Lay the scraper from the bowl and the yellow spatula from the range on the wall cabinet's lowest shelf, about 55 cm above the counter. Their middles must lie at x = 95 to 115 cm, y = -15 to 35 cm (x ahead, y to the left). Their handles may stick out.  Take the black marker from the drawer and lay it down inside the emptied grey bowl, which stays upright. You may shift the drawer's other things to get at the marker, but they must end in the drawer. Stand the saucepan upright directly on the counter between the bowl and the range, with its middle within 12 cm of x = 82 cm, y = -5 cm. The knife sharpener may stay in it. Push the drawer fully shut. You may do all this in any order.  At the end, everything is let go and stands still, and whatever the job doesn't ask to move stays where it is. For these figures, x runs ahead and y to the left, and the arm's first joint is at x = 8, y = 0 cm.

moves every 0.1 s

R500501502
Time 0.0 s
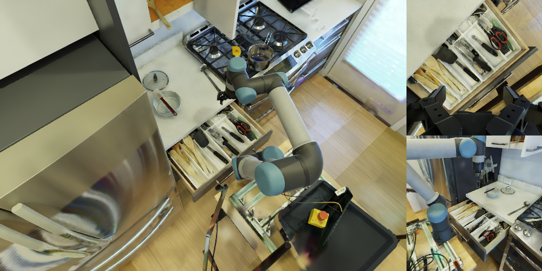C563 R538783440500600499600500494085

R499502509501500501500
R497505519502501502500
R496508531504501503500
R494512545506502504500
R494515558507502505500
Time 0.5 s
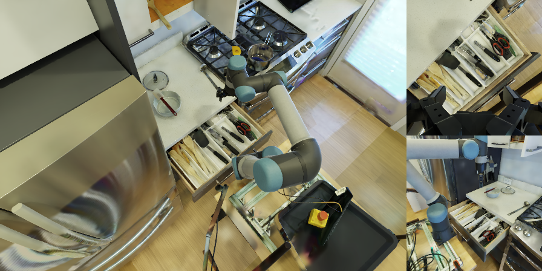C563 R537784445498600502600502494085

R494520570509502506500
R495524580510503506500
R497528589512503507500
R501532595514503507500
R504536601515503508500
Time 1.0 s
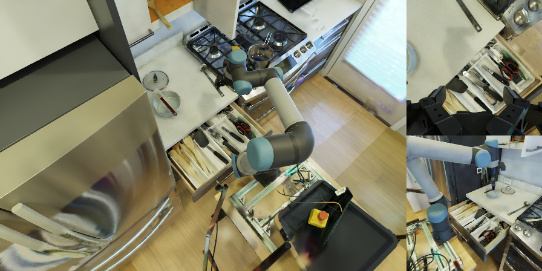C563 R534790471491599514599510491085

R509540603516503508500
R514543605517503508500
R519546604518503507500
R523548601519503507500
R528550597519503506500
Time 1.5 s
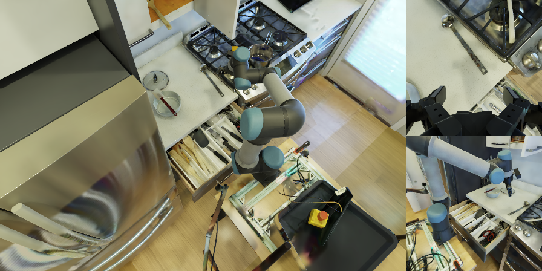C563 R537802503483593533597520491085

R532552591519502506500
R535552585519502505500
R538553577519502504500
R540552569519502503500
R541551560519502502500
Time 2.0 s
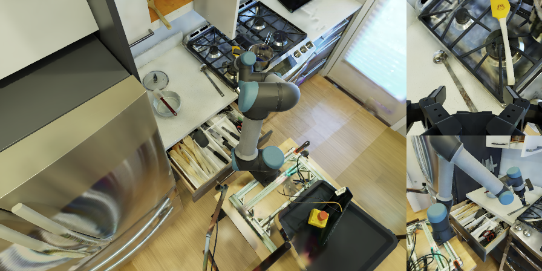C563 R546815528480584550596527494085

R541549551518502502500
R540546543517501501500
R538543535516501500500
R536540527515501500500
R533537521513501500500
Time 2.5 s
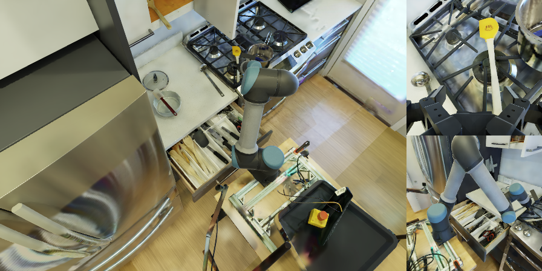C563 R558829544479572567595530498085

R529533515511501499500
R524528510509501499500
R519523506507500499500
R514517503505500500500
R509513501503500500500
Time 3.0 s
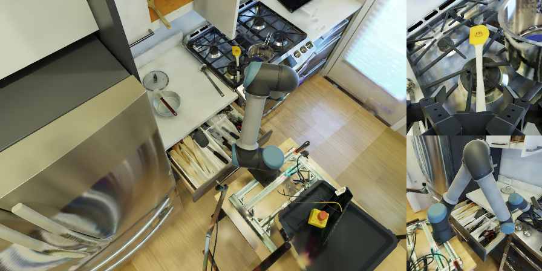C563 R565835548480565574596529501085

R505509499
R503507498
R501506498
R501505498
R500504498
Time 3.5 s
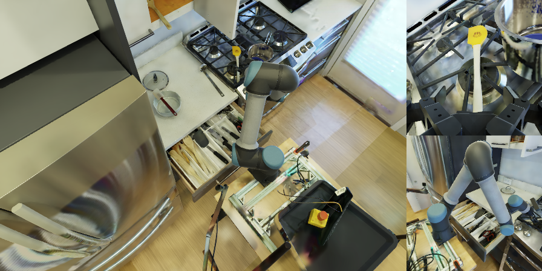C563 R566837548480564574596529501085

R500503498
R500502499
hold
hold
hold
hold
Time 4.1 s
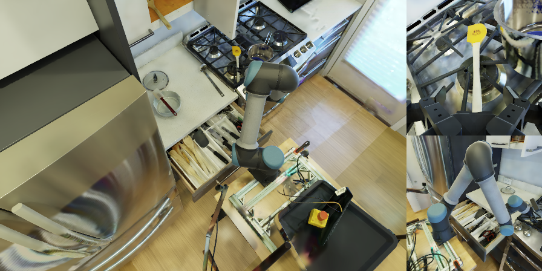C563 R566838548480564574596529501085

R499504504500500500460
R498509507500500500460
R498511508500500500460
R497513511
R496515512501500500460
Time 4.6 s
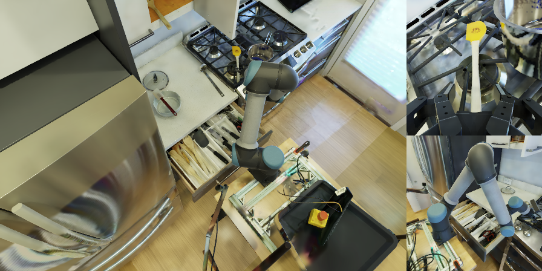C563 R565840549480564574596529501051

R496514512501500500463
R496515512501500500476
R496516513501500500476
R497513511500500500485
R497511510
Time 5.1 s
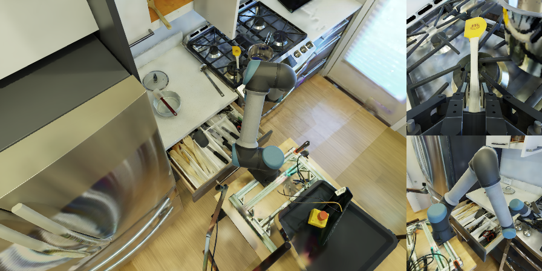C563 R565845552480564574596529501021

R497509509
R497507507
R498507506
R498505505
R498503505
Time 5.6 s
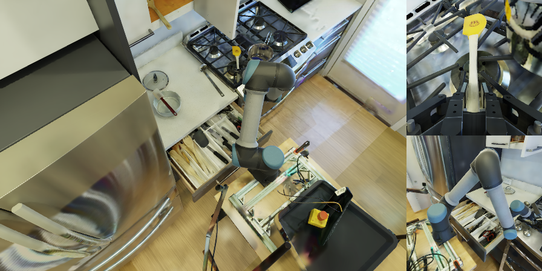C563 R564848554480565574596529501021

R498501504501500500479
R499500503501500500479
R499499502501500500479
R499499502
R499499502501500500484
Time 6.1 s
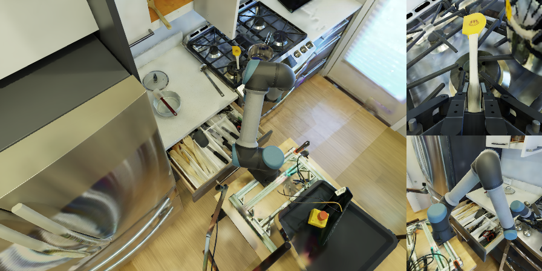C563 R564849554480564574596529501016

R499499502501500500484
R499499502500500500484
hold
hold
hold
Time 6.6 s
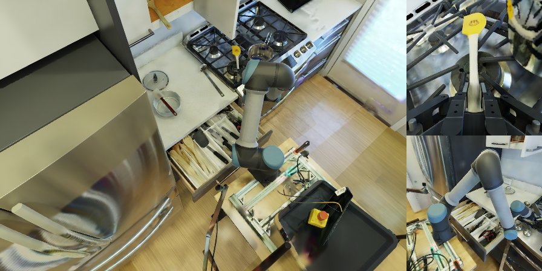C563 R564849555480564574596529501016

hold
R500495499505500500490
R499491498511500500490
R498488498515500500490
R497488499516500500490
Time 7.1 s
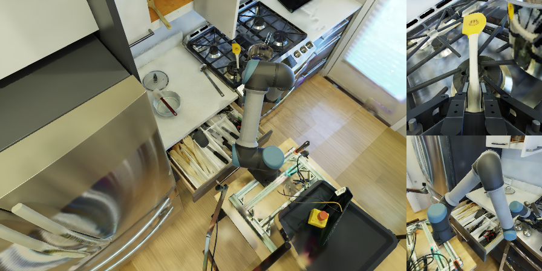C563 R563846555480559578596529503016

R495491502513500500490
R494493504510500500490
R494492505505500500490
R494488506
R495484505499500500490
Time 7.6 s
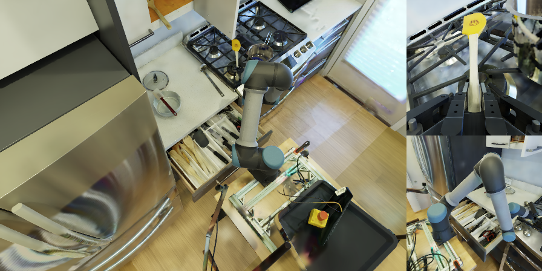C563 R562844556480551583596529505016

R497480504
R497481503498500500490
R498479502497500500490
R498478502497500500490
R499482502
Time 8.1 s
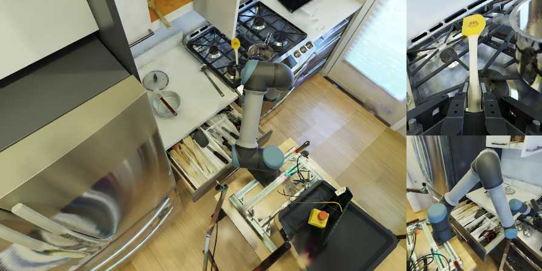C563 R561839557480553582596529505016

R499486501
R499491501
R500494500
R500496500
R500497500
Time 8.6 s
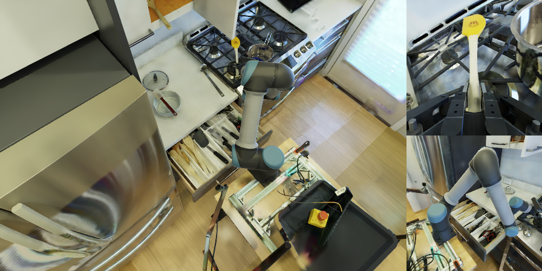C563 R561836557480555581596529504016

R500498500
hold
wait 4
R499497499
R497488497
R493474493500499500490
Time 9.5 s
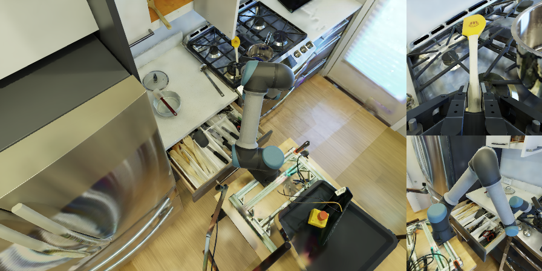C563 R561834557480554582596529504016

R489458487
R484441479501497500490
R479425470501497500490
R474412460502496501490
R470403449502495501490
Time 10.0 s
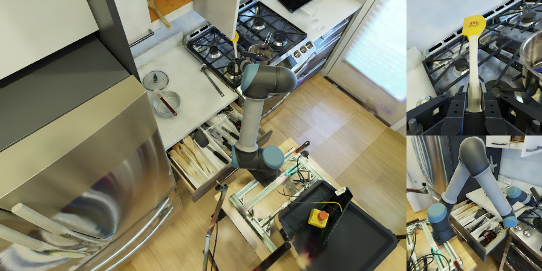C563 R556815551478553582595529507016

R466397437502494501490
R464395424502494501490
R471421438501495501490
R470423428501495500490
R469426419501495500490
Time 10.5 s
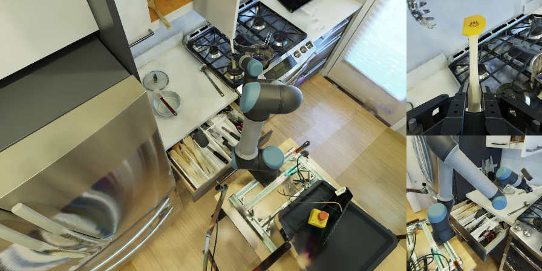C563 R547787531473551582595530513016

R467426404502494500490
R474443421501495501490
R473448413502495501490
R473454406502495501490
R472458396502494501490
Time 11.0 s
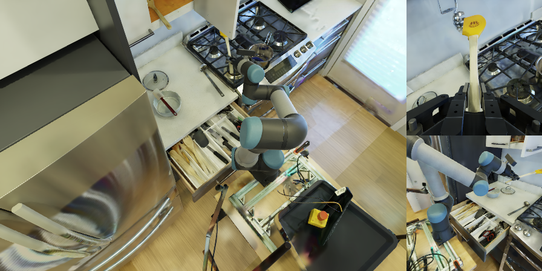C563 R539767505468549581594530519016

R472465388502494501490
R474474387502494501490
R476484391502494501490
R479493399501494501490
R482500409501495500490
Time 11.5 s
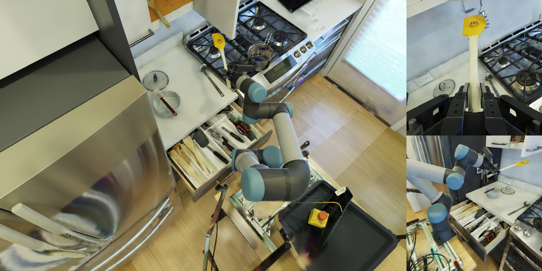C563 R532758472463546581592530525016

R485506421501495500490
R488509434501496500490
R491510449501497500490
R494509464
R496507477
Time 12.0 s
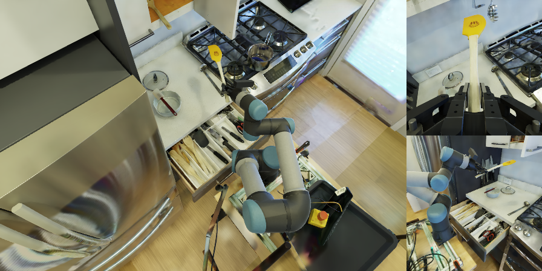C563 R529759453460545580591530529016

R498506487
R499504493
R499504497
R500503499
R500503500
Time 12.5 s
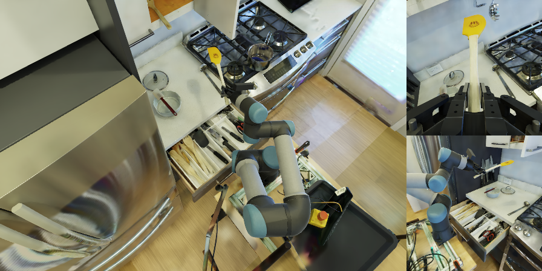C563 R529760451460545580591530529016

R500503500
R500502500
hold
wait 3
R499498501
R498491504499499500490
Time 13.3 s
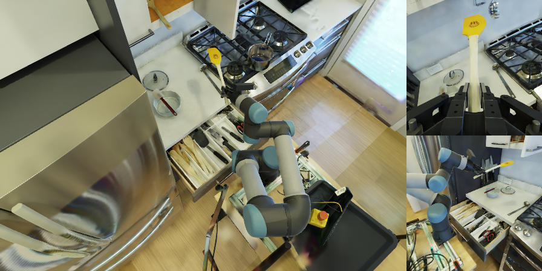C563 R529761451460545580591530529016

R495481509499498500490
R491468516498497499490
R487455523497495499490
R482444531496494498490
R476434539496493497490
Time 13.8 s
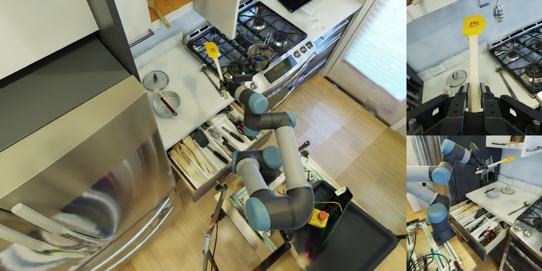C563 R526751456457548577590530531016

R471428547495492497490
R464424554495491496490
R457422560494490496490
R450424566494489495490
R442427570494488495490
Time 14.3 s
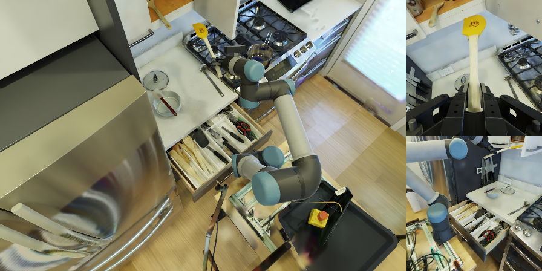C563 R514729471452554569588529538016

R435433572494488494490
R429440573494488494490
R423449572494488494490
R418458569494488494490
R415468565494488494490
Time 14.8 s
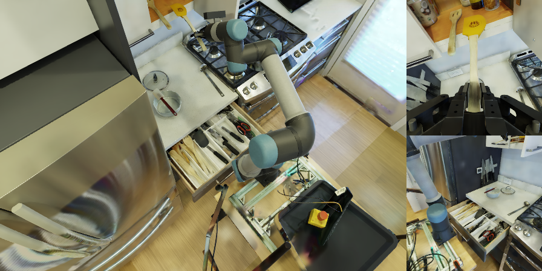C563 R493712493448562559584527547016

R413477559495488494490
R414486553495489494490
R417493546496490494490
R422499538497491495490
R430503531497492495490
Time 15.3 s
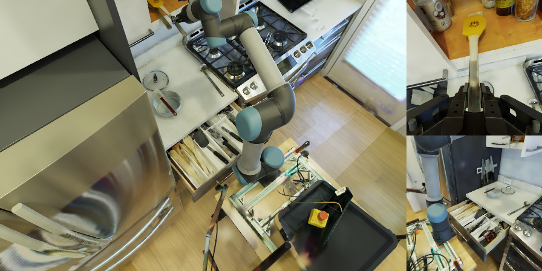C563 R468708508446568550580524554016

R439506524498493496490
R451506518498494496490
R464505512499495497490
R476503507499497498490
R486501504
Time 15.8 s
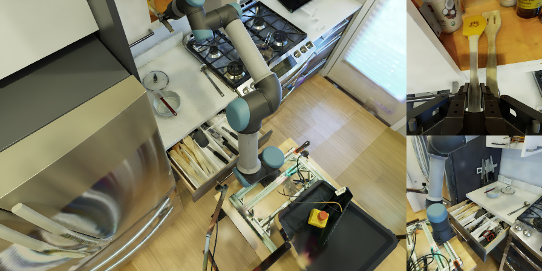C563 R454710512446571545578523558016

R492500502
R496499501
R498499501
hold
hold
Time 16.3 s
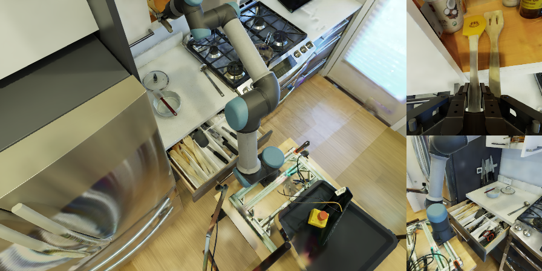C563 R452710513446571544578522559016

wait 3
R497502503
R493504507501500500490
R489506510
R487507513502499500490
R486509514
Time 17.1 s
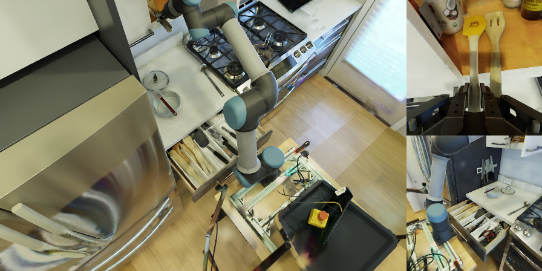C563 R450712515446571545578522559016

R485510514502499499490
R487512513
R488514512
R492512509
R494510506
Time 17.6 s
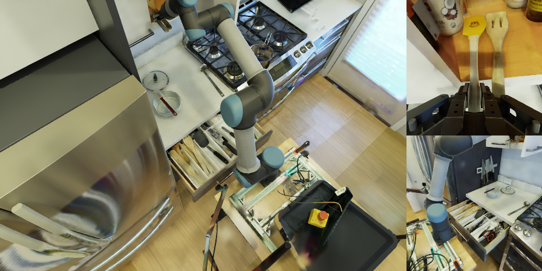C563 R447715518446571546577520560016

R497507503
R498506502
R499505501
R499505500
R499504500500500500514
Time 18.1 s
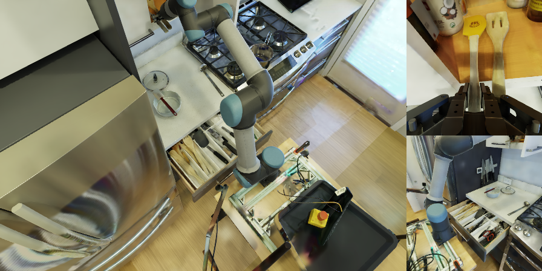C563 R446716519446570546577520560016

R500504500500500500506
R500503500500500500506
R500503500500500500506
hold
hold
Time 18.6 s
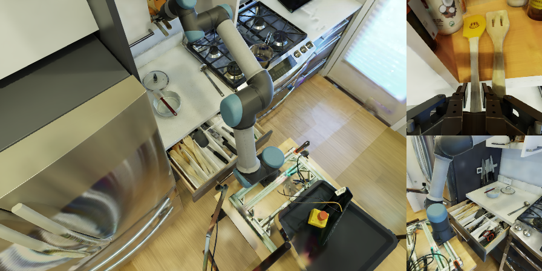C563 R446717519446570546577520560022

hold
hold
R500498499
R500498499
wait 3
R502494498
R504489495
R504489496
R507487493
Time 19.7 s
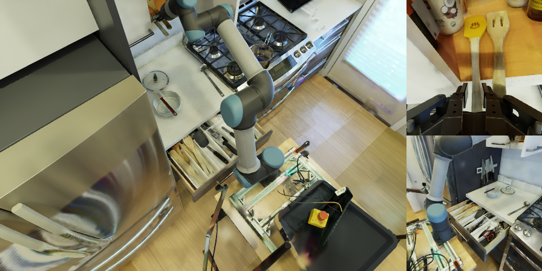C563 R446716518446570546577520560022

R509486492
R508488493
R510487492500500500516
R511487491500500500516
R509490493500500500516
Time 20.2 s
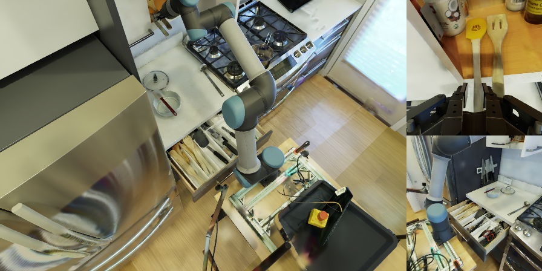C563 R449711516446570546577520560027

R510489493499500500516
R510488493499500500505
R508491495
R506492496
R504495498
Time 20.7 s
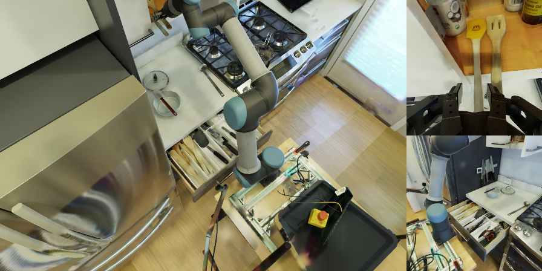C563 R451709513446571545577520560038

R503497500
R502498501
R502498501
R501498501
hold
hold
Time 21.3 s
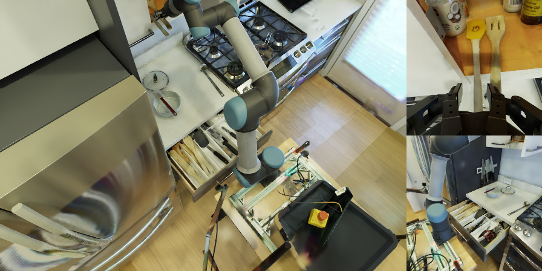C563 R451708513446571545577520560038

hold
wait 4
R498501496501500500500
R495500486504499502500
R490498470508498503500
R486496451511496506500
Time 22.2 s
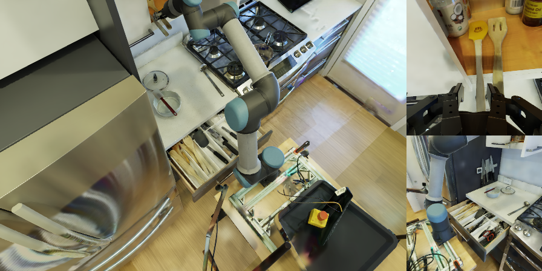C563 R451707512445569547577520561038

R485496434514494508500
R486498421516494509500
R490500416516493510500
R494503421515494509500
R498504435512495507500
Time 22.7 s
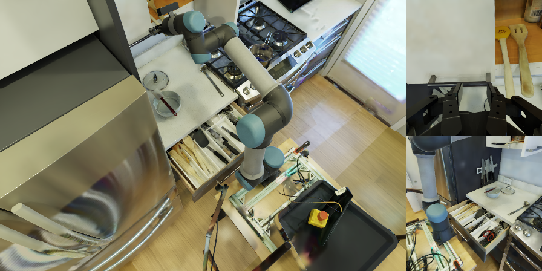C563 R447706489436555553571516569038

R500504455508497505500
R500503473504498503500
R500502485
R500502492
R500502496
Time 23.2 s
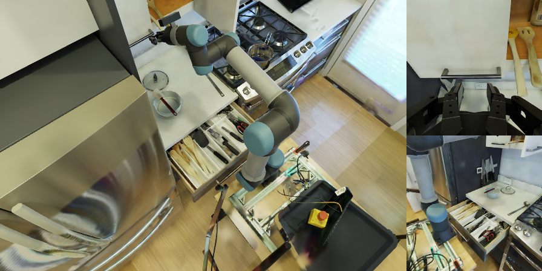C563 R448707481433550554569515571038

R500502497
R500501498
hold
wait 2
R498504501
R496514505
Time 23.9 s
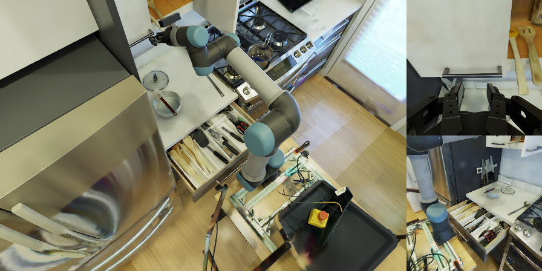C563 R448707480432550554568515571038

R491531510501501499500
R486552516
R482574520501502498500
R480595522501503497500
R480615520501503497500
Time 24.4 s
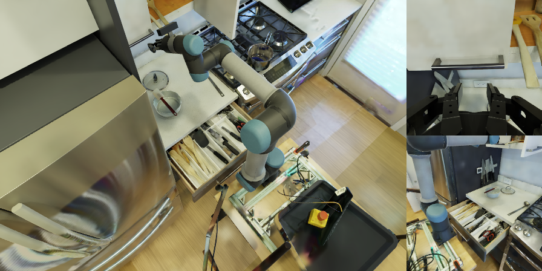C563 R443723484434550556569514571038

R482631516502503496500
R487605511501503497500
R491614505501503497500
R497622497501503496500
R503636489502503496500
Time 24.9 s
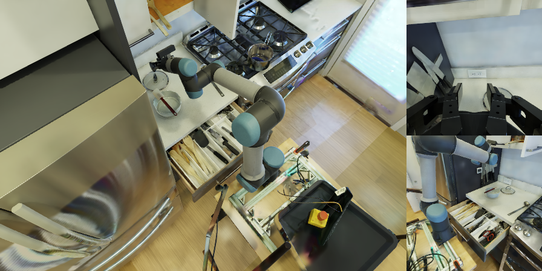C563 R439754487437551558572511569038

R504610489502503496500
R511614481502503496500
R518615473502503496500
R526621464502503496500
R523596469501503497500
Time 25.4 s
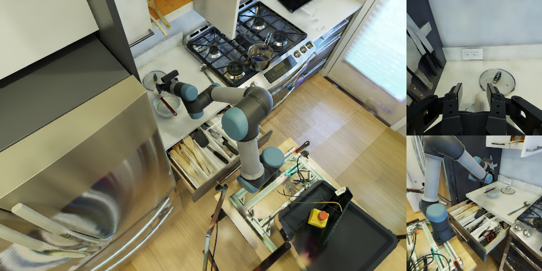C563 R443793480441552561574506567038

R529593463502503497500
R534588459502503497500
R539586454502503496500
R543581451502503496500
R544570452501503496500
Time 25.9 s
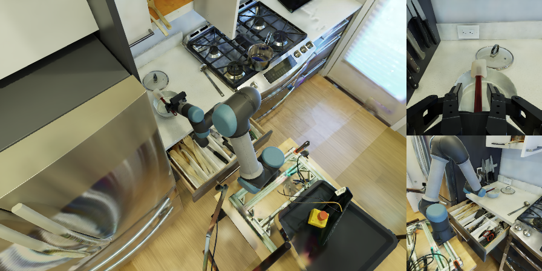C563 R452817469444552564576503565038

R541558457501502497500
R535544464501502497500
R526532473
R517520483
R510512491
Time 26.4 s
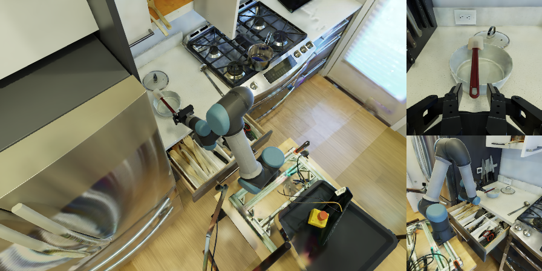C563 R463831458446553566578500563038

R505507496
R503505498
R501504500
R501503500
R500502500
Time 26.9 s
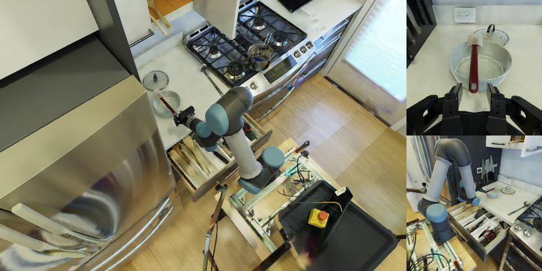C563 R464833457447553566578500563038

hold
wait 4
R496502504
R492505508
R489508511500501501500
R487511514
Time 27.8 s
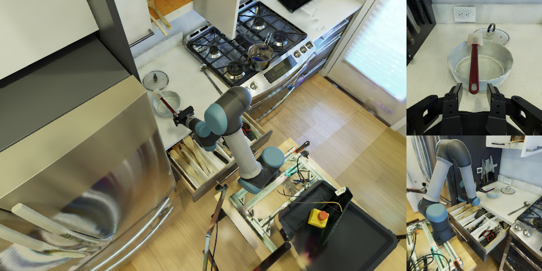C563 R463834458447553566578500563038

R487513514
R488514514
R491511512
R492511511
R492510510
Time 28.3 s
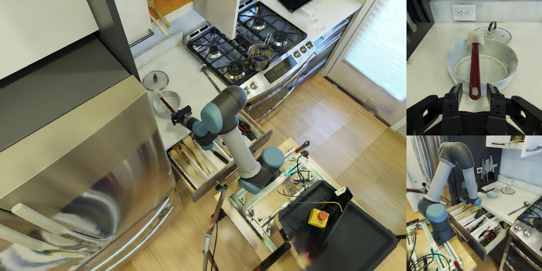C563 R460838462447553566578500562038

R493509510
R494508509
R495506508
R497505507
R497504506
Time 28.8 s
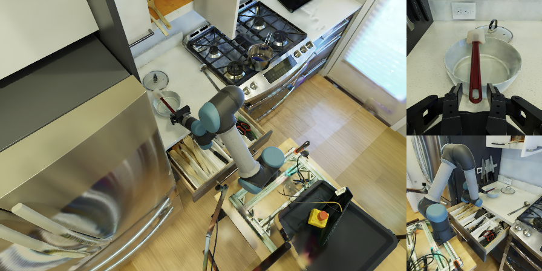C563 R458841464447553566578500562038

R498503505
R499502504
R499501503500500500463
R500500502500500500463
R500499502500500500463
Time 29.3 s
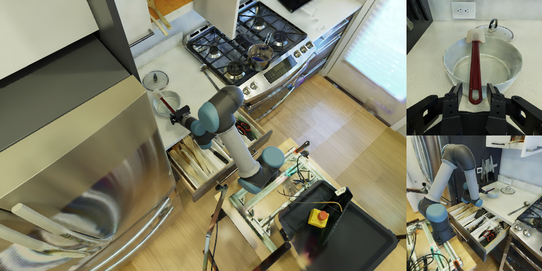C563 R457842464447553566578500562032

R500499502
R500499502500500500475
R500499502500500500481
R500499501500500500481
R500499501500500500481
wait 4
R500494499
R500488498
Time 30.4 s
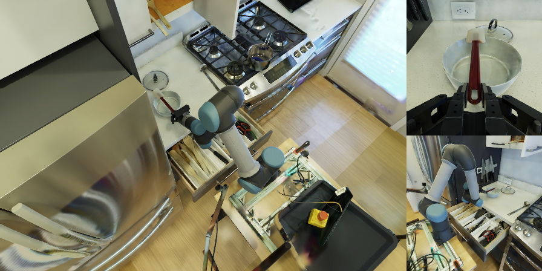C563 R457841465447554566578500562019

R501487498
R501484497
R502482497
R502486497
R501490497
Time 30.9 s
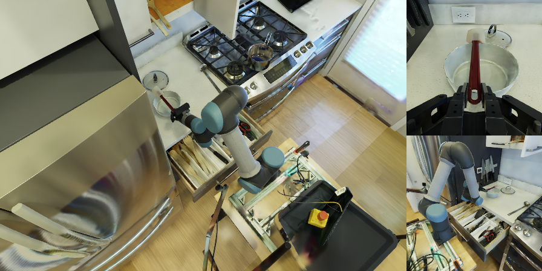C563 R457836465447553566578500562019

R501495497
R501498497
R501500497
R501501498
R501501498
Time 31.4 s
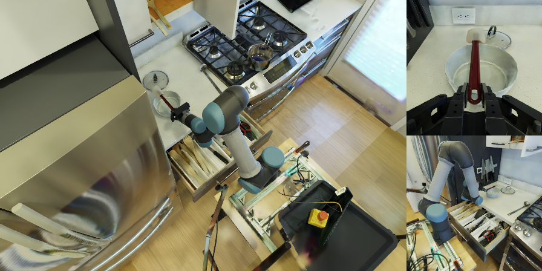C563 R458835465447553566578500562019

R500501499
R500501499
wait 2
R500497503
R502486511500501501490
R504469522
R509448536501502502490
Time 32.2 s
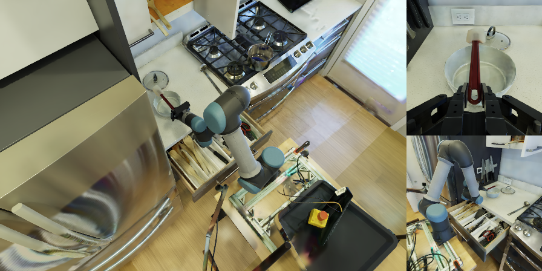C563 R458832466447554566578500562019

R515425549501502503490
R525403558501502503490
R536383562501502504490
R531404549501502503490
R541393545501502503490
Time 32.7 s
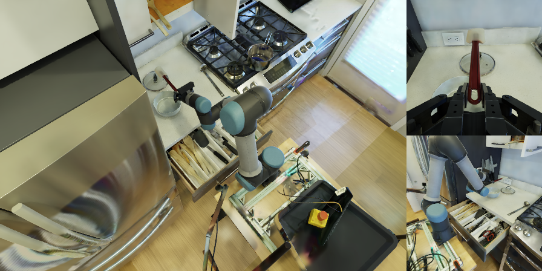C563 R465806482447552567580503560019

R551382540502502503490
R542404530502502503490
R553391524502502503490
R561382515503502504490
R550405509502502503490
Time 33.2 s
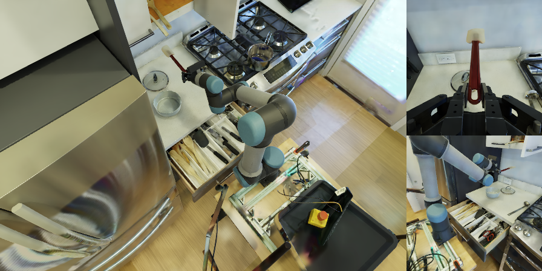C563 R477778490447550569581504559019

R558397500503502503490
R561395490504502503490
R565391481504502503490
R551414482503501502490
R548420476503501502490
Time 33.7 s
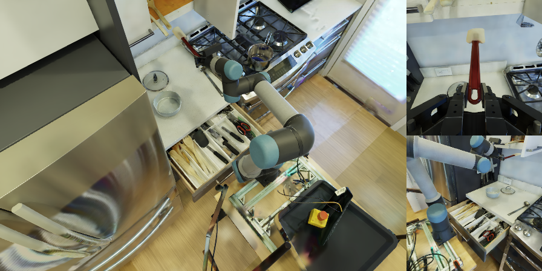C563 R497745489447546571582506557019

R542430473503501502490
R537438472503501502490
R529451476503501501490
R520466483
R512479490
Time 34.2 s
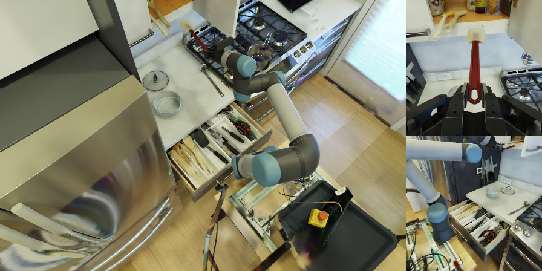C563 R506729482447544573582506557019

R506488495
R503493499
R502495500
R501496501
R501497501
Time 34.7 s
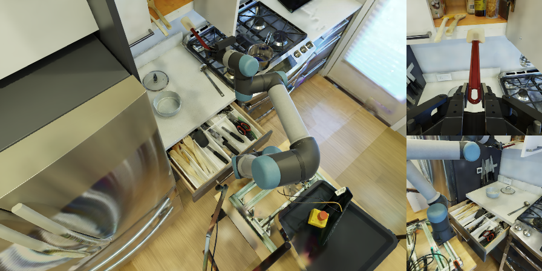C563 R508727480447543573582505556019

hold
hold
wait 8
R498499504
R493493514
R485485529499499499490
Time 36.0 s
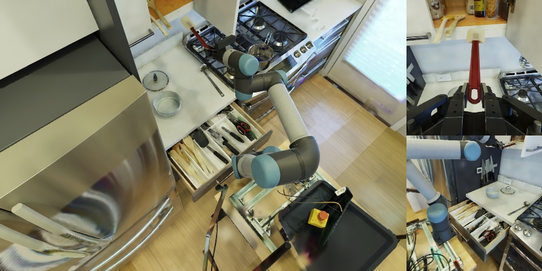C563 R507726482447543573582505556019

R474475547498498498490
R464470564497497496490
R453468578497496495490
R444471587497496494490
R438477590497495494490
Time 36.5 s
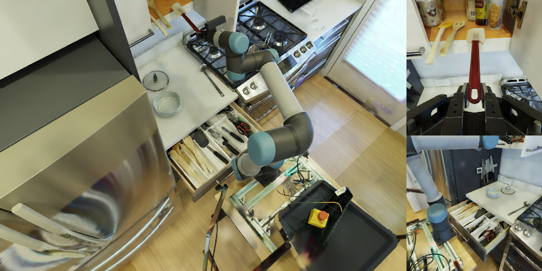C563 R496717501447547571581503559019

R435484587497495494490
R437492579498495495490
R444498566498496495490
R456501549499497496490
R471502532499498498490
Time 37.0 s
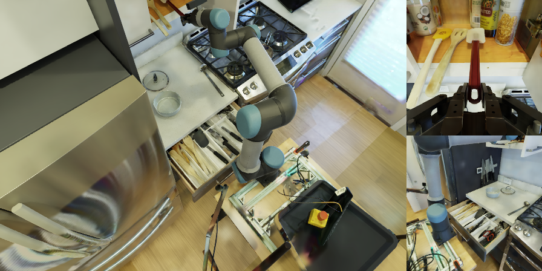C563 R478715523446551567578500562019

R482501518
R491500509
R495500504
R498500502
hold
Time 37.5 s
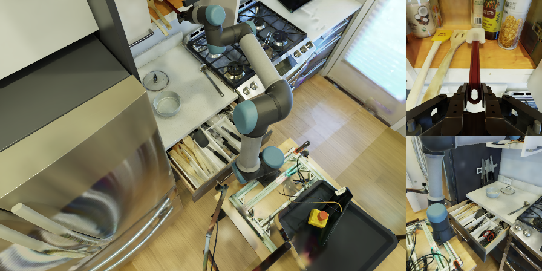C563 R475715526446552567578500563019

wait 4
R496503503
R493506507
R492507508
R491511509
R491513510501501500490
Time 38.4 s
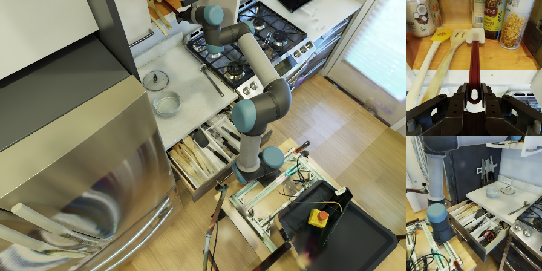C563 R473717528446552566578500563019

R493512508
R495510506
R498509504
R499508503
R500507502
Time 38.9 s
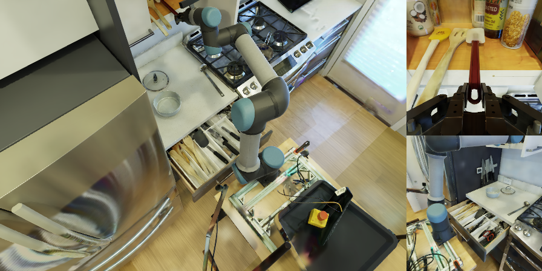C563 R471719529446551567578500563019

R501506501
R501505501
R501505500500500500514
R501504500500500500512
R501503500500500500512
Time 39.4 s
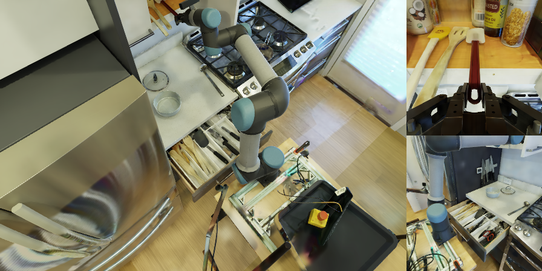C563 R471721530446551567578500563021

R501501500500500500512
R501500500500500500509
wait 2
R500498500
R500498500
R500498500
R500498500
R500498500
R502493497500500500507
R504488495500500500507
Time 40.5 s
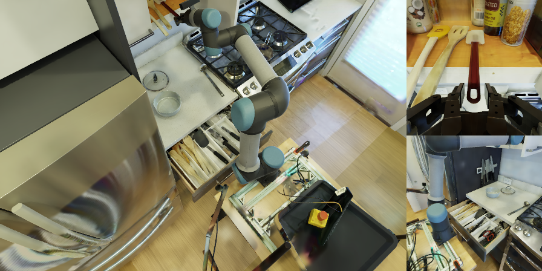C563 R471721530446551567578500563031

R504489495500500500507
R506487492500500500507
R508487490
R507489491
R508489489
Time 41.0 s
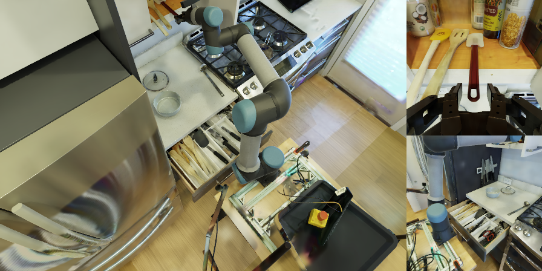C563 R473717527446551567578500563038

R509490487
R508493490
R509493489
R510492488
R508495490
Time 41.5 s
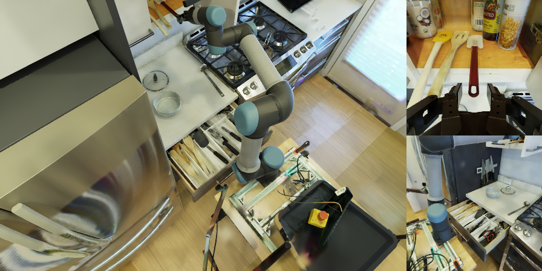C563 R476714524446551567578500563038

R505497493
R503499495
R501501497
R501502499
R501503499
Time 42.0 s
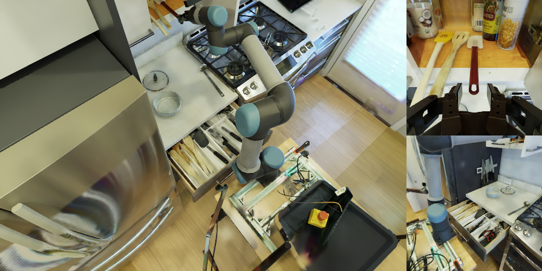C563 R477712523446551567578500563038

R500503500
R500502500
hold
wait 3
R501502498
R505510492
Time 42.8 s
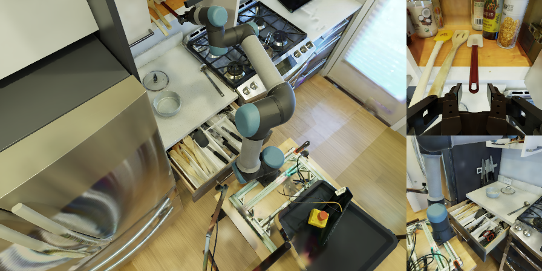C563 R477713523446551567578500563038

R510522483498501499500
R517537472497501497500
R524553460495502496500
R531568448493503495500
R537581438492503495500
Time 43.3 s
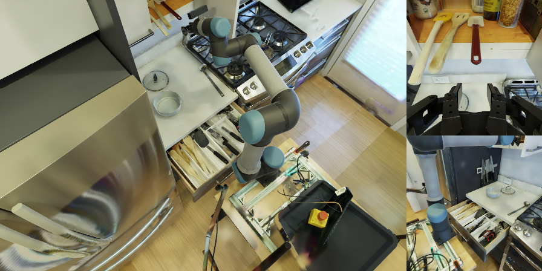C563 R483726514449556565579500561038

R541591428492504495500
R544598421491504494500
R534576438494503495500
R534578436493503495500
R534578435494502495500
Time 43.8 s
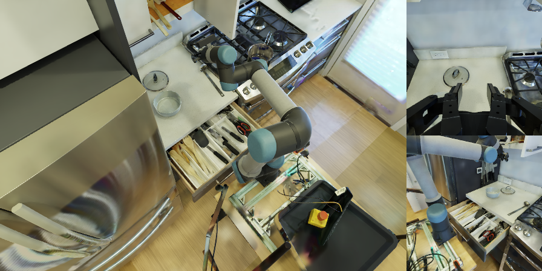C563 R495751493455564562581500559038

R535581432493502496500
R534579433494502496500
R530570441494502496500
R522553455496502497500
R515535470497501498500
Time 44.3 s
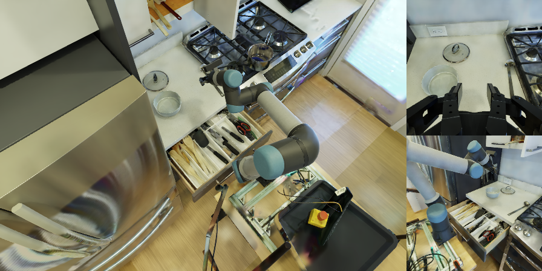C563 R504773475459569559582501557038

R509520483
R505510491
R502505496
R501502499
hold
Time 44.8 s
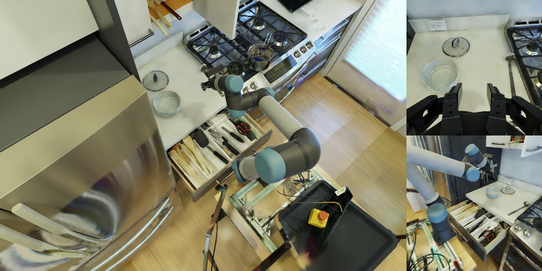C563 R506777472459570558582501557038

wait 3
R500508503500500499500
R501531508497499497500
R505566513494498493500
R510607515490497489500
R517645511485495485500
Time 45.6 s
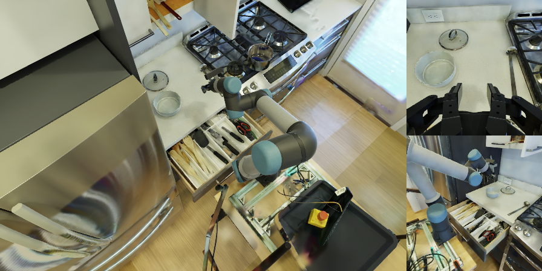C563 R507790475462574555582499558038

R515623507487496487500
R522642494485494486500
R518604491489496489500
R525624477486494488500
R532639461483493486500
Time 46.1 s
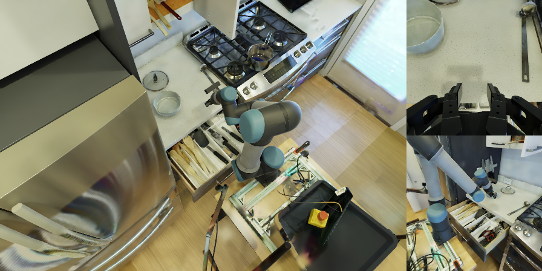C563 R513829474471586542578496563038

R528614464485494489500
R533620449483493488500
R536615437482492488500
R529588447486494490500
R529582442486493491500
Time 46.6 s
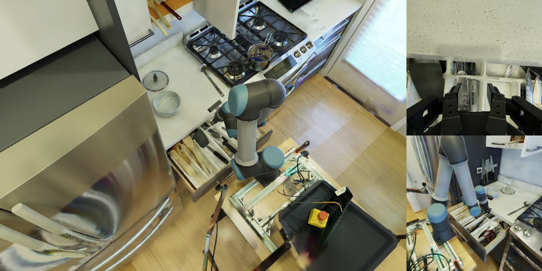C563 R522864460480595525573497569038

R526568444487494492500
R522553452489495494500
R516536465492496496500
R510522478495498497500
R505512488497499498500
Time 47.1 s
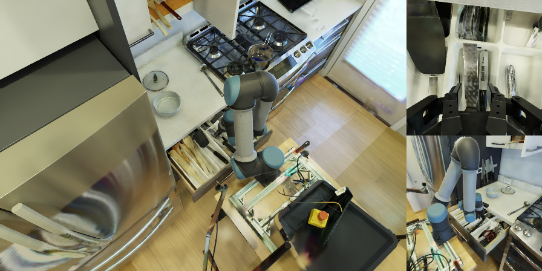C563 R528878448484598515569500572038

R503506494
R501503497
R501502498
R500501498
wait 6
R499505499501499501500
R497511498501498501500
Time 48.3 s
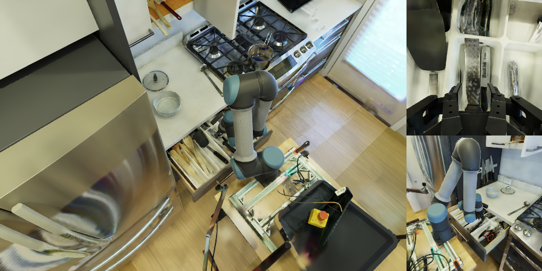C563 R529880447485598514569500572038

R497512498
R497516498
R497518499
R498516500
R498517501
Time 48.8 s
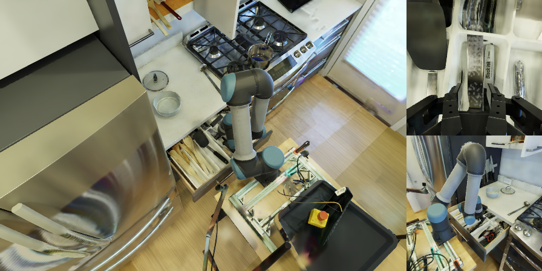C563 R528885445485598514568500573038

R499517502
R499516502
R499513502
R499510502
R499507502
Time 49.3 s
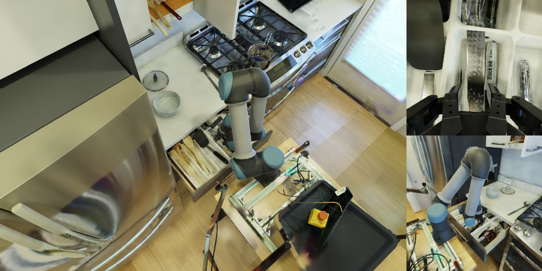C563 R528889445485598514568500573038

R499505502
R499503503
R499502503
R499501503500500500462
R499501503500500500462
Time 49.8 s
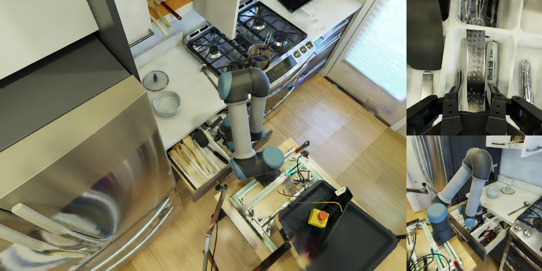C563 R528890445485598514568500573038

R499501502500500500462
hold
R500500501500500500474
R500500500500500500474
R501500500500500500474
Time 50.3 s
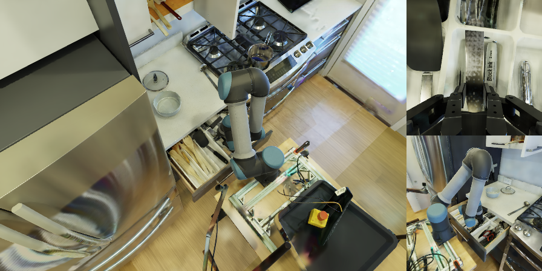C563 R528890446485598514568500574026

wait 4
R501494500499500498490
R501488500497500497490
R501488500497500497490
R501484501496501495490
R501481501494502494490
R501484501495502495490
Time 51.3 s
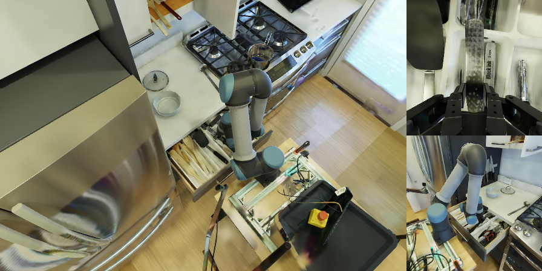C563 R528887446489599510568500573026

R501482501494502494490
R502481502494503493490
R501484501495502495490
R501488501497502496490
R501492501
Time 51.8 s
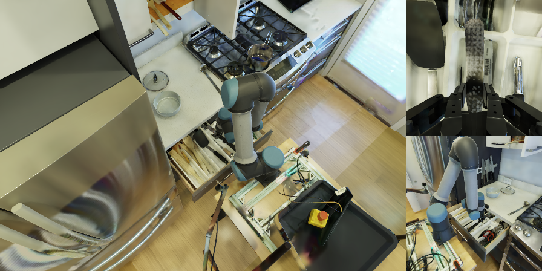C563 R528882446495600505570500572026

R500495501
R500497501
R500498501
hold
hold
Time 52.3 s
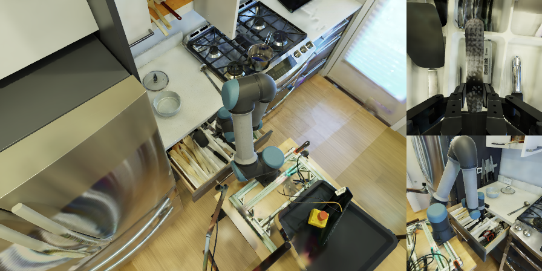C563 R528881446495600505570500571026

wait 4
R505500503500501500490
R510500507500503500490
R511500508500504501490
R514500511501505501490
R516500512501506501490
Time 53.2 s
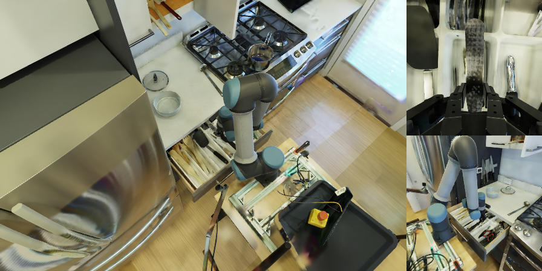C563 R530881448495600505572500569026

R515501510501506501490
R516501511500506501490
R517501511500506501490
R516501509500506500490
R517502510500506500490
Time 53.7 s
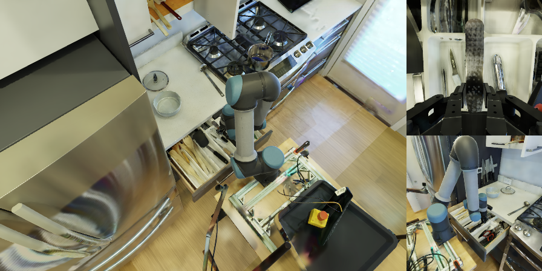C563 R535881453495600507577500564026

R518502511500507500490
R516502509500506501490
R517502511500506501490
R517501511501507501490
R515501510500506501490
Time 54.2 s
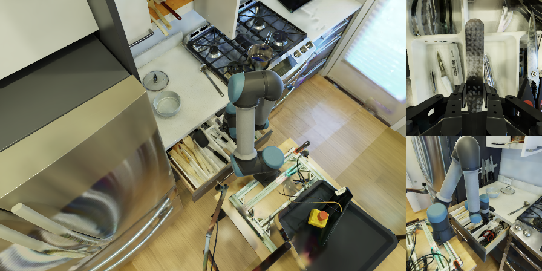C563 R540881457494600508580500559026

R516501511501506501490
R517502511501506501490
R515502510501506501490
R514506509504505503490
R512509507507505505490
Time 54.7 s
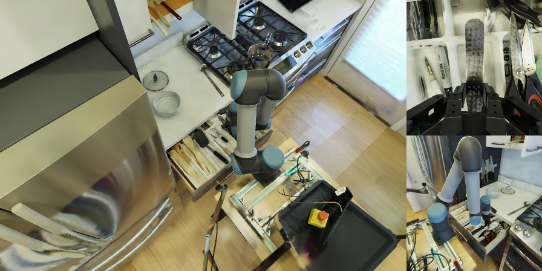C563 R544881461494599511584499554026

R510511505508504505490
R507513502510503506490
R505514500510502507490
R503514499511501507490
R502512498508500505490
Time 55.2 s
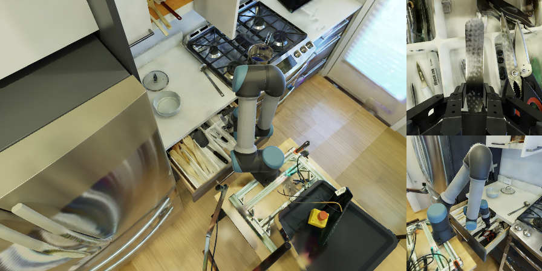C563 R546885462487597521586500552026

R501510497505500504490
R501507497503500502490
R500506497
R500504497
R500504497
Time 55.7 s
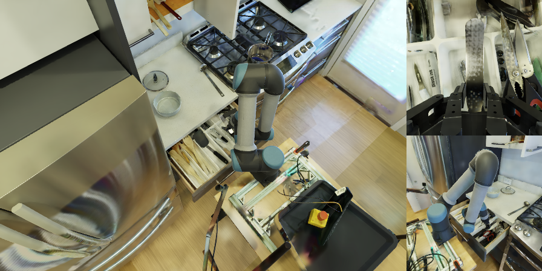C563 R546886462485596526586499552026

R500503497499500500514
R500502497499500500508
R500502497499500500508
R500502497499500500508
R500502497499500500506
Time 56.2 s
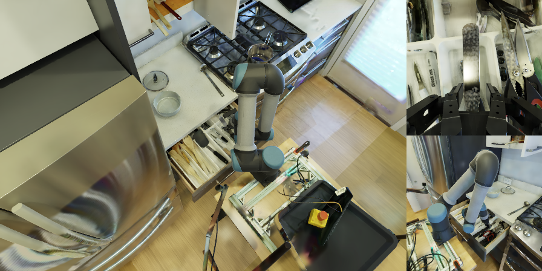C563 R546887462485596525586499552035

R500502498
R500501498
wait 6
R500493501
R500487501
R500487501
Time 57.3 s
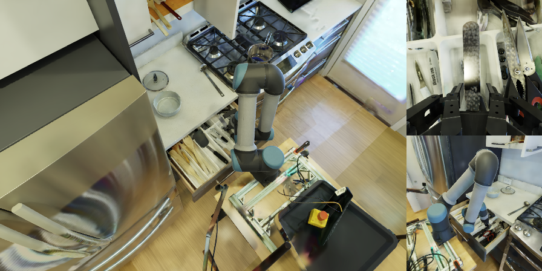C563 R546886461485596524586500552034

R500484501
R500482501
R500485501
R500489501
R500493501
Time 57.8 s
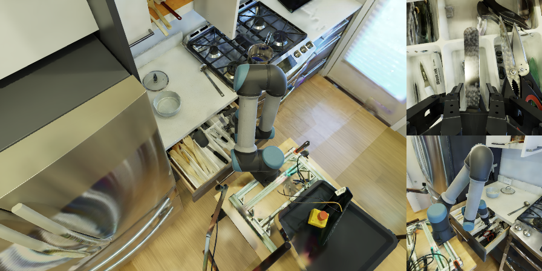C563 R546882461485596524586500552034

R500496501
R500497501
R500498501
hold
hold
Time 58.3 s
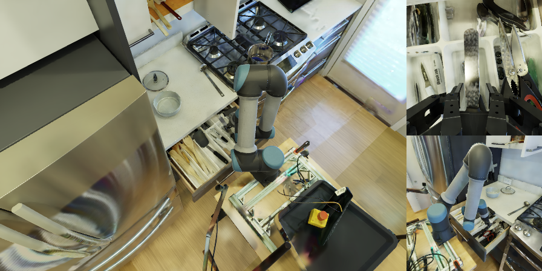C563 R546881462485596525586500552034

hold
hold
hold
R494501500499498501485
R488502501498497501485
R485502501498496501485
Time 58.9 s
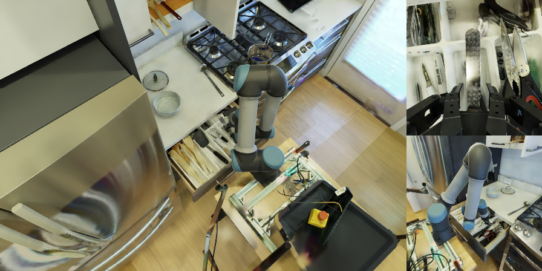C563 R545881461485596524585501553028

R481502502498495501490
R479501503497494501500
R480501503498495501500
R479501503497494501500
R478501503497494501500
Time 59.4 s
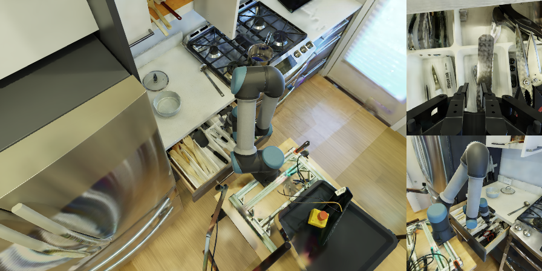C563 R540882461483596520582503557019

R479501503497495501500
R478502503497494502500
R478503504497494502500
R480503504498495502500
R483508504498496501500
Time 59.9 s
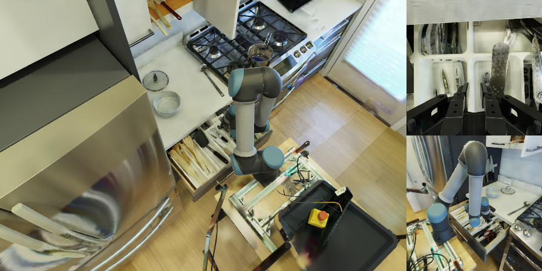C563 R534882462481597516579506561019

R486512505499497501500
R489514504
R492517504
R494520504
R496519504
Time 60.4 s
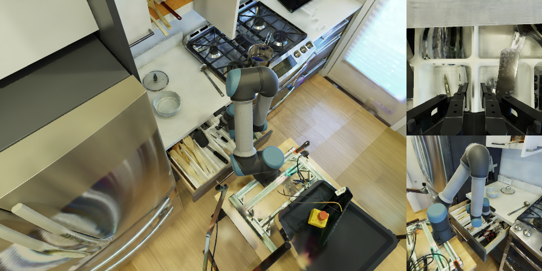C563 R531886462480597514577507563019

R496521505
R497522505
R497519504
R498516504
R498513503
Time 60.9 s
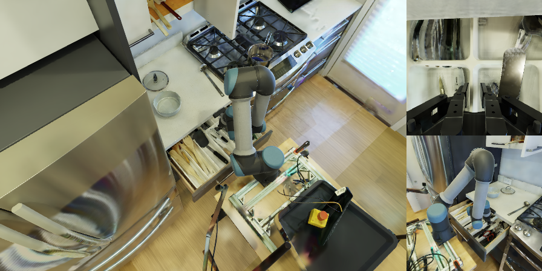C563 R530892463479597514577507563019

R498510503
R498508502
R498506501
R498504501
R497503500500500500510
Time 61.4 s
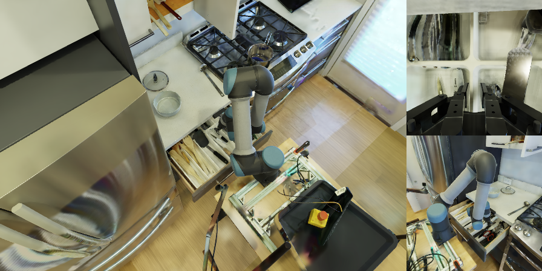C563 R529894464479597514577507563019

R497503499500500500510
R496503499500500500516
R496503499500500500516
R496502499500500500513
R496502499500500500511
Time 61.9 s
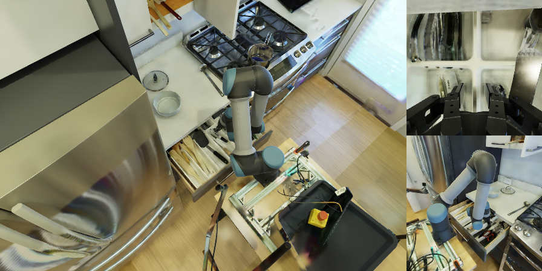C563 R528894463479597514577507563034

R498496498500500500506
R499490498500500500505
R500489499
R501485498
R502482498
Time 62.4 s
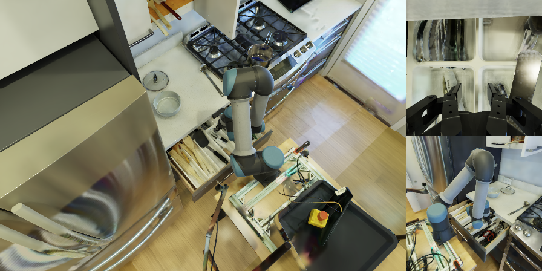C563 R528892462479597514577507563039

R502484498
R502482497
R502480497
R502483497500499500500
R500486495501497499500
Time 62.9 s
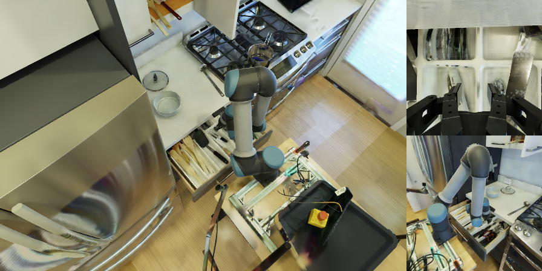C563 R529886462479597514577507564039

R498489493502495499500
R496491492502494498500
R494493492502493498500
R494494492502493498500
R493496492502493498500
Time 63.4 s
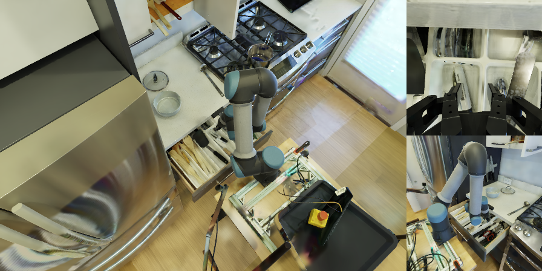C563 R528884459480597515573504568039

R494497492502494498500
R494498493502494498500
R495498494502495499500
R495498494501495499500
R495498495501495499500
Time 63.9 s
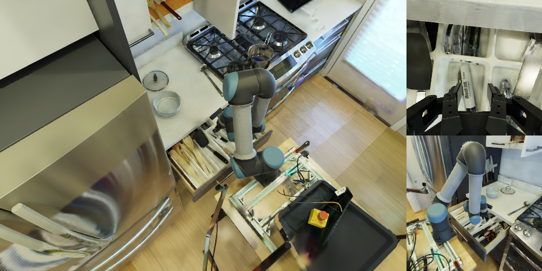C563 R526883457481597515569502572039

R496498495501496499500
R496498496501496499500
R496499496501496499500
R497499497501497499500
R497499497501497499500
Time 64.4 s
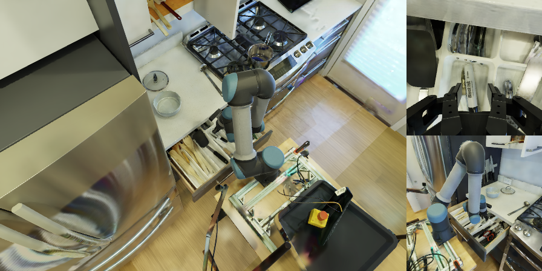C563 R525883456481597515566501575039

R497499497501497499500
R497499497501497499500
R497499497501497499500
R497499497501497499500
R497498497501497499500
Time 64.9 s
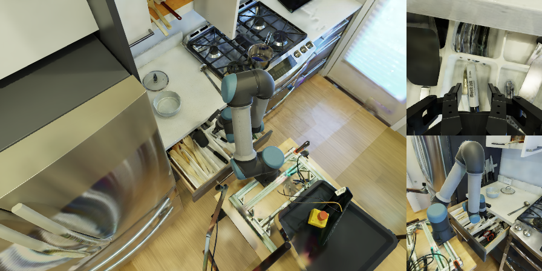C563 R524882455482597516564500577039

R497498497501497499500
R497498497501497499500
R497499498
R498499498
hold
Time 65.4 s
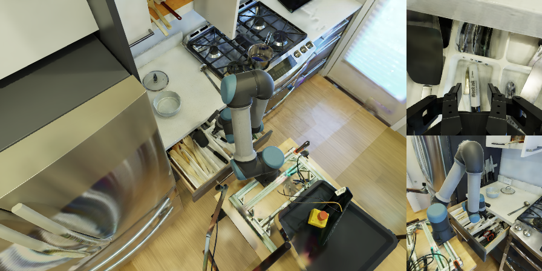C563 R523882454482597516562498578039

hold
hold
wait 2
R498506501502498499484
R495511501504497497484
R495511501504497497484
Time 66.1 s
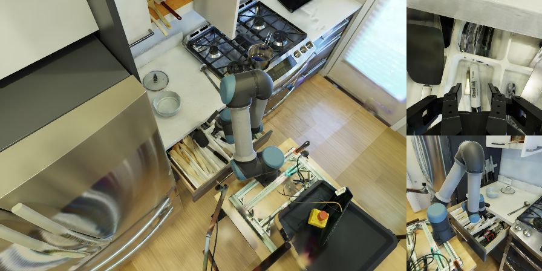C563 R523883454483597517561497579034

R494515502504497497490
R494518503504497497495
R495515503503498498500
R496518503502498499500
R496519504
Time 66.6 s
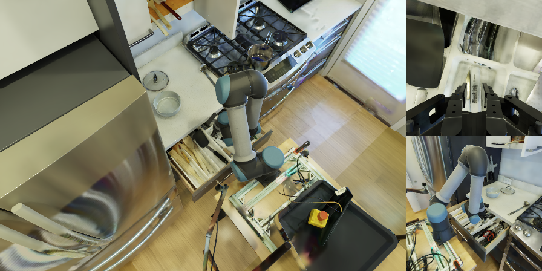C563 R521887454485597520558492581023

R497516504
R497517504
R498517505
R498516504
R498513504
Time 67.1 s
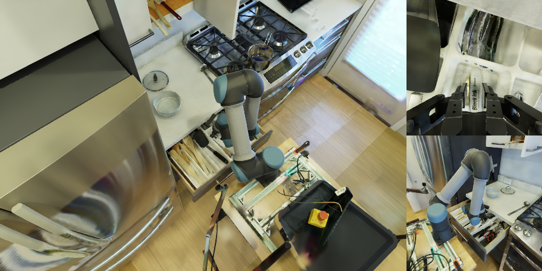C563 R521892455485597520558492581023

R498511503
R499508503
R499507502
R499505502
R499505502
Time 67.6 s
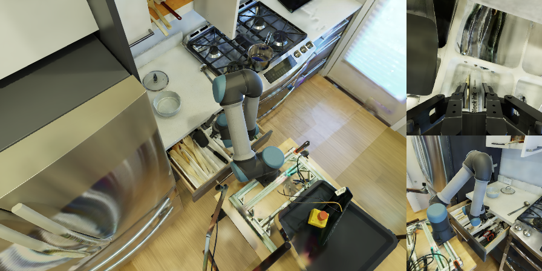C563 R520894456485597520558492581023

R500504502500501500477
R500503502500501500477
R500502501500501500477
R500502501
R500502501500500500484
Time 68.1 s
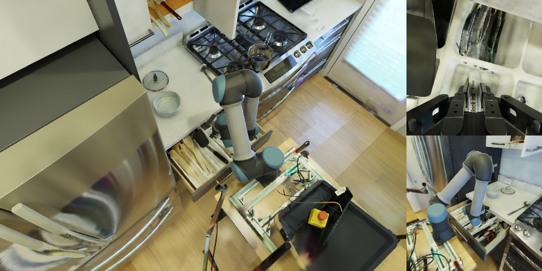C563 R520894456485597521558492581016

R500502501500500500484
R500502500500500500484
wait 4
R501496499
R502491497
R503486496
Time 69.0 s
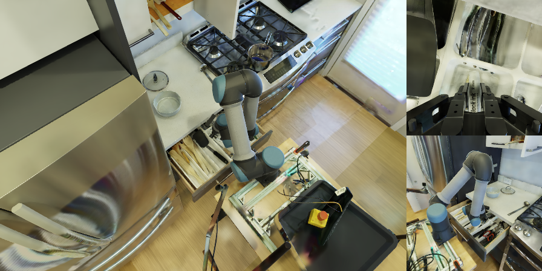C563 R520893456485597521558491581016

R503482495
R504480495
R504480495
R503484496
R502489498
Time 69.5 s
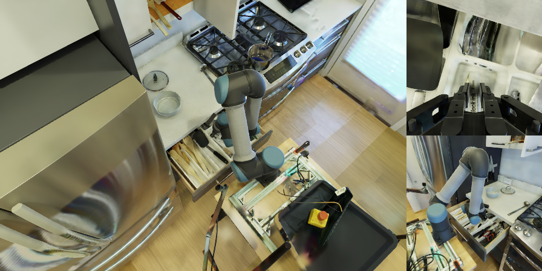C563 R521888455485597521558491581016

R502494499
R501497499
hold
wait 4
R499496501
R494487502500502500490
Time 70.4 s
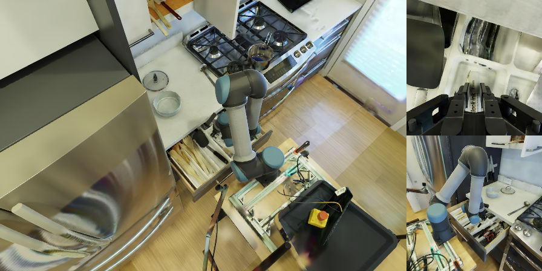C563 R521887454485597521558492581016

R487472502501504499490
R480453501501506499490
R473435498502508500490
R468419493503510500490
R467408486504511501490
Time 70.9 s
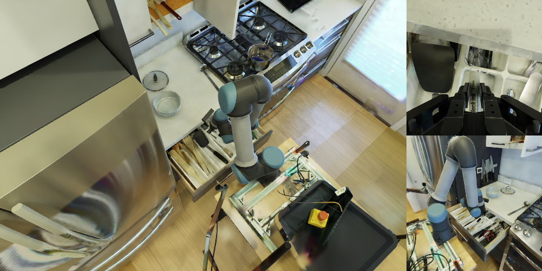C563 R515872454487597523563491577016

R468402478504512501490
R472402471504512502490
R478408467504511502490
R484421467504509502490
R489440473503507502490
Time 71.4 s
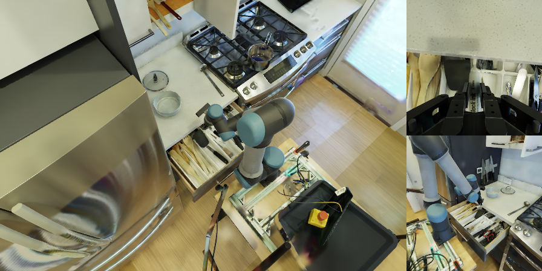C563 R508845445488595527572489569016

R493460482502504501490
R495476490
R497487495
R497493499
R498496500
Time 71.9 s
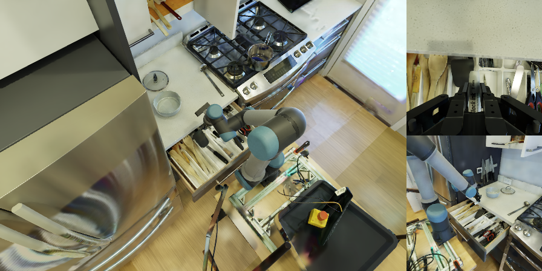C563 R507837441489595529574489566016

R498497501
R499499501
hold
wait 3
R497500503
R489498512
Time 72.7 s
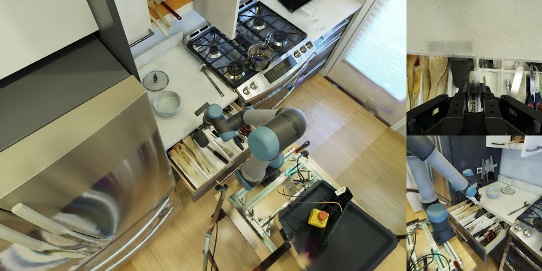C563 R507837442488595529574489566016

R476494526
R461490541
R445487556498500500490
R430486568
R417487577497499499490
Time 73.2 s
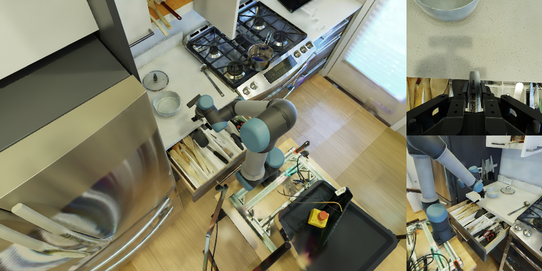C563 R494833455488595529574489567016

R407490582497499499490
R400494583497499499490
R422498563
R421502560
R421506556498500499490
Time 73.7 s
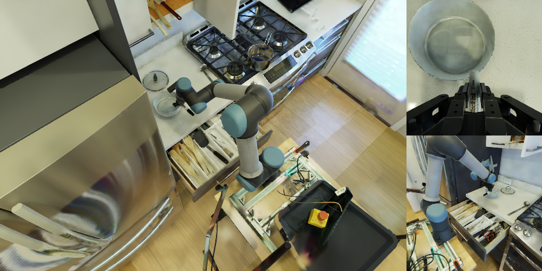C563 R467831477489596526573490567016

R418509555497500499490
R418511551
R425513544
R437513534
R454511524
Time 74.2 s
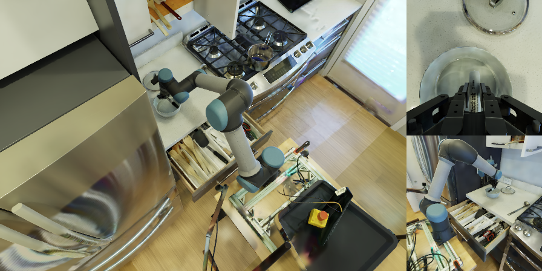C563 R443834491489596524573491568016

R471508514
R483506508
R492504503
R496503501
R499502500
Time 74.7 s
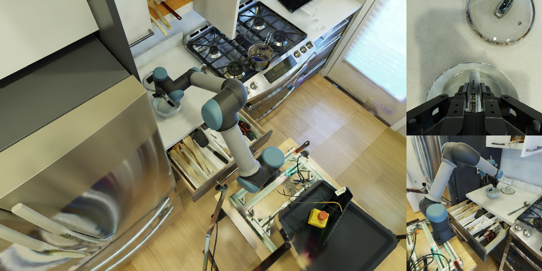C563 R438835494489596524573491568016

hold
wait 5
R500506500
R500512500
R500512500
R500517500
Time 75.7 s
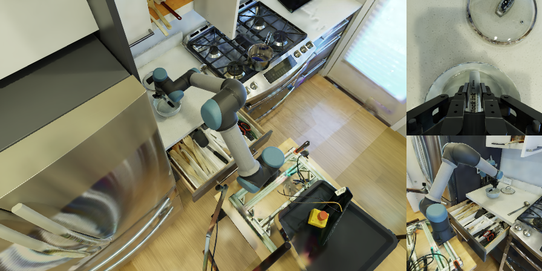C563 R438837494489597524573491568016

R501520500
R501518499
R501520499
R501521499
R501519499
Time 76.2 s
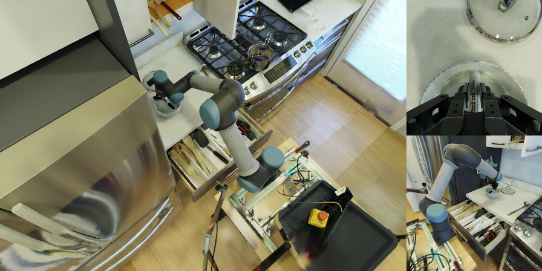C563 R437842494489597524573491568016

R501520499
R501522499
R501519499
R501520499
R501521499
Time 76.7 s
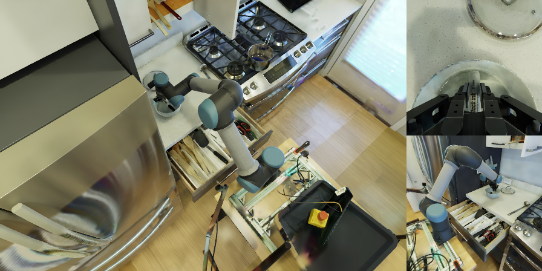C563 R437848494489597524573491568016

R501518499
R501515499
R502511499
R502508499
R502507499
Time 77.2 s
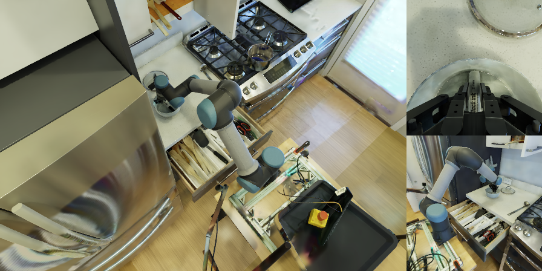C563 R437852494489597524573491568016

R501505499
R501504499
R501503499499499499514
R501503499499499499510
R501502499499499500510
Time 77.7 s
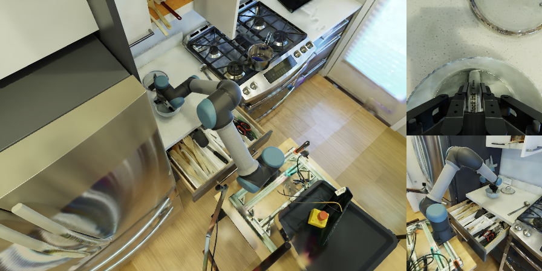C563 R438853494490597524573491568016

R501501500500500500510
R500500500500500500507
hold
hold
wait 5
R501494500500500500514
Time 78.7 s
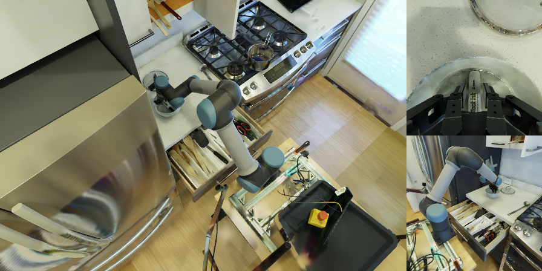C563 R438853493490597523573491568026

R501488500500500500514
R501487500500500500514
R502482500500500500514
R503478500
R502480500
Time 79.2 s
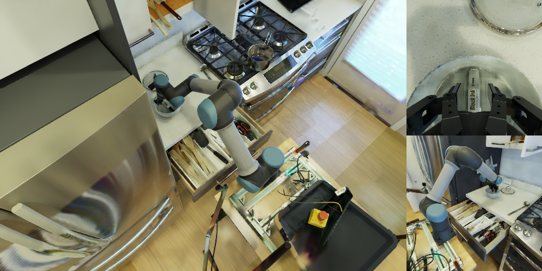C563 R438850493491597523573491568040

R503477500
R504476500
R504479500
R505478500
R505477499
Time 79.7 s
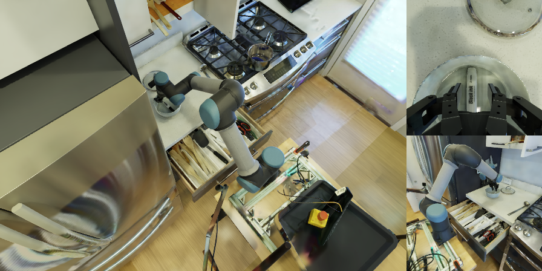C563 R439845493490597523573491568040

R505480499
R505479499
R505478499
R504481499
R503485499
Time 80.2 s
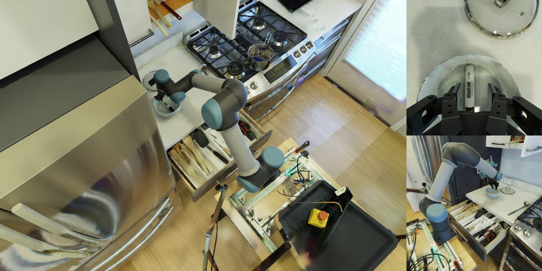C563 R441840492491597523573491568040

R502490500
R501493500
R501495500
R501496500
R501497500
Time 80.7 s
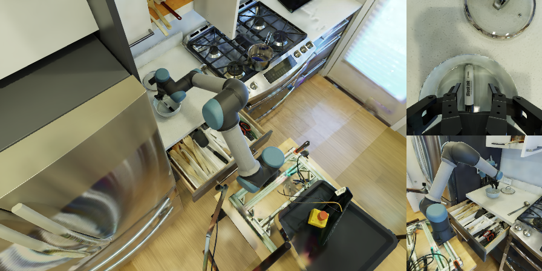C563 R441837492490597523573491568040

hold
hold
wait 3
R505500507
R520497524500503501500
R544492549500507502500
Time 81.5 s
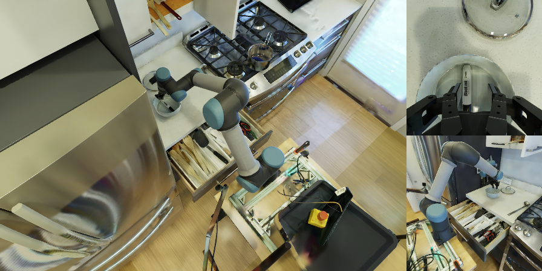C563 R442837493490597523573491568040

R574485578500511503500
R608479603500516504500
R593481587500513503500
R619478597500516504500
R591483571500512503500
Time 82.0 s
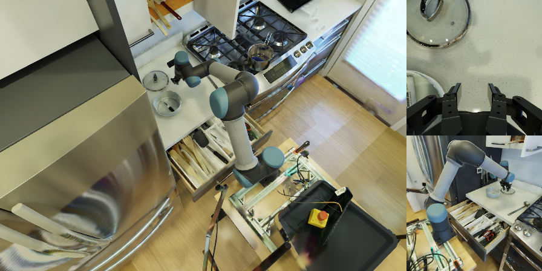C563 R469832521490596524582494557040

R621478582501515504500
R595483561501512503500
R629478572502516503500
R601483554501512502500
R635478561502515503500
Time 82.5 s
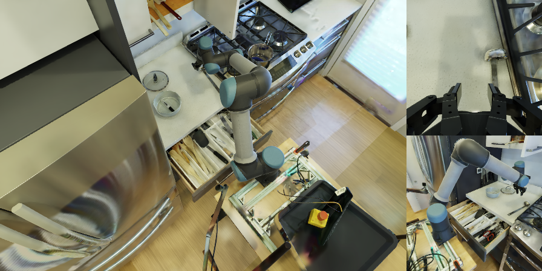C563 R502826543491596527589496545040

R605483545501512502500
R636478549502515503500
R605483535502512502500
R630479535502514503500
R599484525502511502500
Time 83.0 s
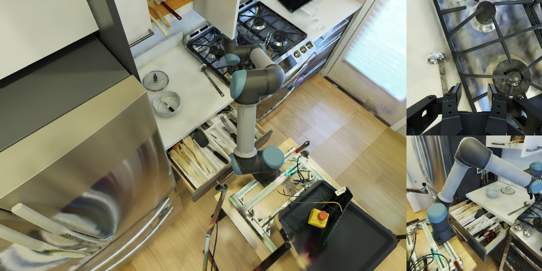C563 R537820557492595530595498532040

R618481523502512502500
R624481518503513502500
R600485513502510502500
R594485509502510502500
R572489505502507501500
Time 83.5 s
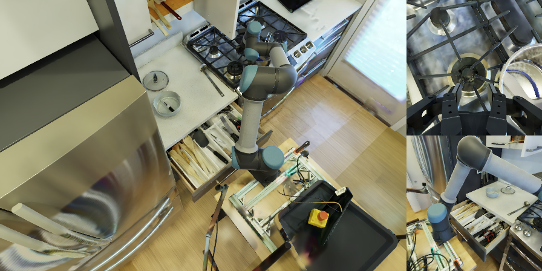C563 R567816563493594532598500521040

R550492503501505501500
R531495501501503500500
R517497500
R508499500
R504499500
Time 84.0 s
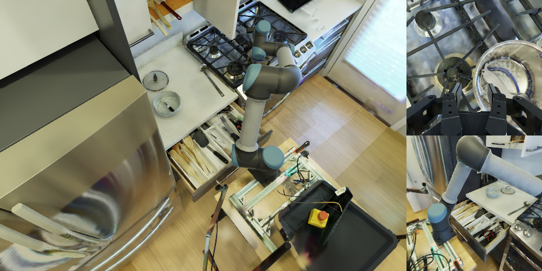C563 R579814564494594534599500517040

hold
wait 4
R499506500
R500512500
R500512500
R499517501
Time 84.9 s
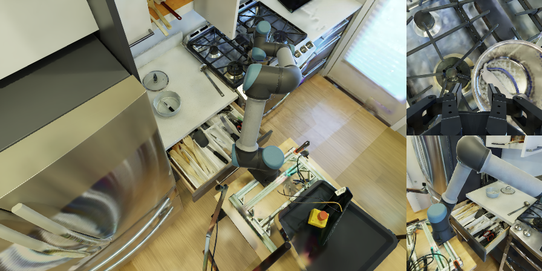C563 R580815564494594534599500517040

R499521502
R499519502
R499521504
R499523505
R498520504
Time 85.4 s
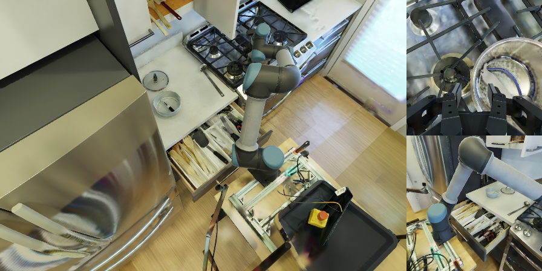C563 R580819565495594535599500517040

R498521505
R497522506
R497519505
R497520505
R497520506
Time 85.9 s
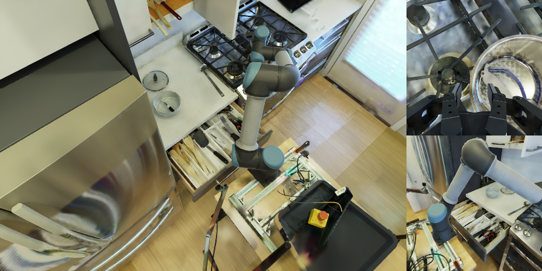C563 R580824566495594534599500517040

R498517506
R498514505
R498511504
R498508504
R498507503
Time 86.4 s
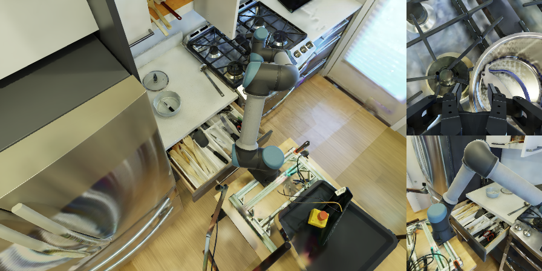C563 R579828567494594534599500517040

R498505503
R498504503
R498504502499500500460
R498503502499500500460
R498503502500500500460
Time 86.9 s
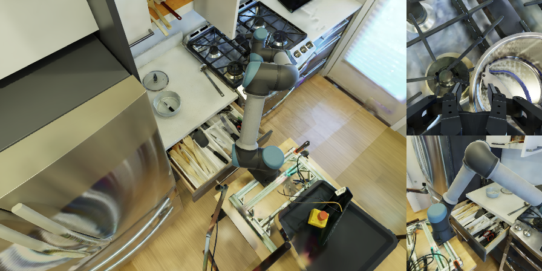C563 R579829568495594534599500517034

R499502501
R499501500500500500472
R500500500500500500487
R500499499500500501493
R500499499500500501494
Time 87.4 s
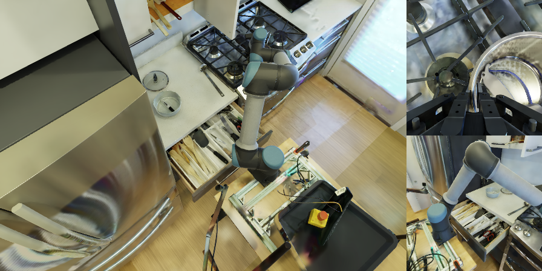C563 R579829568495594534599500517007

R500499499500500501494
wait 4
R500493499
R500487499
R500487499
R500482500
R500478500
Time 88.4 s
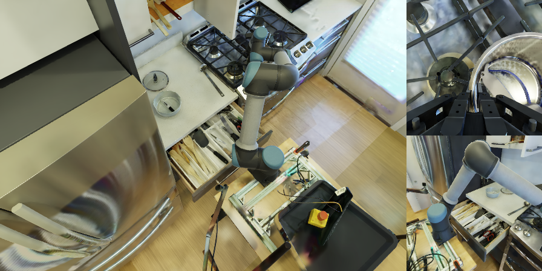C563 R579828568494594533599501517006

R501480500
R501477500
R501475501
R501478501
R501481501
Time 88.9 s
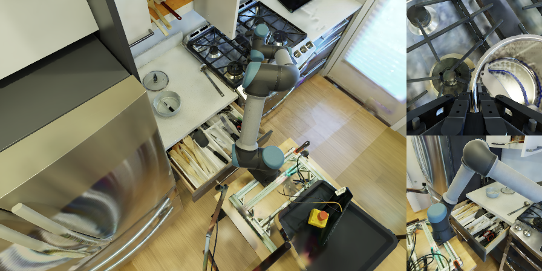C563 R579824568494594533599501517006

R501485501
R501488501
R501490501
R501491501
R501494501
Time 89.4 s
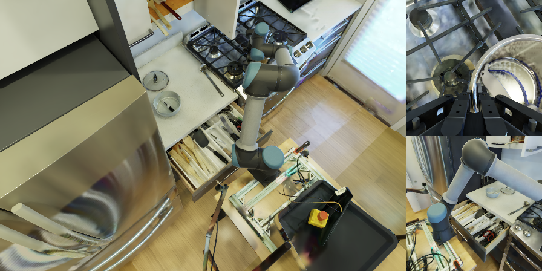C563 R579821568494594533599501517006

R501496500
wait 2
R501502500
R501503500
R500503500
R500503500
R500503500
R500503500
R500503500
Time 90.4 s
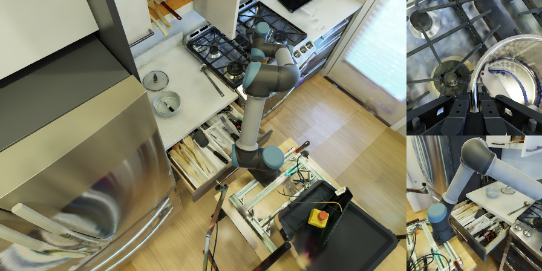C563 R579820568494594534599500517006

R500502500
hold
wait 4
R486500497500499499494
R447500488500495499494
R393501471500490499494
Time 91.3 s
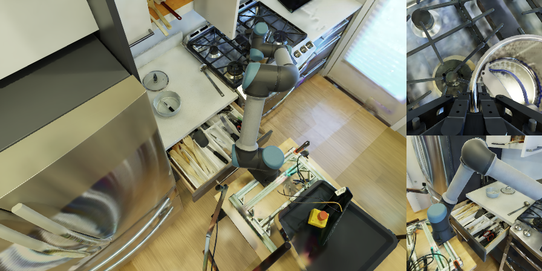C563 R575821567494594533598500518006

R400501472500491499494
R356501449500487499494
R387500457500490499494
R350500431500486499494
R384499443501489499494
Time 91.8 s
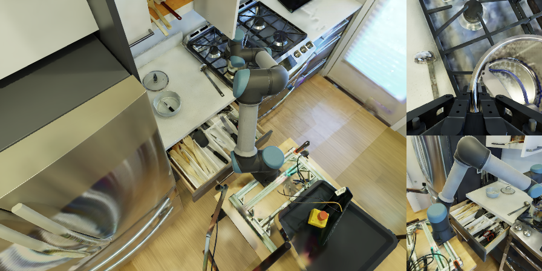C563 R542822556491594532596499528006

R353500414501485499494
R388499430501488500494
R368500404501485500494
R401499424501489500494
R391500404501487500494
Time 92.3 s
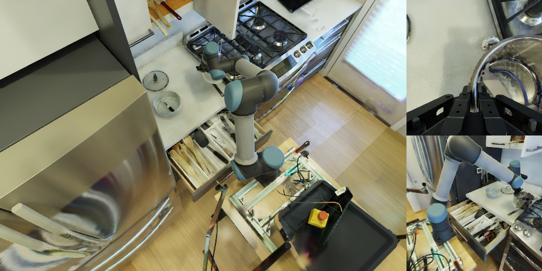C563 R501822530487594531590499543006

R421500426501490500494
R421500418501490499494
R436500429501491500494
R454499447501494500494
R471498465501496500494
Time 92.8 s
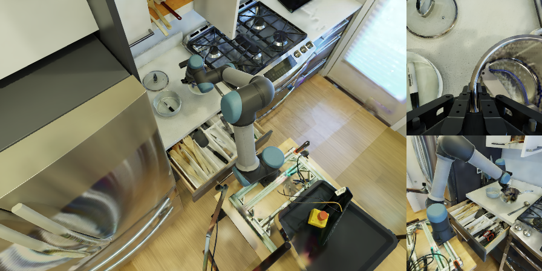C563 R480823508484594530586498551006

R484498480
R492498489
R496498494
R498498496
R499498498
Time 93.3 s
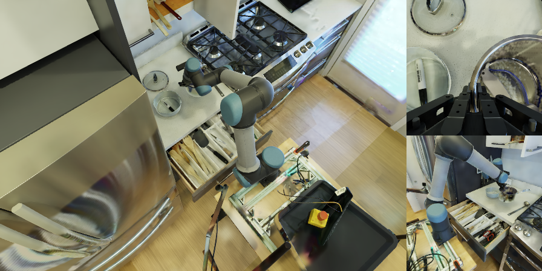C563 R477823504484594530585498553006

R500498499
hold
hold
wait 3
R501507501
R501513501
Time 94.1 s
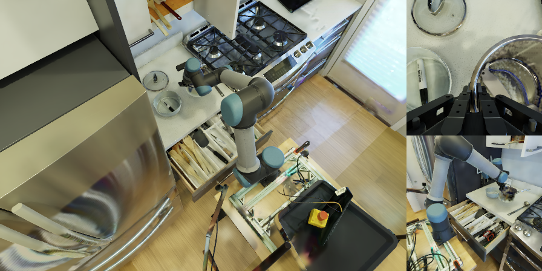C563 R477822504484594531585498552006

R501515501
R500520500
R500523500500500499494
R500522500
R500524500
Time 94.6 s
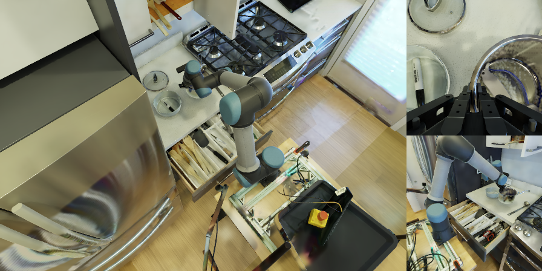C563 R477827504484594531585497552006

R500525500
R500523500
R500524500500500499494
R500525500
R500523499
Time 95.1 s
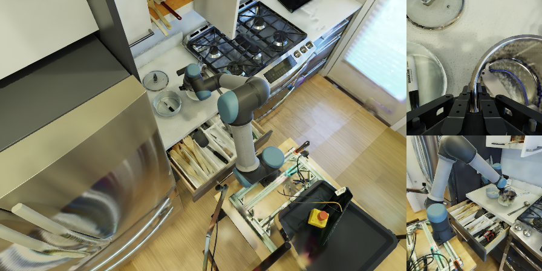C563 R477833504484594532585497552006

R500520499
R500517499
R500514499
R500511499
R500509499
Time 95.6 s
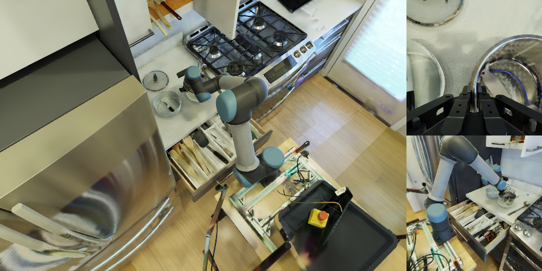C563 R477837504485594532585496552006

R500508499
R500506499500500499524
R500505499500500499524
R500505499500500499524
R499505499500500499524
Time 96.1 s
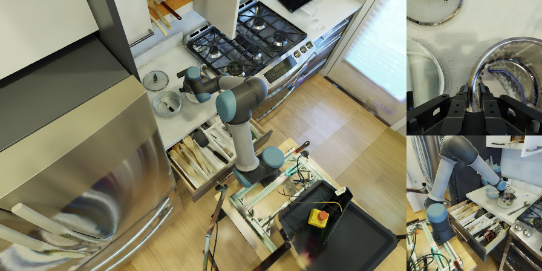C563 R477838504485593532585496552022

R499505499500500500516
R500504499
R500503499
R500502499
hold
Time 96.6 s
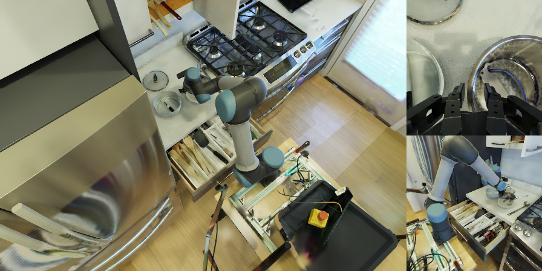C563 R477839504485593532585496552030

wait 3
R501493498
R502488496
R502487496
R503483495
R503480494
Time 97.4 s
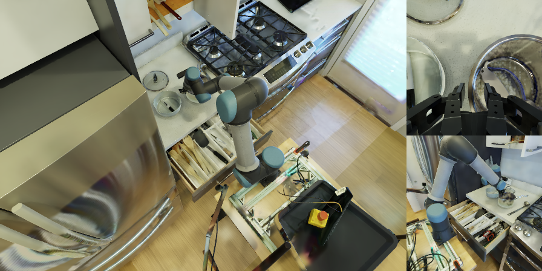C563 R477837503485594532585496552030

R502482495
R503480495
R503479494
R502482495
R502480494
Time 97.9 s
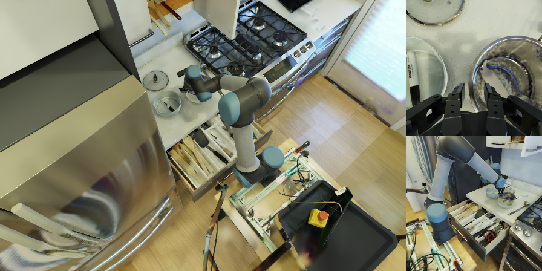C563 R478832501485594532585496552030

R502479494
R502482495
R502480494
R503479493
R502483494
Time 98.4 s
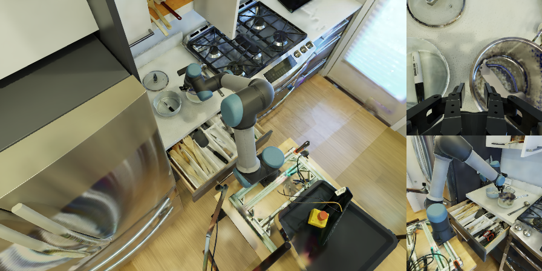C563 R479827500485594532585496552030

R501487496
R501491498
R500494499
R500495499
R500496499
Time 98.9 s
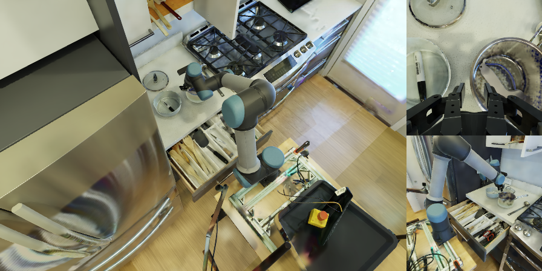C563 R479825499485594532585496552030

R500497500
R500498500
hold
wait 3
R495504489499499500500
R484514459496498500500
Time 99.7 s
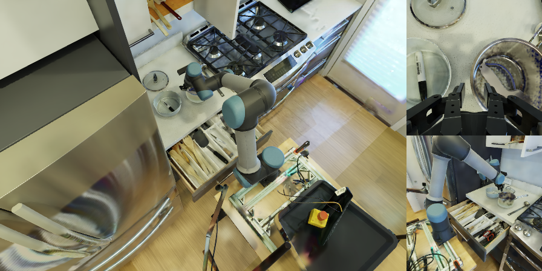C563 R479824498485594532585496552030

R470528413493497500500
R461543358489496500500
R467538374491496500500
R477528404493497500500
R484536373491496499500
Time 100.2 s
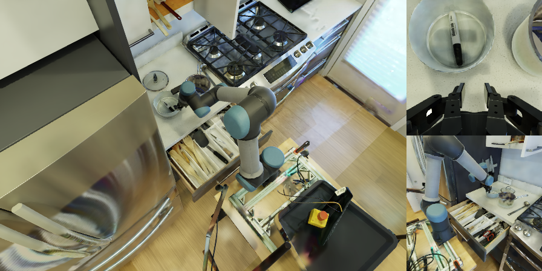C563 R471834466484596523583500556030

R490527402493497500500
R499541350490496498500
R503533379492497498500
R521544336490496496500
R521534373492497497500
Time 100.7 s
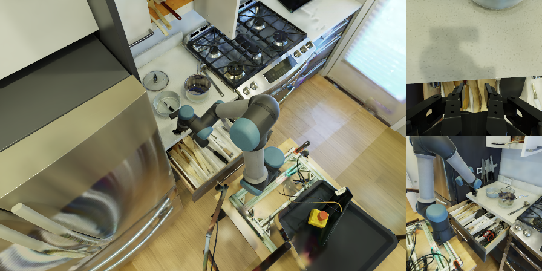C563 R471845427486598514581503558030

R544541340490496494500
R539531379493497496500
R564537356492496493500
R553527393494497495500
R575531380494497493500
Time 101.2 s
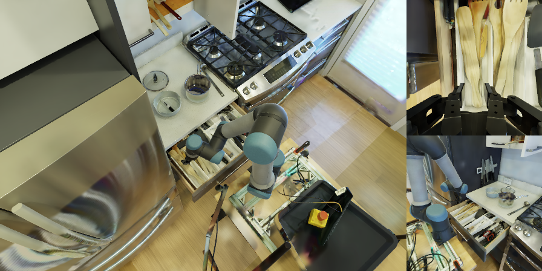C563 R484854390491599506579504561030

R559523412495498495500
R574524408495497493500
R578522416496497493500
R570519430497497494500
R553513451498498496500
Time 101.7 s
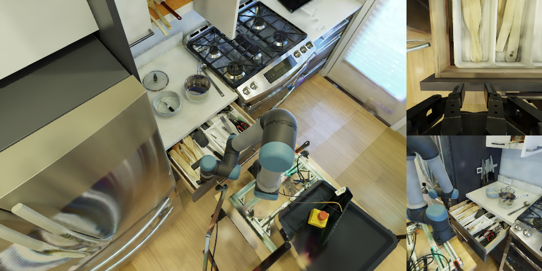C563 R508862361498600501577501563030

R533508471499499497500
R518504485
R508502493
R503501497
R501500499
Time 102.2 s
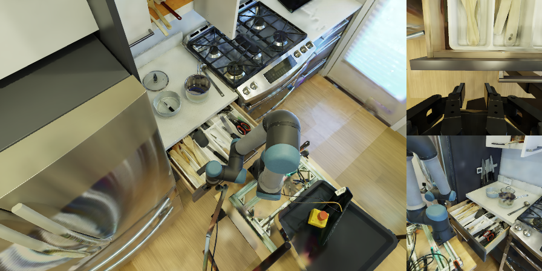C563 R514864355500600500577500564030

R501500500
hold
hold
R499506501500500500470
R499512501500500500470
R499512501500500500470
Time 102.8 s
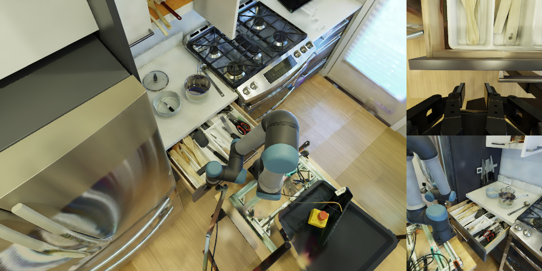C563 R514864355500600500577500564030

R499516501
R499519502500500500482
R499516502
R498518502
R498519503
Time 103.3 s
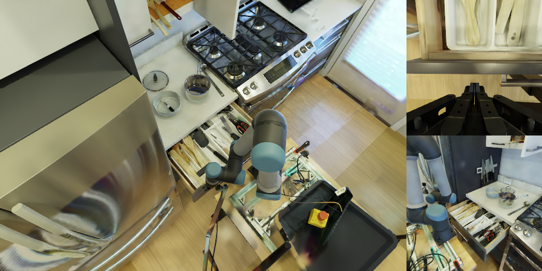C563 R514869355500600500577500564001

R498516502
R498517503
R498518504
R497515504
R497511505
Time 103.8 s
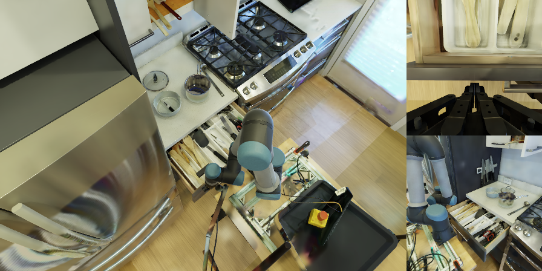C563 R513874356500600500577500564001

R496507505
R496504505
R495502505
R494501505
R494500506
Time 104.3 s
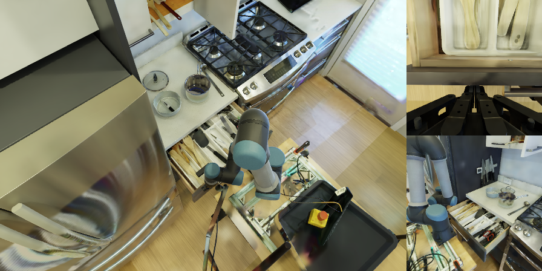C563 R513876357501600500577499564001

R494500506
R494500507
R493500507
R492500508
R491500510
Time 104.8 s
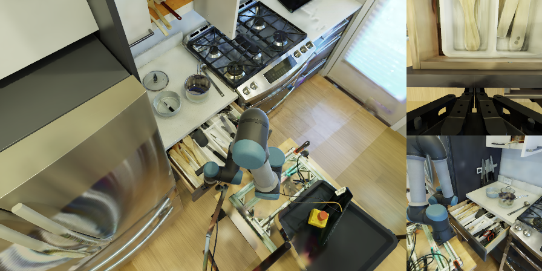C563 R512876359501600500577499564001

R489500512
R488500514
R486500516
R484500518
R483500520
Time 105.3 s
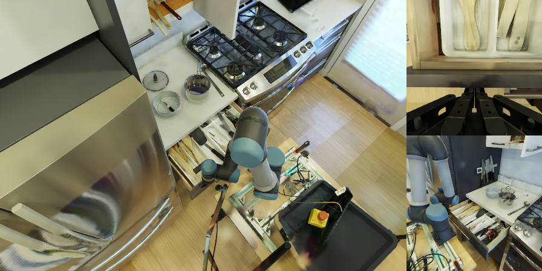C563 R509876362501600500577499564001

R482500521
R484500518
R484501519502500503499
R484501519504500504499
R483501520506500505499
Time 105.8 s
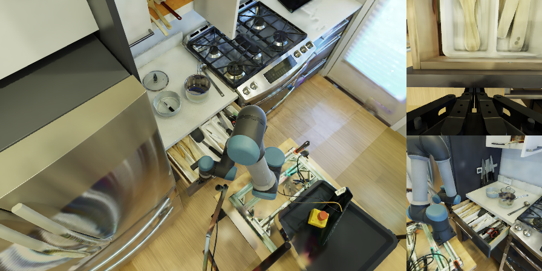C563 R504876367499600501577500564001

R482501521507500506499
R481501522508500506499
R482501522508500506499
R481501522508500507499
R481501522508500507499
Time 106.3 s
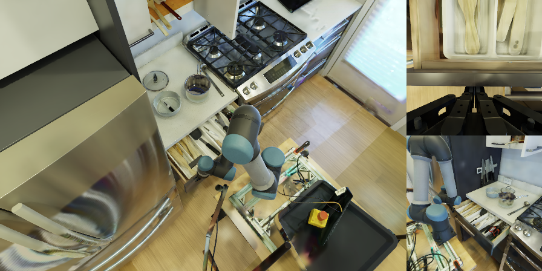C563 R500876373493599508577500564001

R481501522508500507499
R481501523508500507499
R481501523508500507499
R482501522508500506499
R482501522508500506499
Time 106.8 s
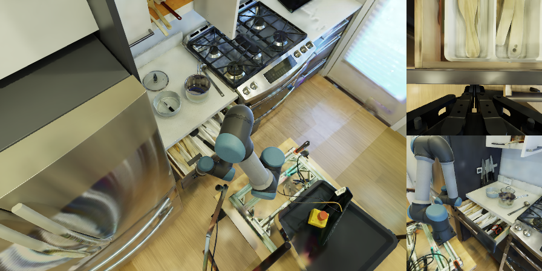C563 R495876378487598515577500564001

R482501522508500506499
R482501522508500506499
R481501522508500507499
R481501522508500507499
R482501522508500506499
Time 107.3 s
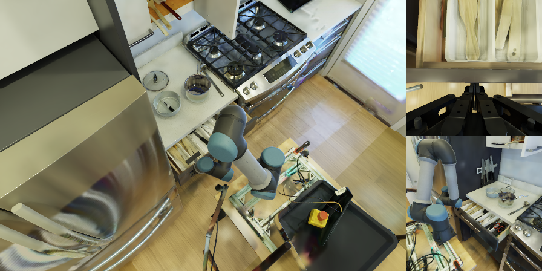C563 R490877385480595524577500564001

R482501522508500506499
R482501522508500506499
R482501522508500507499
R482501523508500507499
R481501523508500507499
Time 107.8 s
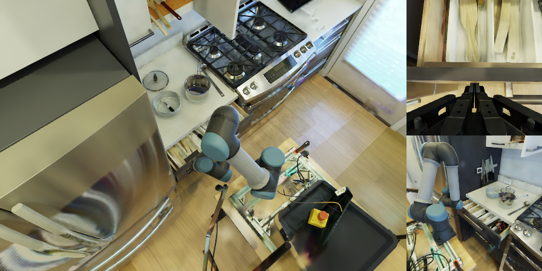C563 R485877390474592531577500564001

R482501522508500506499
R482501522508500506499
R482501522508500506499
R482501522508500506499
R482501522508500507499
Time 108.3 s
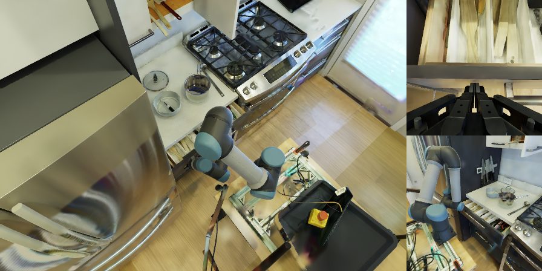C563 R480877396469587538577500564001

R482501522508500507499
R482501522508500507499
R482501522508500507499
R482501522508500506499
R482501522508500506499
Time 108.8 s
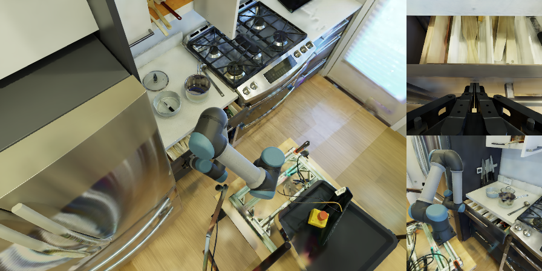C563 R476878401464582544577500564001

R482501522508500506499
R482501522508500506499
R482501522508500507499
R483501522508500507499
R483501522508500507499
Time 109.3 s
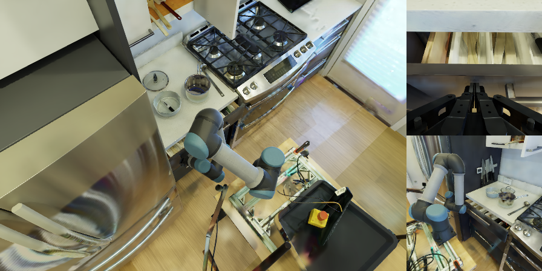C563 R470878408458575550577500564001

R483501522508500506499
R483501522508500506499
R483501523508500506499
R483501522508500506499
R486501518506500505499
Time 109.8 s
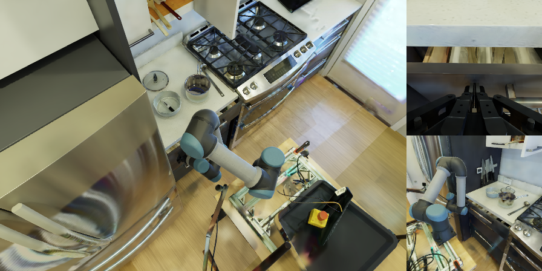C563 R465878414453569556577500564001

R487501517506501505499
R488501516505501504499
R488501516505500504499
R488501516505500504499
R488501516505500504499
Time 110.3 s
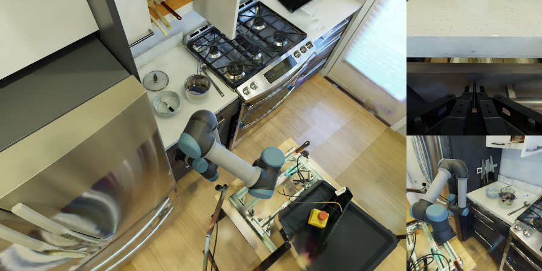C563 R462879418451564559577500564001

R489501515504500504499
R490501513504500503499
R491501512504500503499
R492501511503500503499
R493501510503500502499
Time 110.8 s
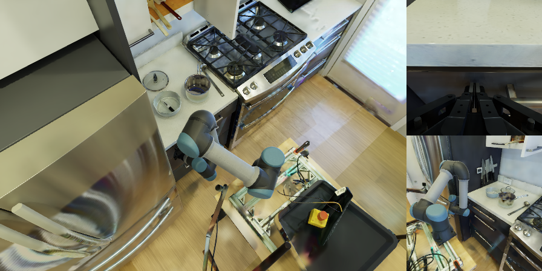C563 R459879421449560562577500564001

R493501509503500502499
R494501508
R495501507
R495501507
R496500507
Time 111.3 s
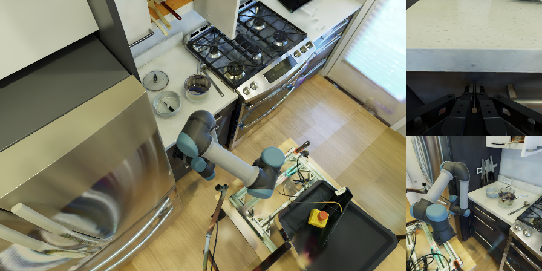C563 R458879423448558563577500564001

R496500506
R496500506
R496501506
R497501505
R497500505
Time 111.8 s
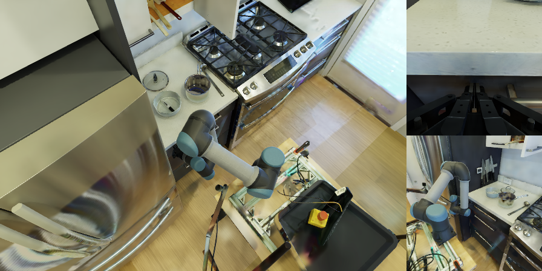C563 R457879424448558563577500564001

R497500505
R497500505
R496500506
R497500505
R497500505
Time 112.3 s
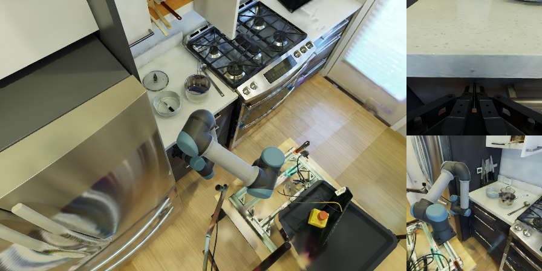C563 R456879425448558563577500564001

R497500505
R497500505
R497500505
R497500505
R497499504
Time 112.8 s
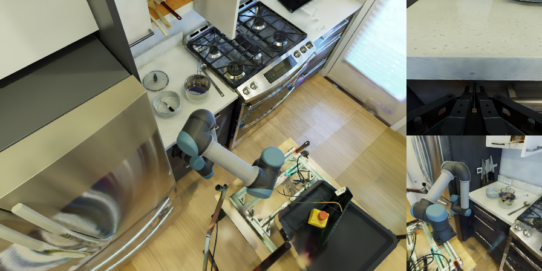C563 R456879426448558563577500564001

R498499504
R498499503
R498499503
R498499503
R498499502
R499499502
hold
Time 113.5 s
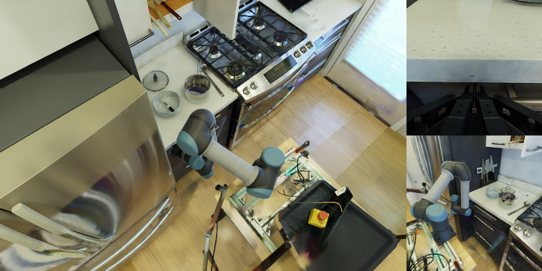C563 R455879426448558563577500564001

hold
R503499496
R506498492
R507498491
R509497489
R510496487
R510495487
R510495486
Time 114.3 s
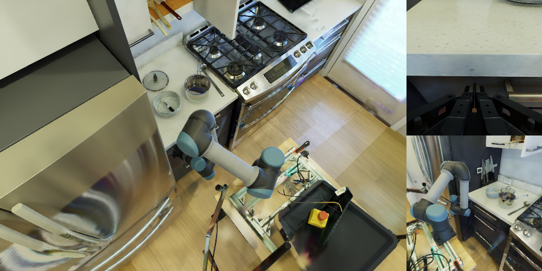C563 R457878424448557563577500564001

R510495487
R509495487
R509496488
R507497490
R508494489500500500540
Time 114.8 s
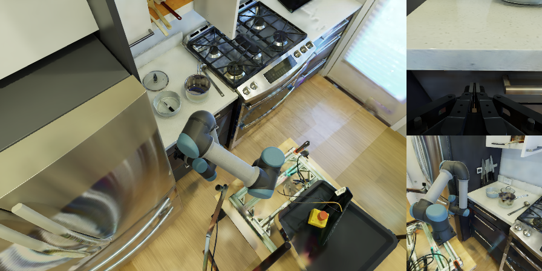C563 R460877421448557563577500564001

R509491488500500500540
R511488486500500500540
R511488486500500500540
R509490488499500500540
R506494491499500500527
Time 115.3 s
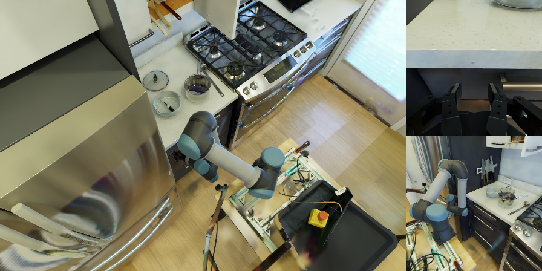C563 R462873418448557563577500564041

R504496494499500500514
R503499495500500500514
R502500496500500500506
R502500497
R502501497
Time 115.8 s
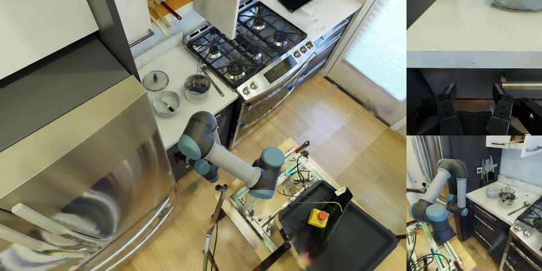C563 R462873418448557563577500564055

R502501498
R501501499
hold
hold
hold
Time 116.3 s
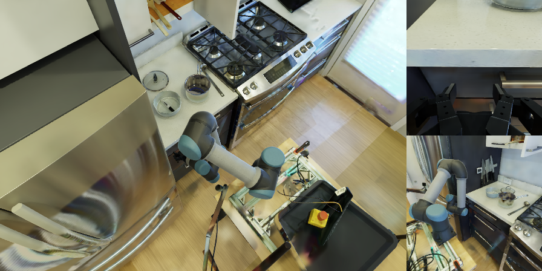C563 R463873417448557563577500564055

hold
hold
hold
hold
hold
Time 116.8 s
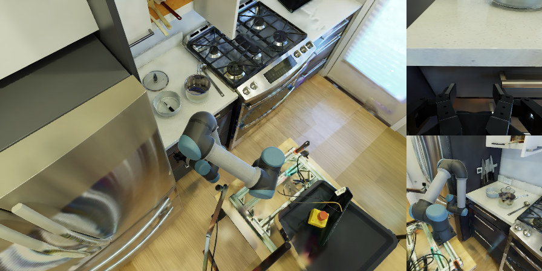C563 R463873417448557563577500564055

hold
hold
hold
hold
hold
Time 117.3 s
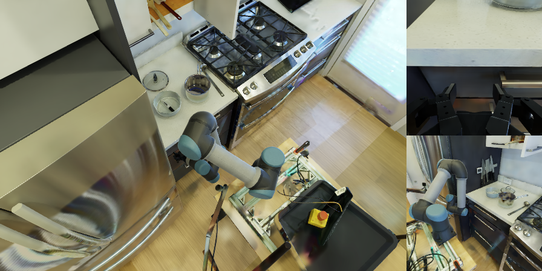C563 R463873417448557563577500564055

done
